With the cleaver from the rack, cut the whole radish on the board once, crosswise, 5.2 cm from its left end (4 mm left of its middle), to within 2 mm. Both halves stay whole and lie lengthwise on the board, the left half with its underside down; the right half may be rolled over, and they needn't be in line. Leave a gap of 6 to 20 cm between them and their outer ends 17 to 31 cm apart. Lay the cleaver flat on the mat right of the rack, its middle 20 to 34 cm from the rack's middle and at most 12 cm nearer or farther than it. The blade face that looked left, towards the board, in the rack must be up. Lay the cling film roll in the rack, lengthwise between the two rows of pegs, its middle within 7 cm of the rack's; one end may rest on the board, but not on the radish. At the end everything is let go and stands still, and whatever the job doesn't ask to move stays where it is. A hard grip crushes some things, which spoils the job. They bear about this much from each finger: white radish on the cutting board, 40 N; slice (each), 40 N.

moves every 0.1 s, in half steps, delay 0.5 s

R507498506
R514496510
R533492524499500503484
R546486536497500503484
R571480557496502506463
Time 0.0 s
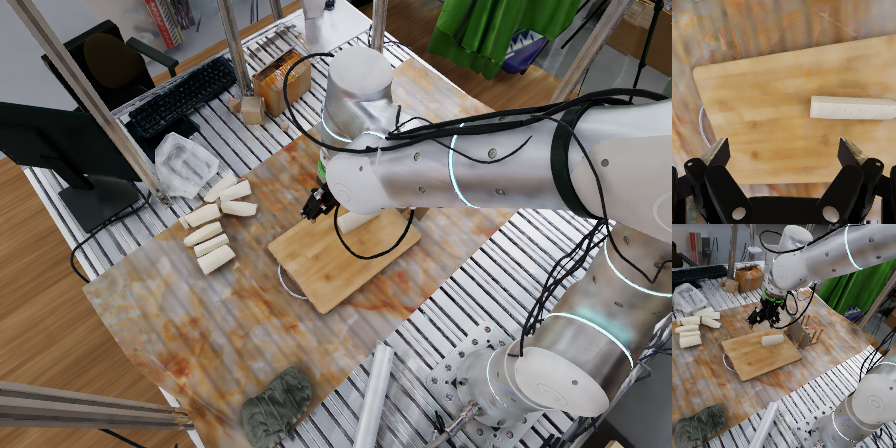C563 R493732370488599497414488451095e570568299

R581474572495502508478
R597478585493504511463
R601482592493504511482
R608492594495506508485
R608498594495506508500
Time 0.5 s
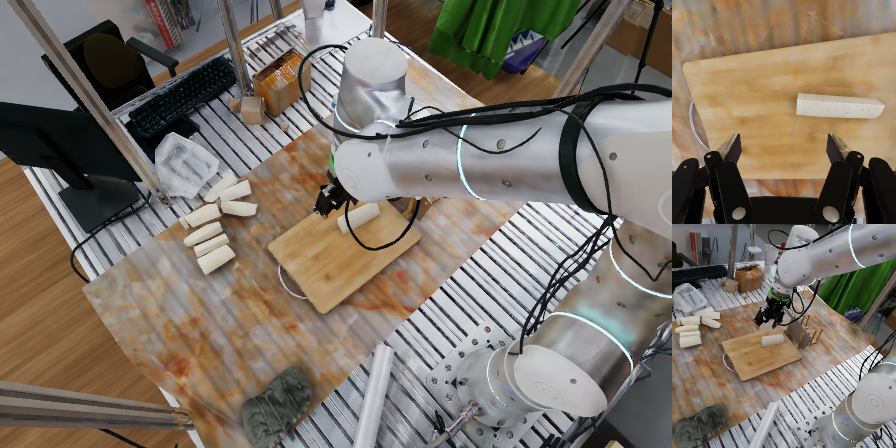C563 R500731373487599494415486448078e572568299

R604504587495506508500
R599508586496506506500
R583508571497504503500
R565508559
R543506539
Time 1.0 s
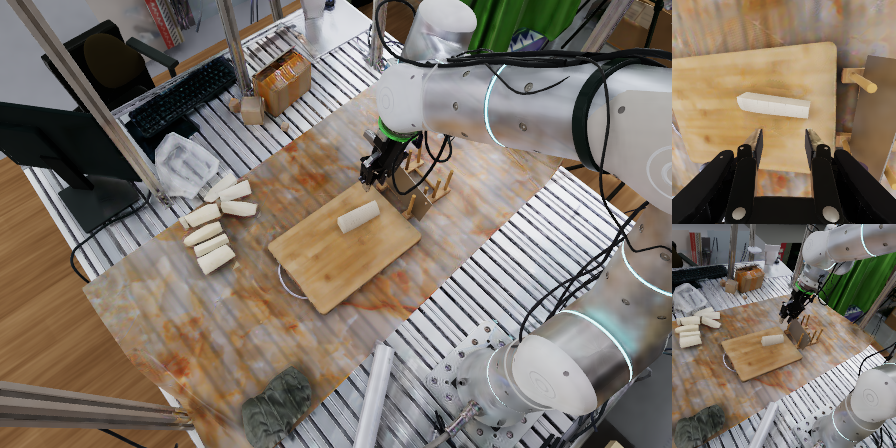C563 R522727390479597488419476447041e576569304

R527504526
R513502512
R505500507
hold
hold
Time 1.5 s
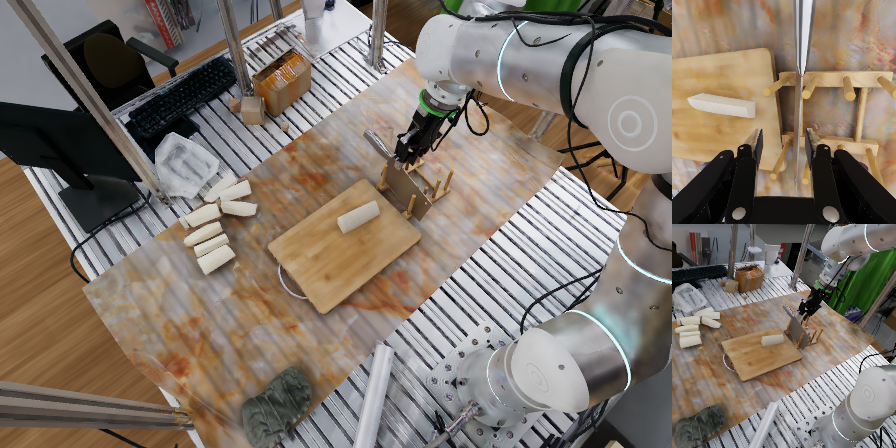C563 R541729405476596485419472449041e577572314

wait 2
R499508498
R497516497
R490538491
R483556483500500496500
R480564476
R479564472
R486550480
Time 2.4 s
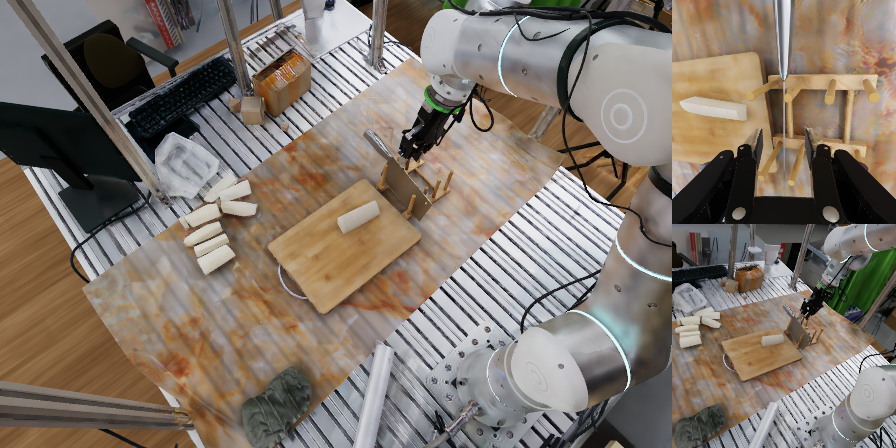C563 R543730408475596486419472449041e576574317

R492536486
R493518492500498500480
R493508494500498500480
R493504494500498500462
R494502496500498500479
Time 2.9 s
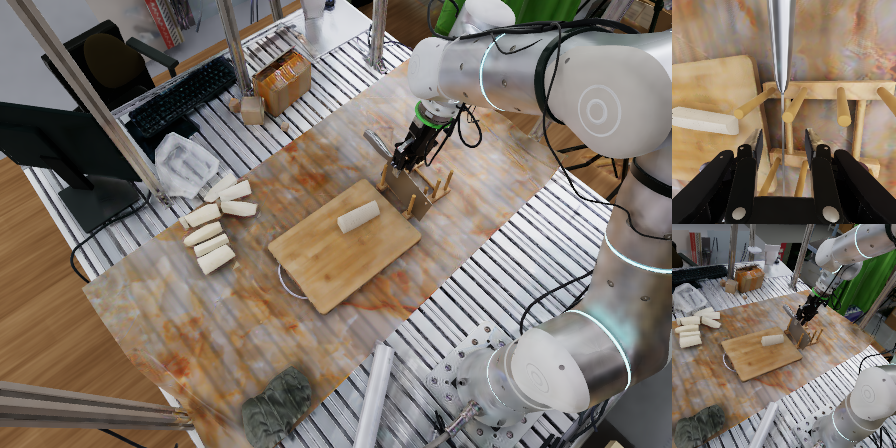C563 R540743405477596487418473450041e573576321

R496502495500498500482
R496502495
R497502497
R497502497
R497502497
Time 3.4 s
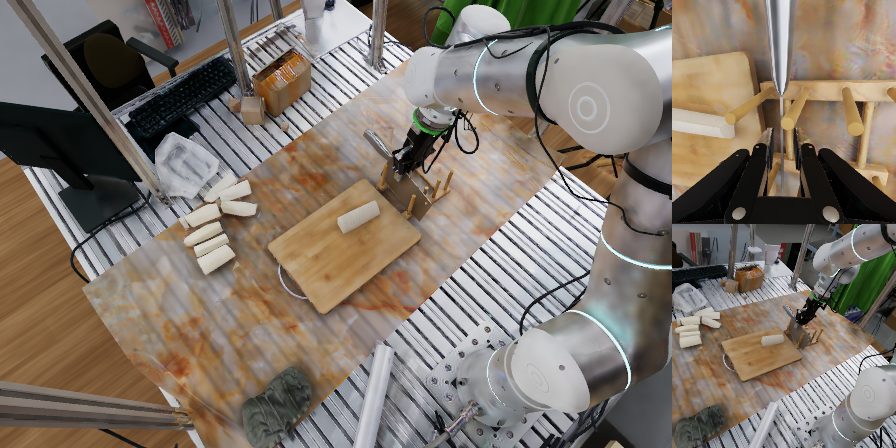C563 R540745405477596487418473449005e572577322

R497502497
R499502496
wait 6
R497492497501500497496
R496482495503500492496
R496464495512498481496
R496448501519498471496
R488430496520496473496
R489422489515494477496
R496408495508496488496
R496398500
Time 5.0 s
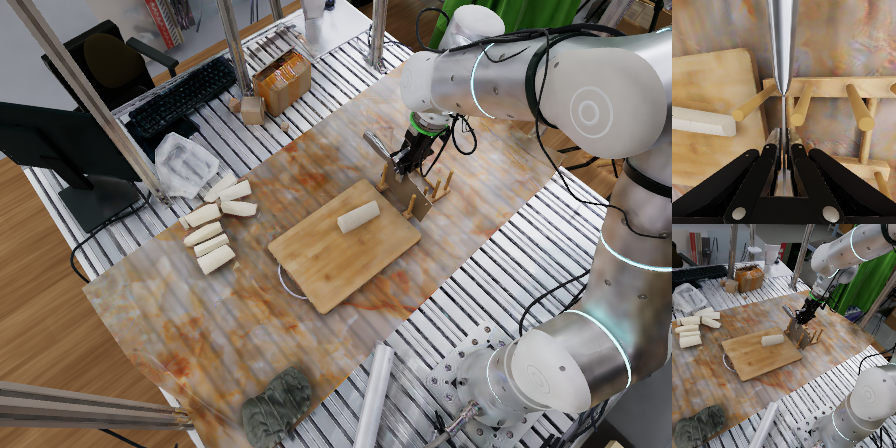C563 R540743404482598488417479449005e572575319

R483406500
R464420496506502504496
R435460469505502502496
R416490448503504501496
R401516426500502500496
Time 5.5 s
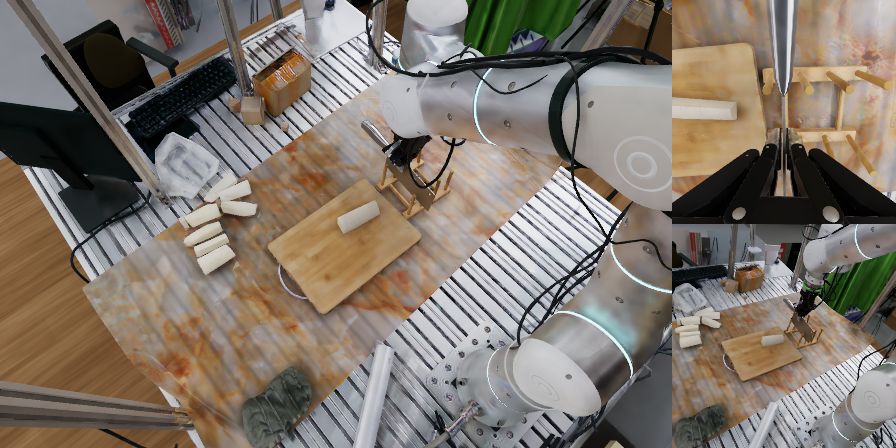C563 R539725401501600497416500446005e573569303

R401530420500502500496
R417542433502504499496
R434556444500504500496
R464556462
R484548476
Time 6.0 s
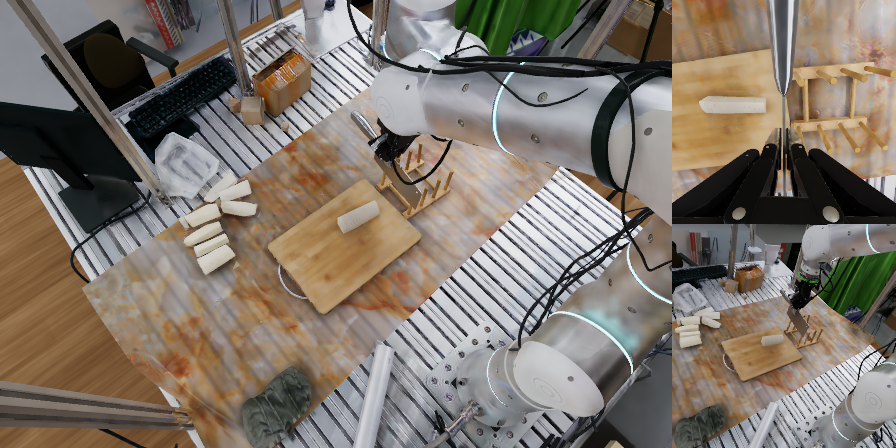C563 R525717393500600500413500451005e576566296

R495536491
R499528498
R500516500
R501506502
R500498504
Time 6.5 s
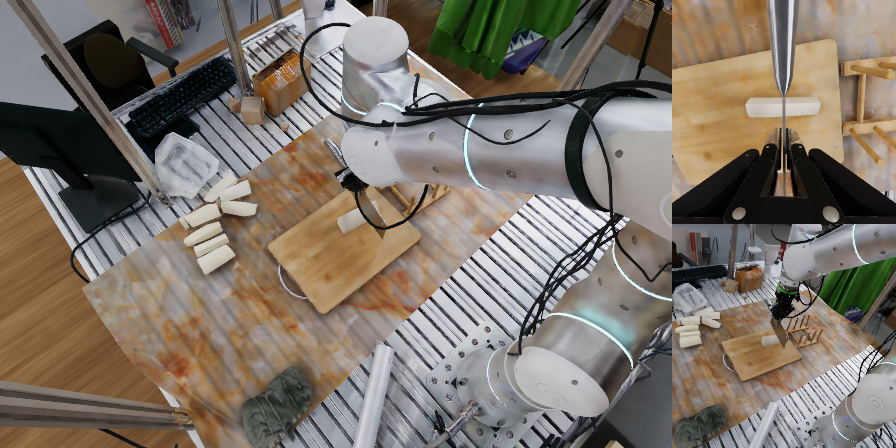C563 R511728382500600501412500453005e571567298

R498496505
R498496505
R498496505
R497496503
R499498503
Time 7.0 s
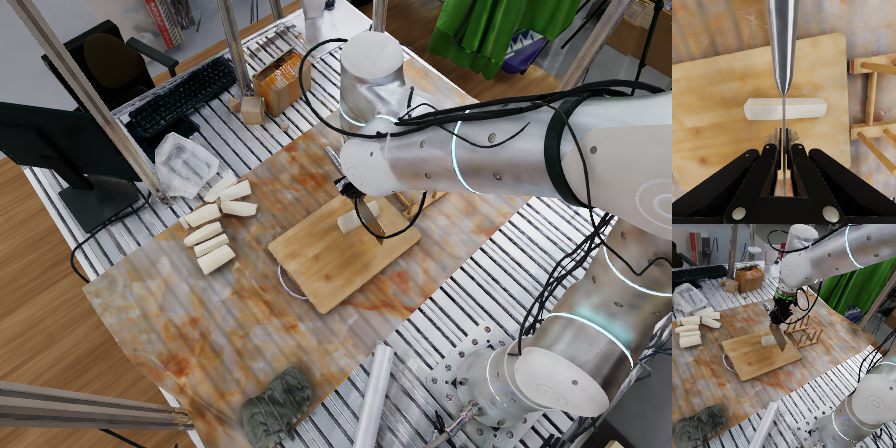C563 R511732381500600500412500453005e569568300

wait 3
R501504502
R503508501
R502510499
R504512499
R505514496
R505514496
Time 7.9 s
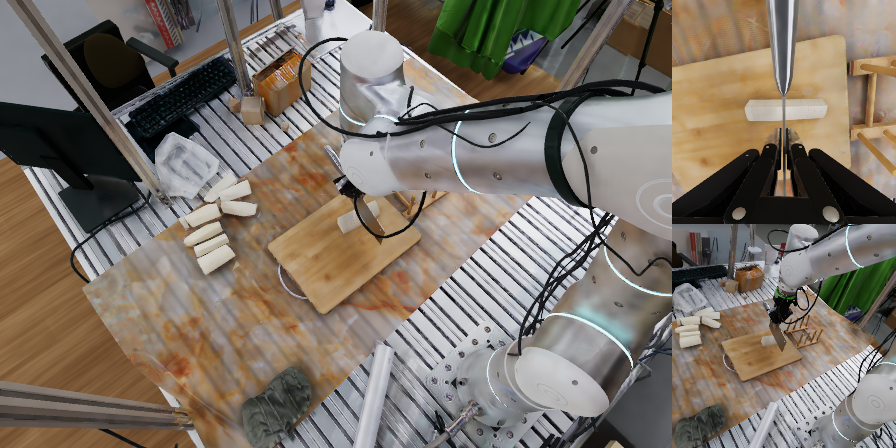C563 R510732382500600501412500453005e569568300

R505514496
R505514496
R505512496
R505512496
R505512496
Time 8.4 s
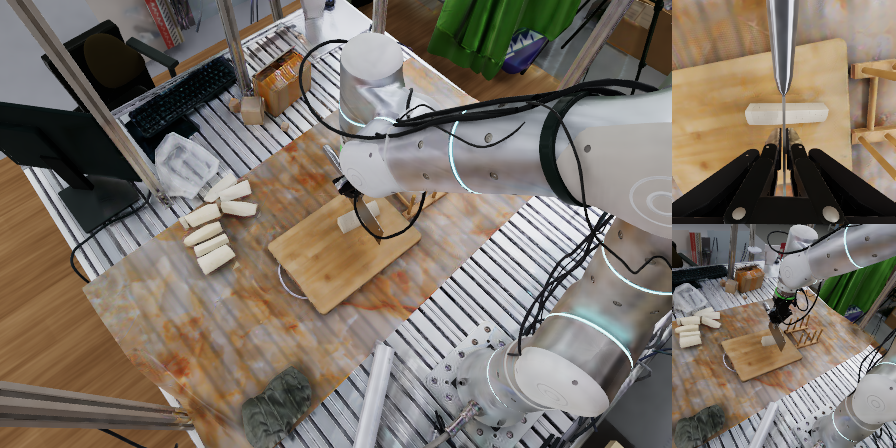C563 R510733382499600501412500453005e568568300

R505512496
R505510496
R503506497
R504504499
R504504499
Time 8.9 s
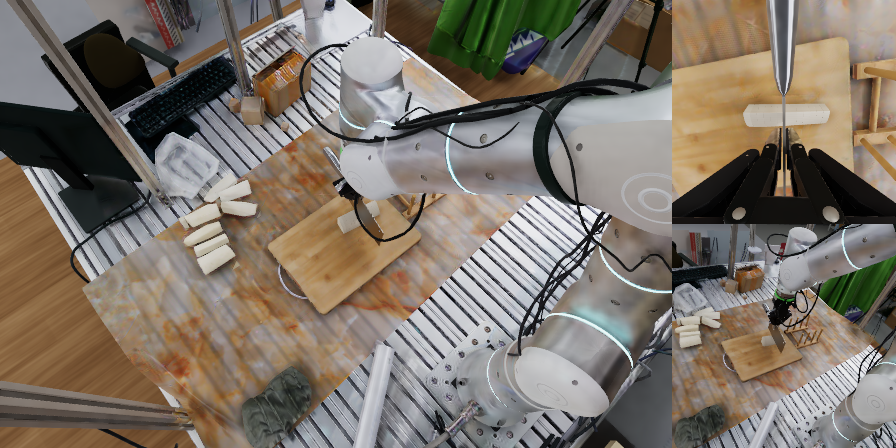C563 R510735382499600501412500453005e567569301

R503504497
hold
hold
hold
hold
R498502501
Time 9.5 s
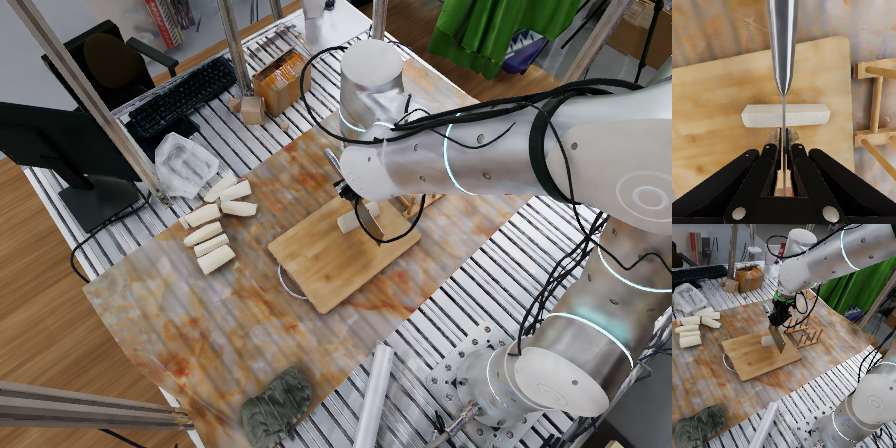C563 R510736382500600501411500453005e567569302

R500506500
R500512500
R500516500
R502522499
R501524497
R503524497
R505522496
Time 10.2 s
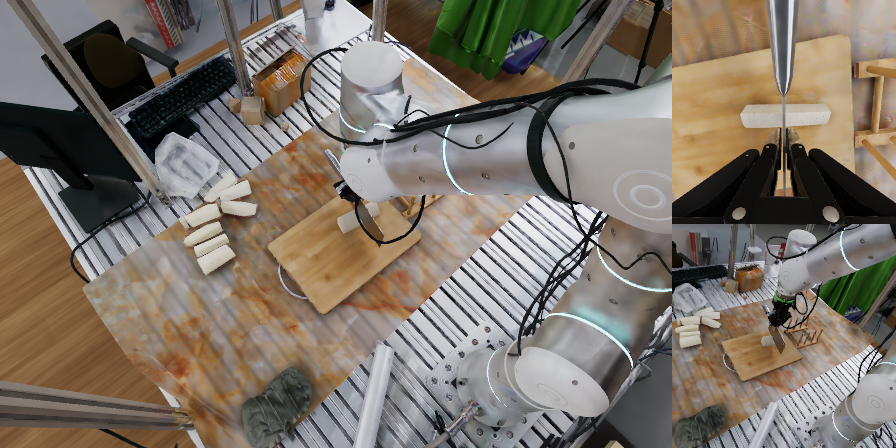C563 R510737382499600501411500453005e566569302

R503518497
R501512497
R502506499
hold
R500496500
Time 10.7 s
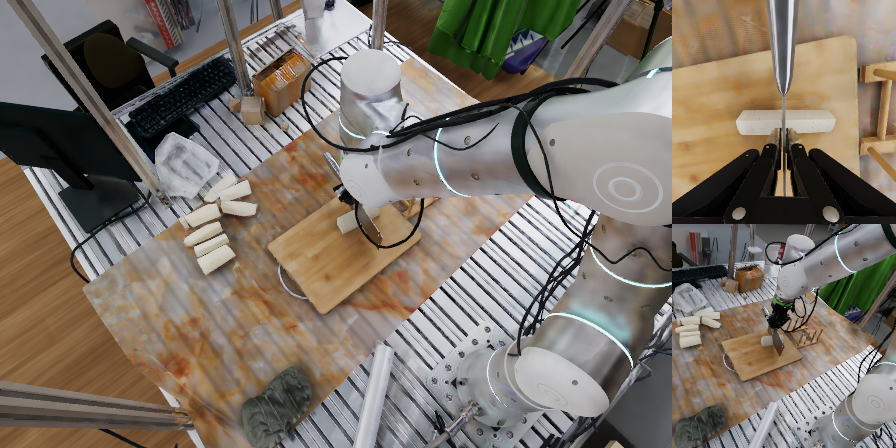C563 R510742382499600501412500453005e564571305

R500490500
R494486496
R485486495
R468490489
R454494481
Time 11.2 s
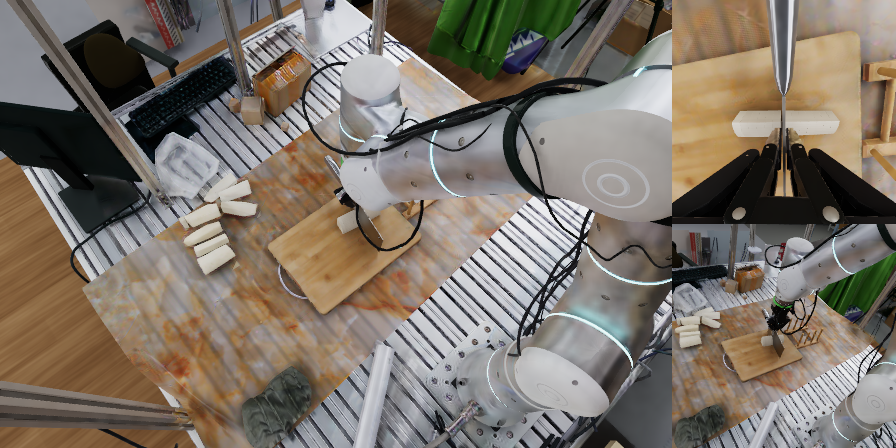C563 R510744382500600501412500453005e563571306

R443496473
R439498468
R436498467
R436498467
R442498471
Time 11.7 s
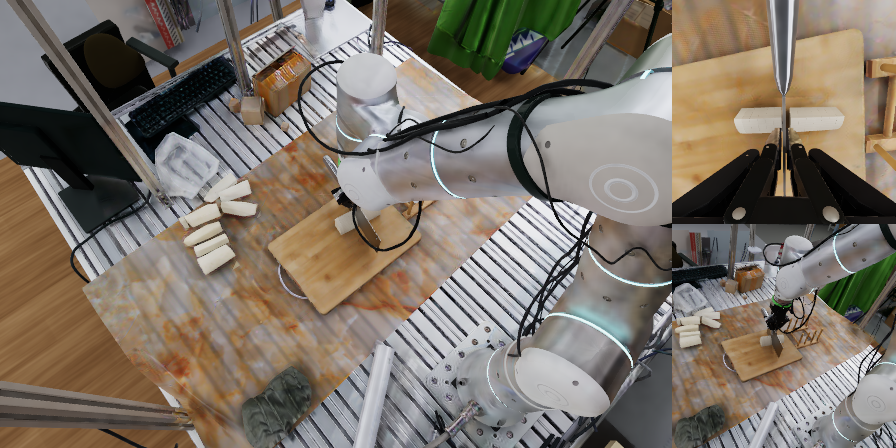C563 R508742380500600501411500454005e563571305

R450498474
R464498484
R475498490
R488498496
R493498498
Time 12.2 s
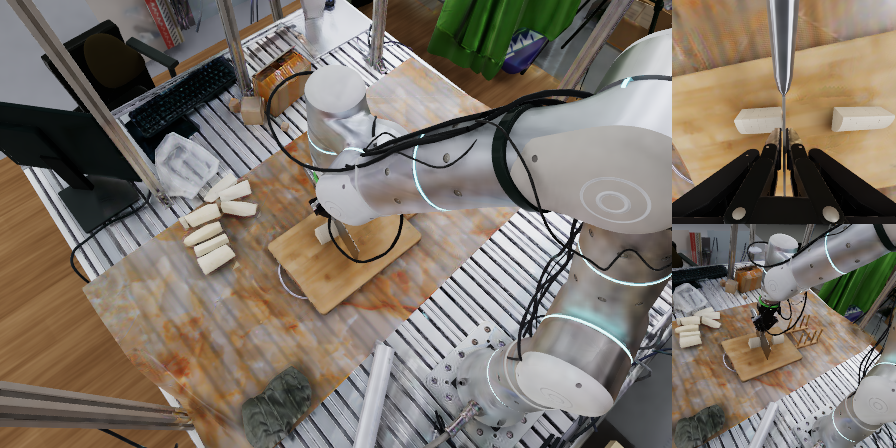C563 R494742373500600501411500454005e559571304

R496498500
R497498499
hold
hold
hold
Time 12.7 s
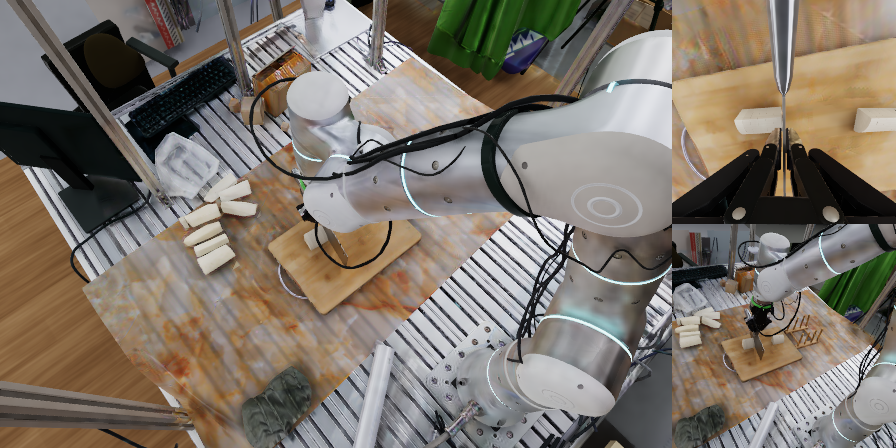C563 R489742370500600501411500454005e557572303

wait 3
R503492503
R508484505
R522460513
R535440519
R546416530
R554402535503506501496
R565402546503514503496
R573410551501518504496
R599436557499524509496
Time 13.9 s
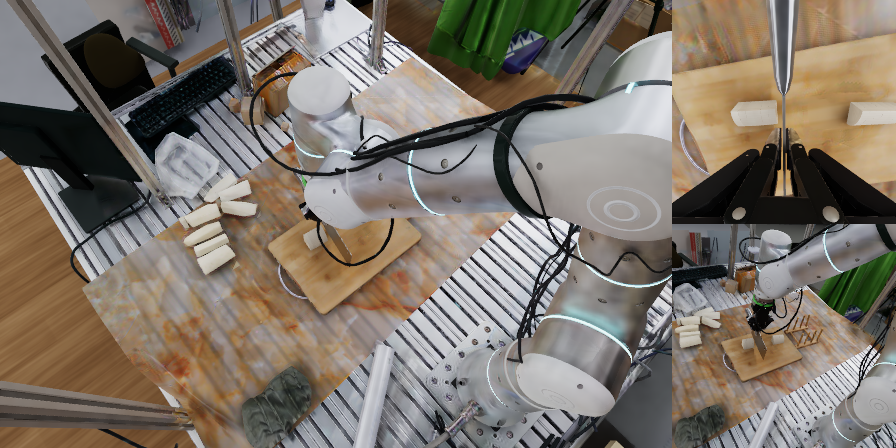C563 R493736371501600500412501452005e562570300

R615456565497530516496
R634480567495536521496
R645496567493538522496
R647504566494540524496
R645506567495542527496
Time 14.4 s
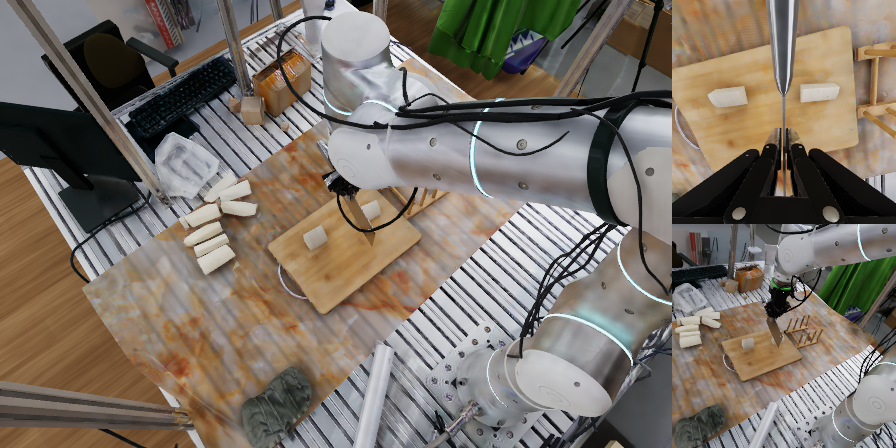C563 R506718377500600500409500459005e575566293

R645504567499544530496
R648504568499544530496
R651504571501544532496
R652504573502544533496
R656504571504544533496
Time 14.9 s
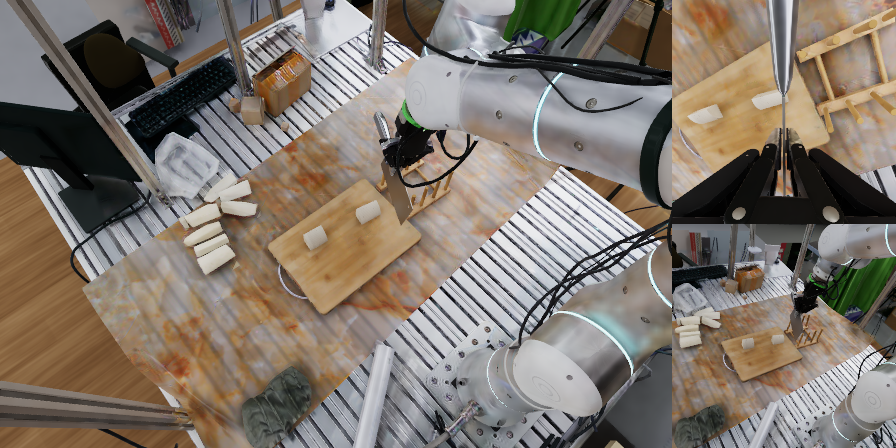C563 R534715391480598497404479484005e584565289

R658504573506544532496
R659512570508542531496
R660520567509538529496
R651550558510534526496
R637576551510532526496
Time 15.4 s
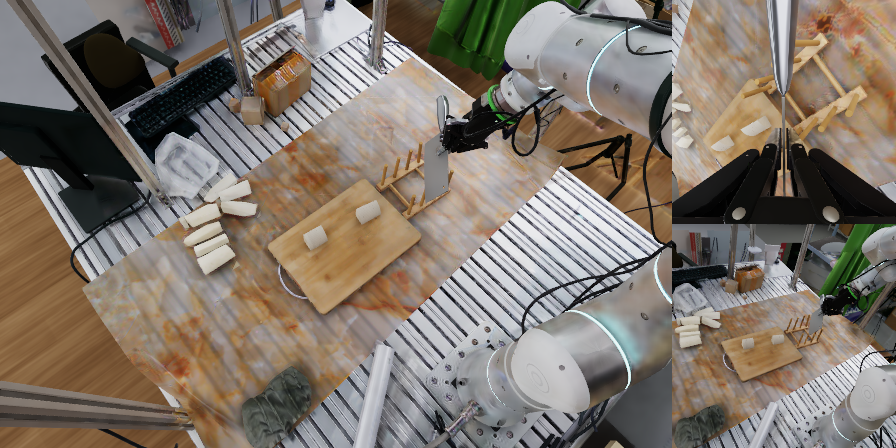C563 R562715405452587508414451512005e587566296

R602610527506522521496
R578632513504512516496
R547626506499506509496
R530616501498502505496
R513582501
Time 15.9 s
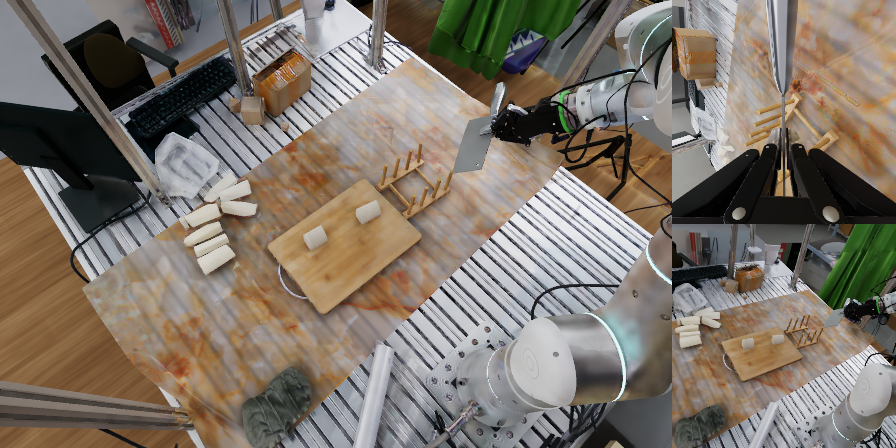C563 R594721422433566534440425528005e594576319

R509562501
R507542502
R507532502
R506518500500502500514
R504508500500502500514
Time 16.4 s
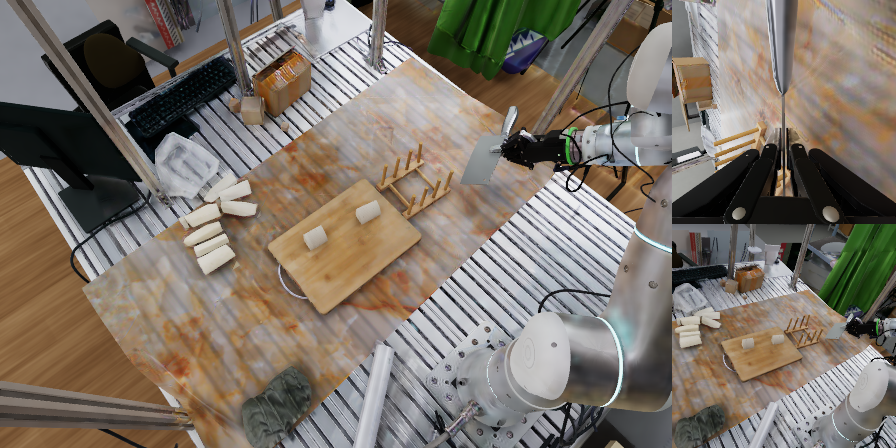C563 R604745424430561538446420528005e604591340

R504502500500502500530
R504502499500502500517
R504502499500502500531
R504502499500500500517
R502502499500500500515
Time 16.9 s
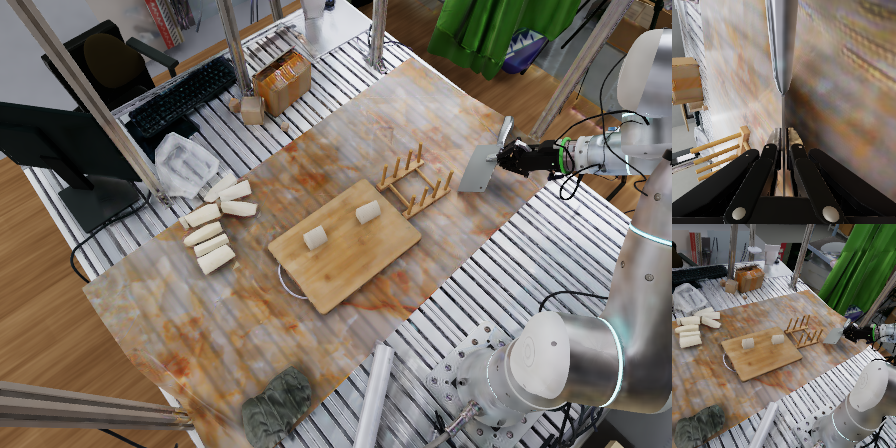C563 R605753425430560538447420529018e607597345

hold
hold
hold
R509500495
R517500489
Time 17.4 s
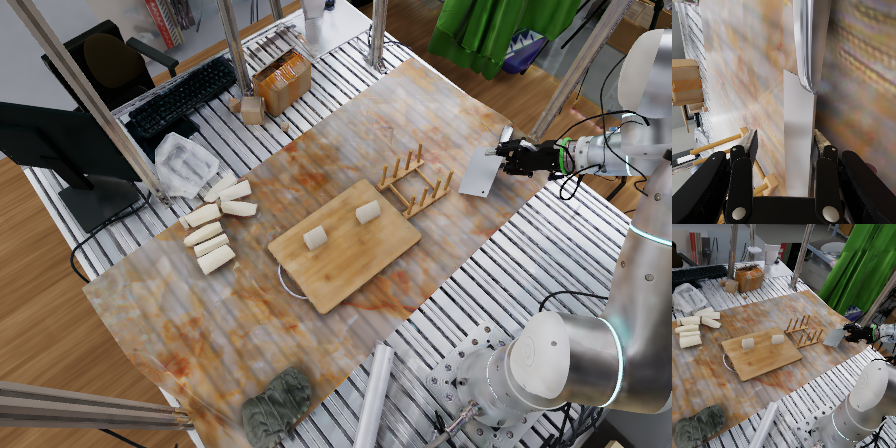C563 R605753425430560538447420529051e607597345

R525494482
R528488479
R508464471499502498500
R488442462499502496500
R461412448497500493500
R445394440494498489500
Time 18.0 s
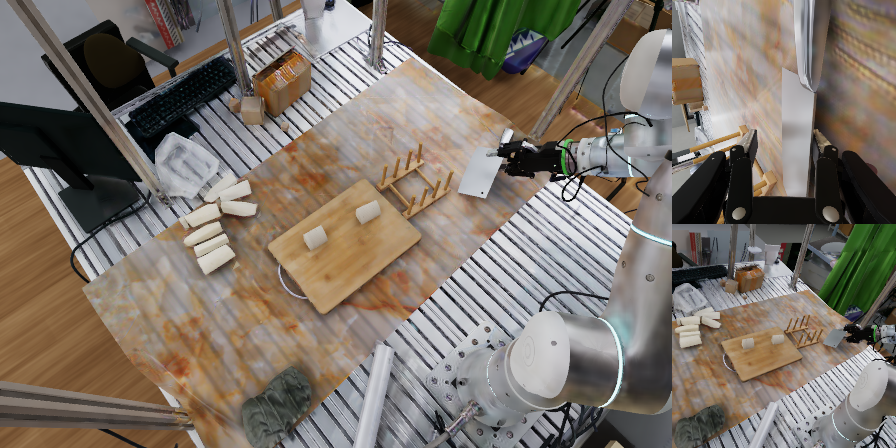C563 R606753423430560538447420529051e607596344

R425392428494496485500
R410400421494496483500
R387422410492494484500
R371440403494492483500
R360464397491490482506
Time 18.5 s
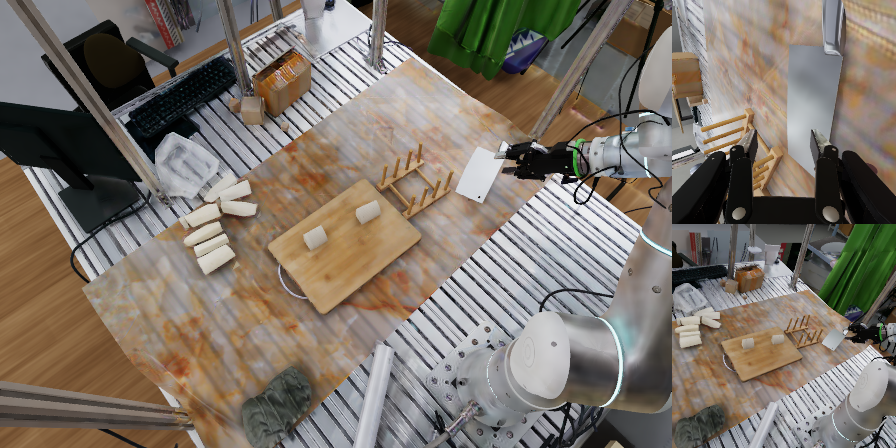C563 R606742414433565536444424532051e604585332

R352478392491488482506
R353490389490486480509
R356496386490484478500
R360498386489482476506
R365500387490482474500
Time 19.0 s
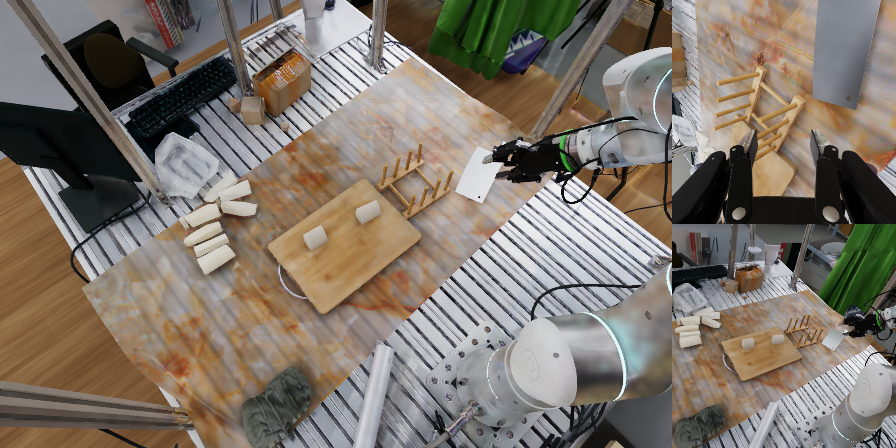C563 R587723394447580530431440539051e593566289

R370500389491482471506
R374500389491480471500e506516436
R383500388492480473506e500514451
R389496393492484473500
R394494390493484475506
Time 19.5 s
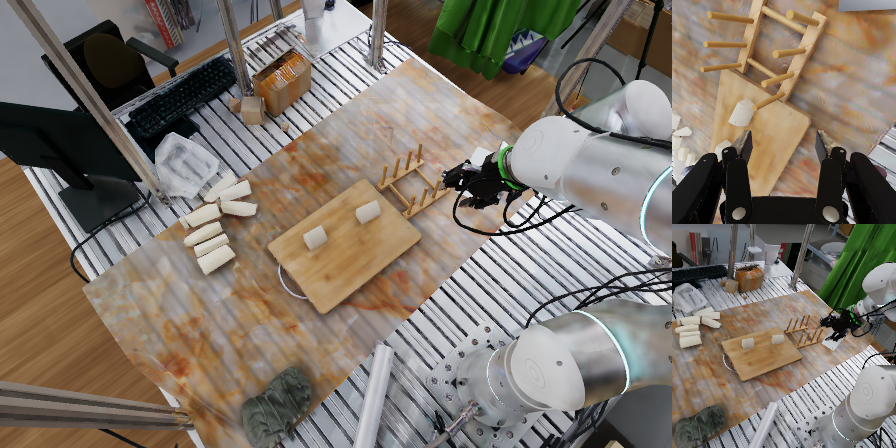C563 R560721374461590520421456544062e597566260

R396494385493482477500
R406496377494484479506
R413498373495484481500
R425502366496484484500
R435504362496486489500
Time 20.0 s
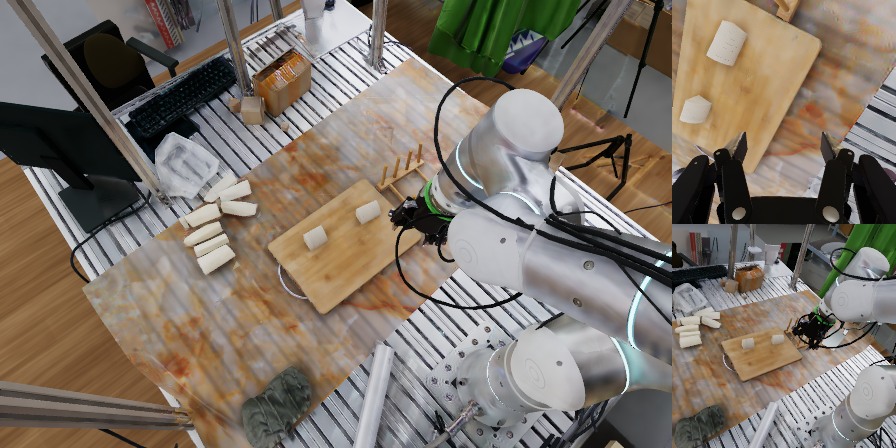C563 R533721346484598506411483542070e600569248

R448506357498488494500e520508484
R457508354499488498500
R471508355502488499500
R479510356502488499500
R490512356504488499500
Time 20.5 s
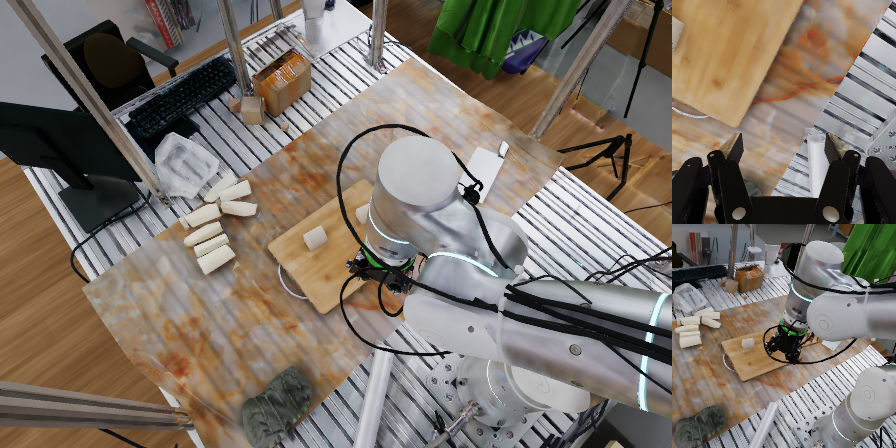C563 R517721319498600501407498537076e603569248

R496512354502490499500
R498516353503490501500
R497520356503490501500e522512485
R497538364502488499500
R496552371502490499500
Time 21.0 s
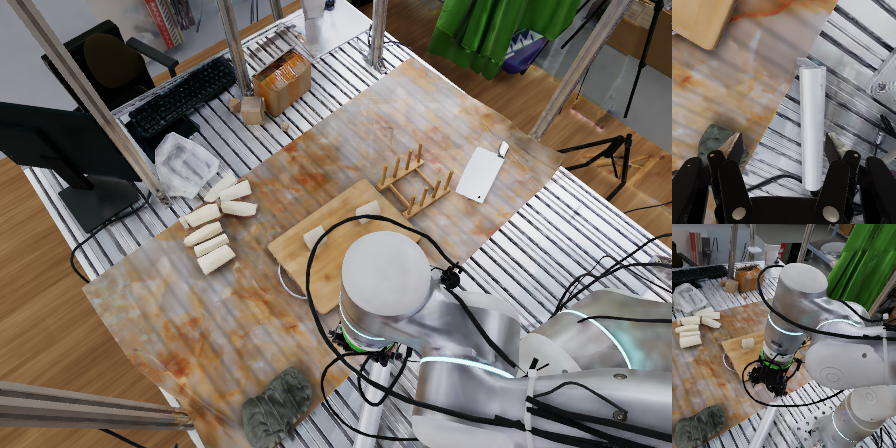C563 R509724281500600499406500534076e611573244

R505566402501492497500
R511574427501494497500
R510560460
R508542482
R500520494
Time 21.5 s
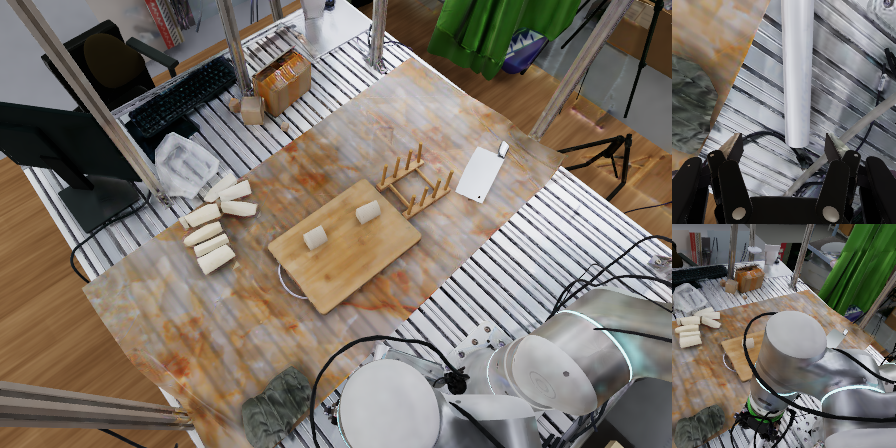C563 R507730252499600500405499531076e615575240

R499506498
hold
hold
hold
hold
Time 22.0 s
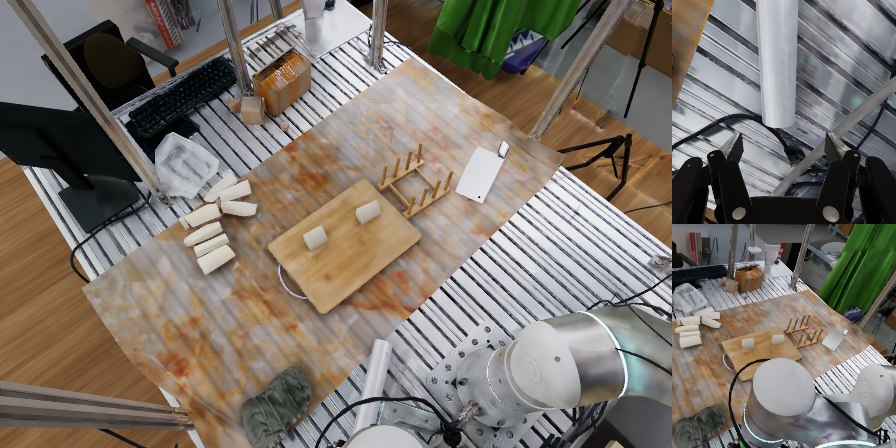C563 R508743240500600500404500528076e606576230

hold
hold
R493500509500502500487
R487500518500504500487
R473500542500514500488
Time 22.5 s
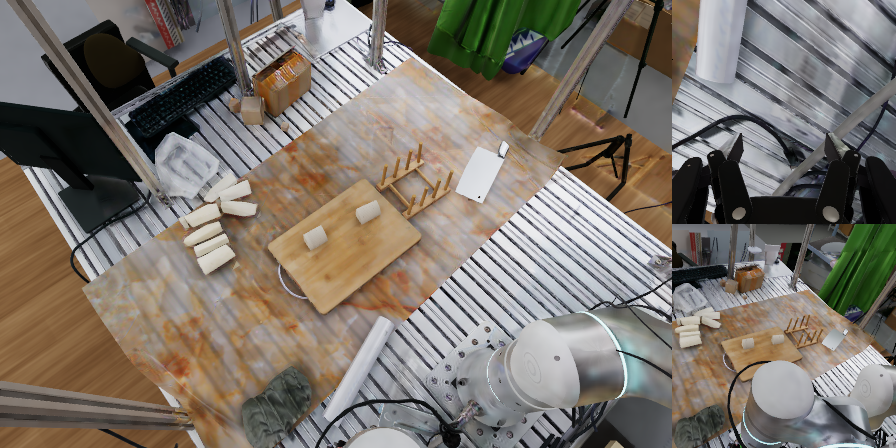C563 R508743240500600501404500528076e605577228

R465502560499522498500
R455506579500530500500
R447508586500536500500
R457530578500530500500
R460546564500522500500
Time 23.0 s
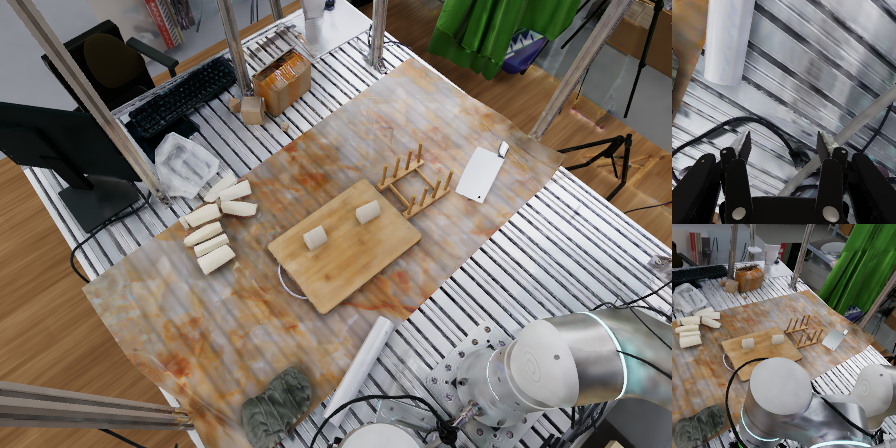C563 R506743243500600500405499531063e601578226

R483564539502512499500
R494570517
R506558504
R508542503
R503522503501500497469
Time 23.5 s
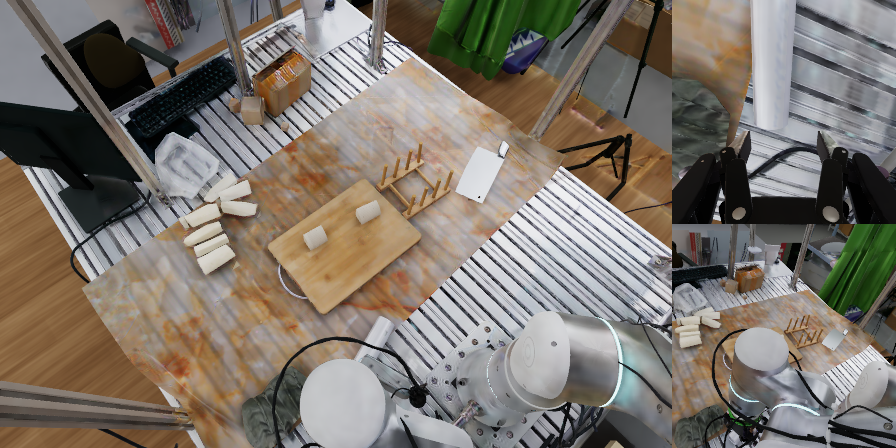C563 R495747260499600499414500552063e585583215

R503510501501500497469
R500504500500500500460
R502504499500500500460
R503504501500500500462
R504502500499500498461
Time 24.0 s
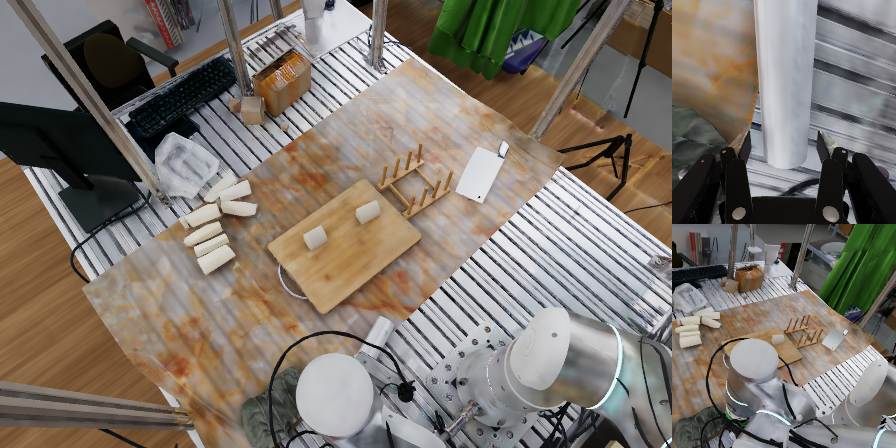C563 R494758262499600500416499554060e573590206

R504502500499500498461
R504502500
R504502500
R504502500
R504502500
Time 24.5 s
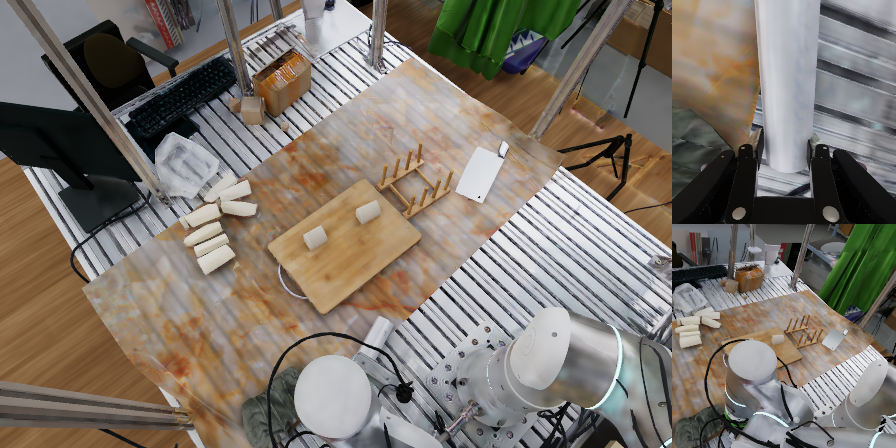C563 R494759262499600500415499553039e572590206

R504502500
R504502500
R504502500
R504502500
R504502500
R504502500
R504492500
R504482500
R505456509
R505434518
R506416534
R511406547499504503490
R521416578497510503490
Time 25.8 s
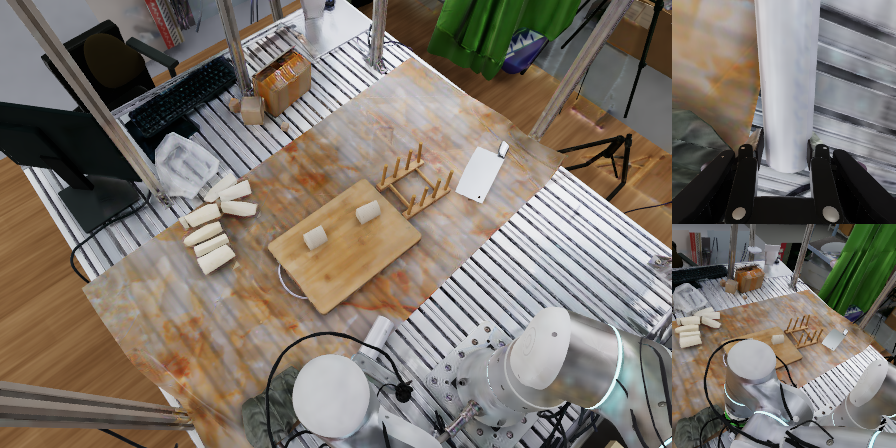C563 R495757262500600500415500553039e574588208

R528428601496512501490
R539446624496516501490
R536458630497516503490
R542472634498518501490e477484530
R543478636498518501490e460484530
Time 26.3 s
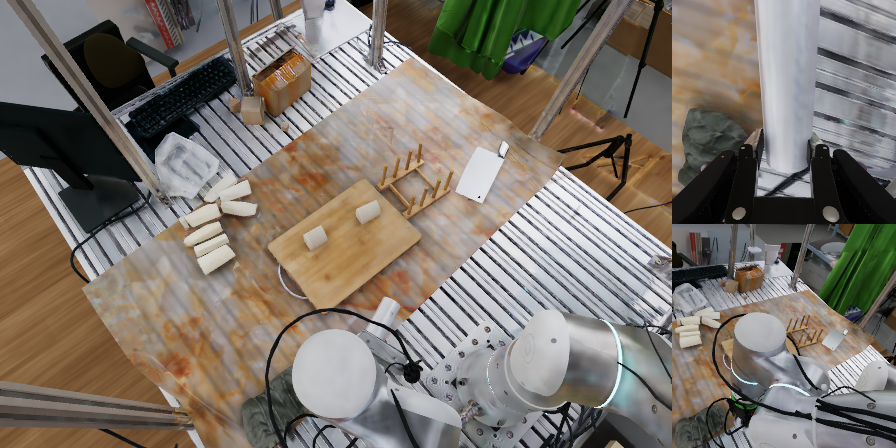C563 R497739272500600502415499553039e585580219

R542480638498520501490
R541482636498522501490
R540484634498522501490
R535484632499520503490
R528490613497518503490
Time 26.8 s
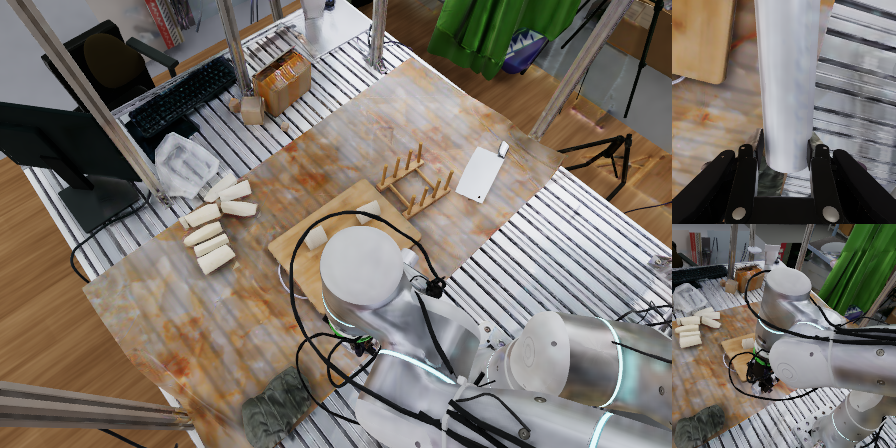C563 R506729302500600501421499561039e585573232

R518494576497514503490
R517494579498512501490
R511494562500508500490
R520494593500512500490
R528498613500512500490
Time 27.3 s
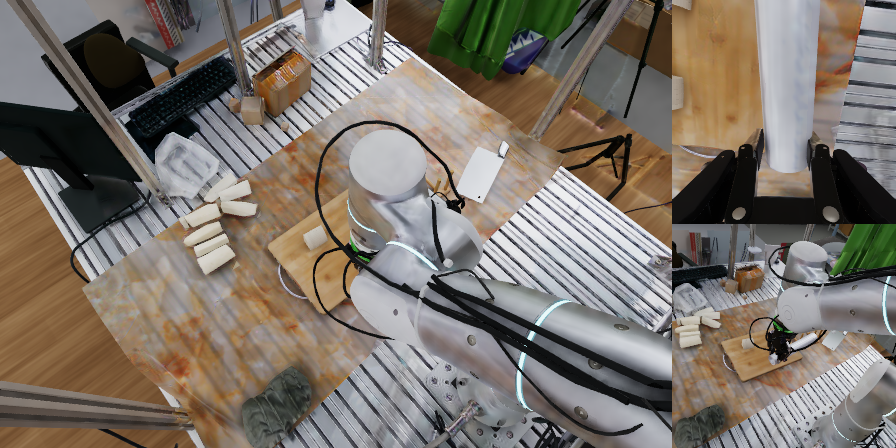C563 R516726334501600501430500572039e573569243

R539498648502518499490
R539498652504516499490
R536502647504514499490
R534504641502510499490
R530504619502506499490
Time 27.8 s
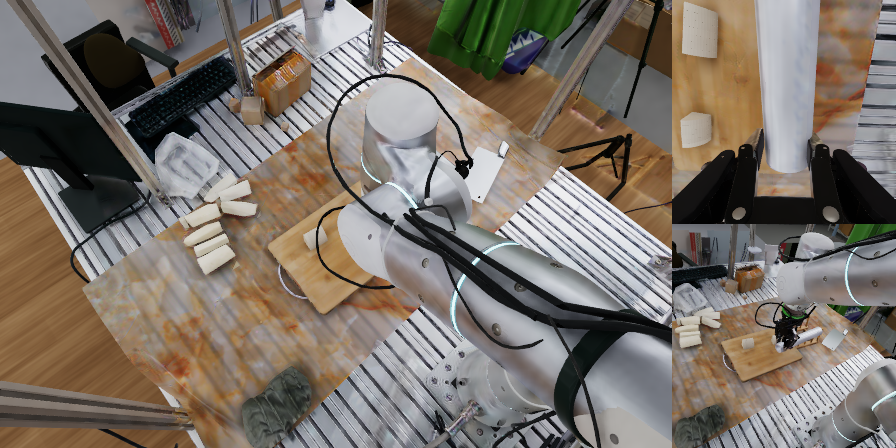C563 R520725348500600499434501575039e557570250

R526502603e425550573
R515502567e441544546
R517498551
R511494530
R505496513
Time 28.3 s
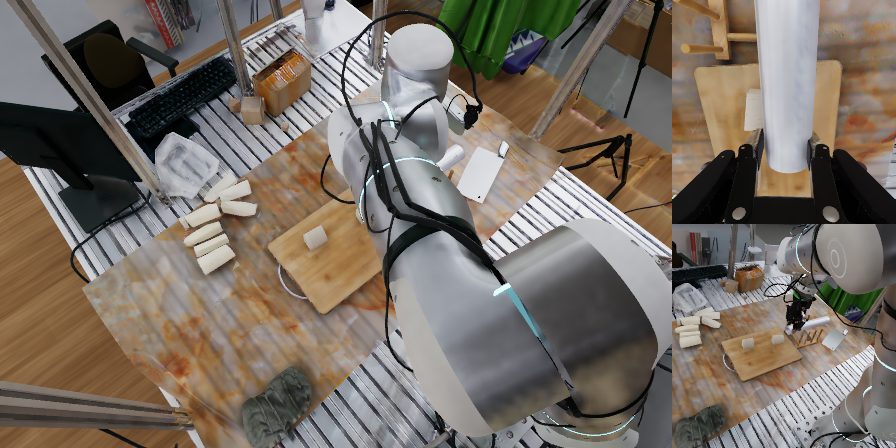C563 R529727380500600499441500581039e528579267

R501498504
hold
hold
hold
hold
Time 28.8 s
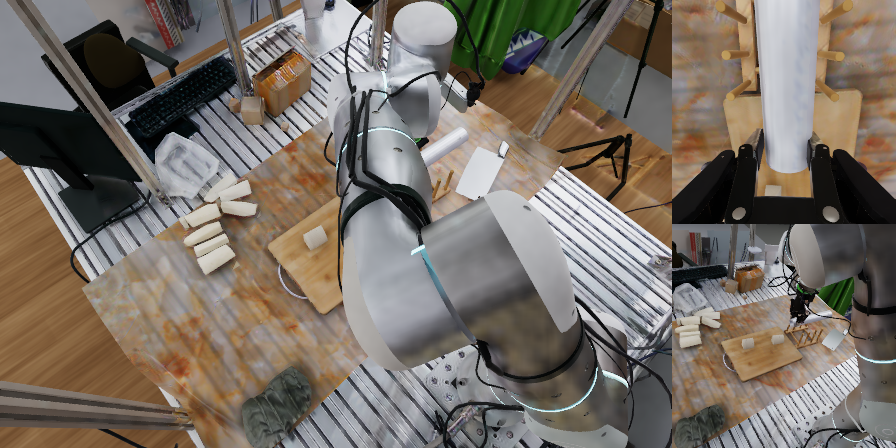C563 R532727392500600500442500582039e518586277

R501510502
R500522500
R502552499
R500578496e441556520
R505598490e429574523
R516600496498500494490
R511578502
R508562499e458554514
R501544497e462550502
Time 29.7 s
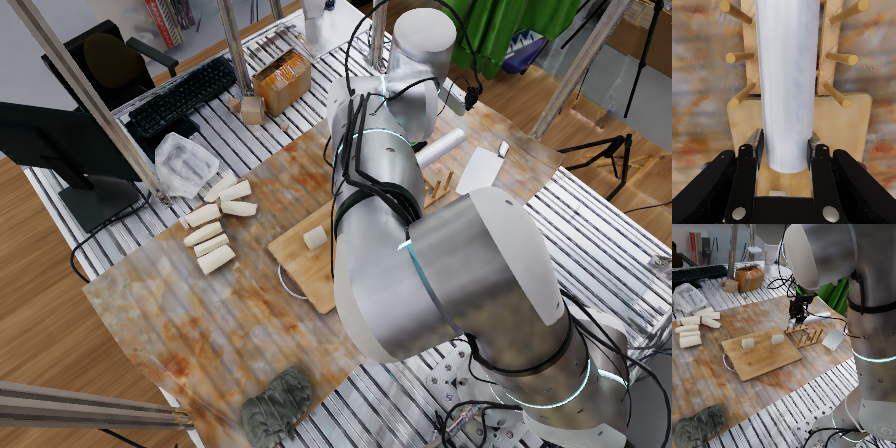C563 R530735393497600501442498582039e514591280

R509530501
R504512505
R501504502
hold
hold
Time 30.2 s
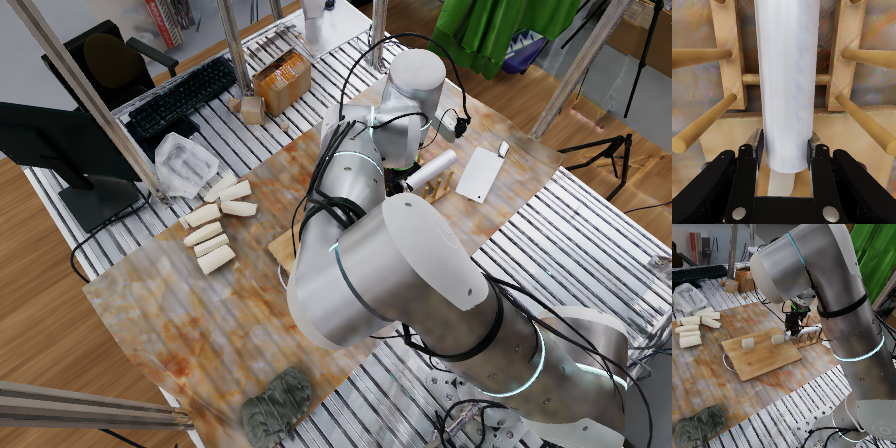C563 R531753392499600499442500582039e503603285

R498500501502500499523
R498500501502500499523
R499500498500500500523
R501500497500500500515e484524491
R501492497e484524487
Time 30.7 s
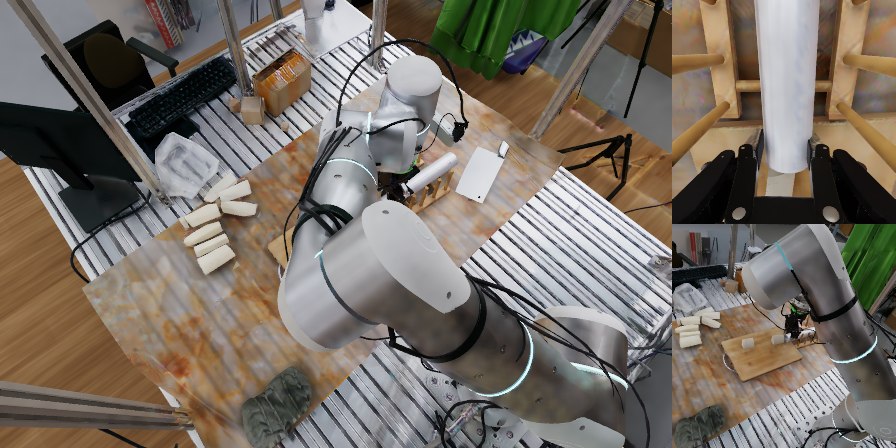C563 R532754392500600500442500582039e500607285

R506480504
R498458505
R494442502
R485422499e512480463
R477408496e515478456
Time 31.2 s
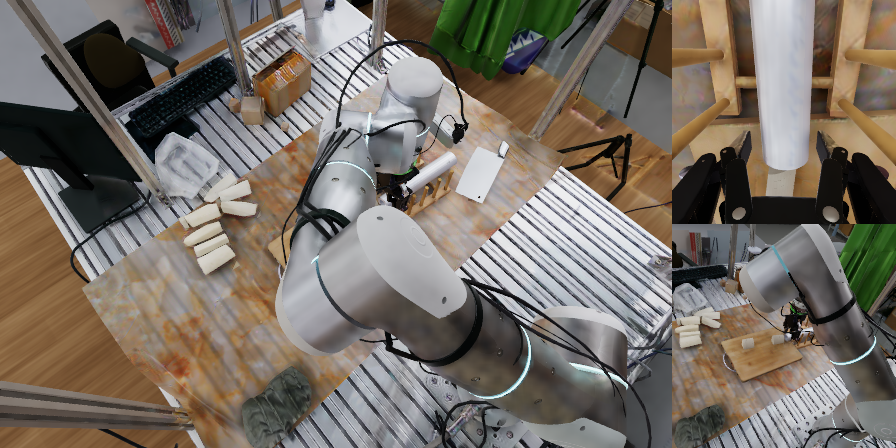C563 R532755391499600500442500582062e500607284

R473396495503500501517
R468390495503500501517
R467406493501498504531
R470422494501496504517
R479448495501498504515
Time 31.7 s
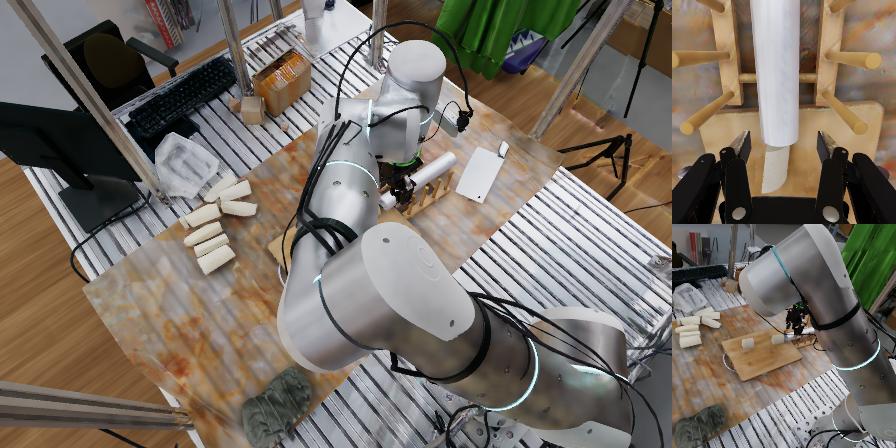C563 R532741390501600499443501582063e502604277

R481466496
R490484495
R492492497
R495498498
R495498498
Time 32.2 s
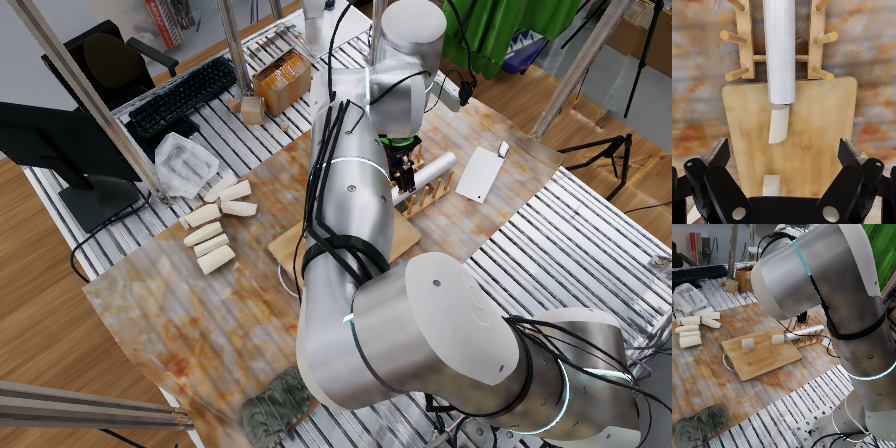C563 R528723388501600500442501582095e507598269

R495500498
R496500500
hold
hold
hold
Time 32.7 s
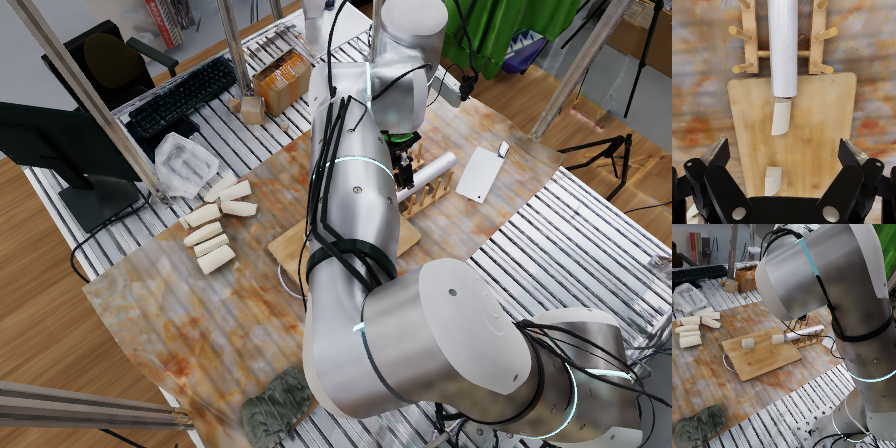C563 R526720388500600500442500582095e509596267

hold
hold
hold
hold
hold
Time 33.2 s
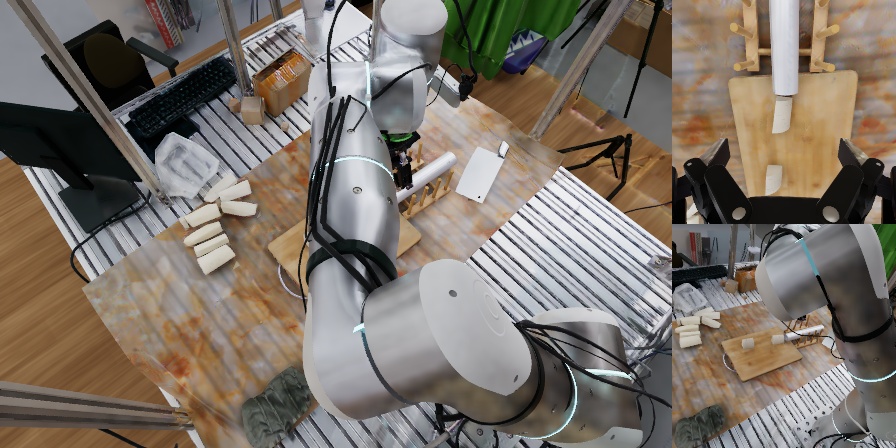C563 R526719388500600500442500582095e509596267

hold
hold
hold
hold
hold
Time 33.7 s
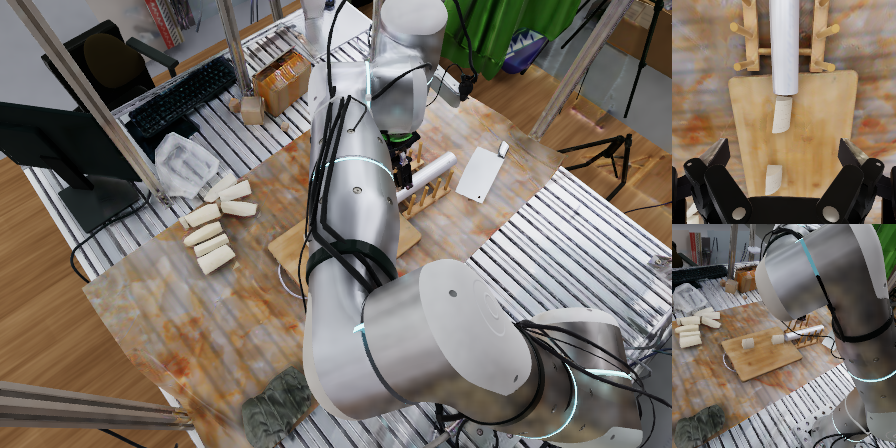C563 R526719388500600500442500582095e509596267

hold
hold
hold
hold
hold
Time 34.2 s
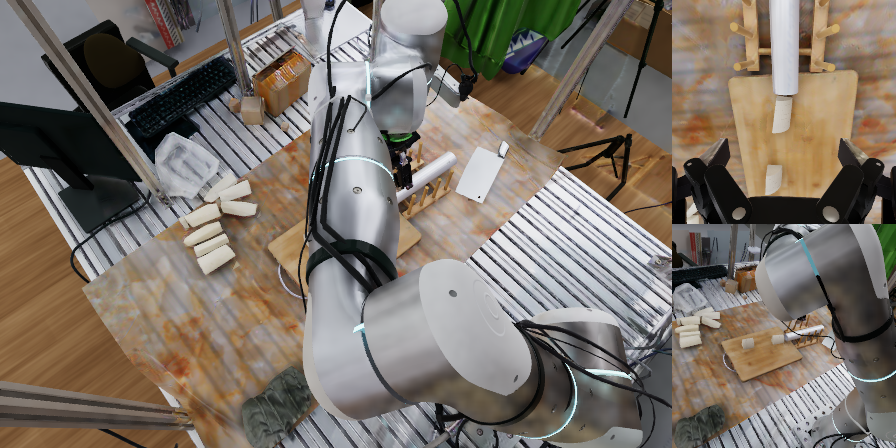C563 R526719388500600500442500582095e509596267

done
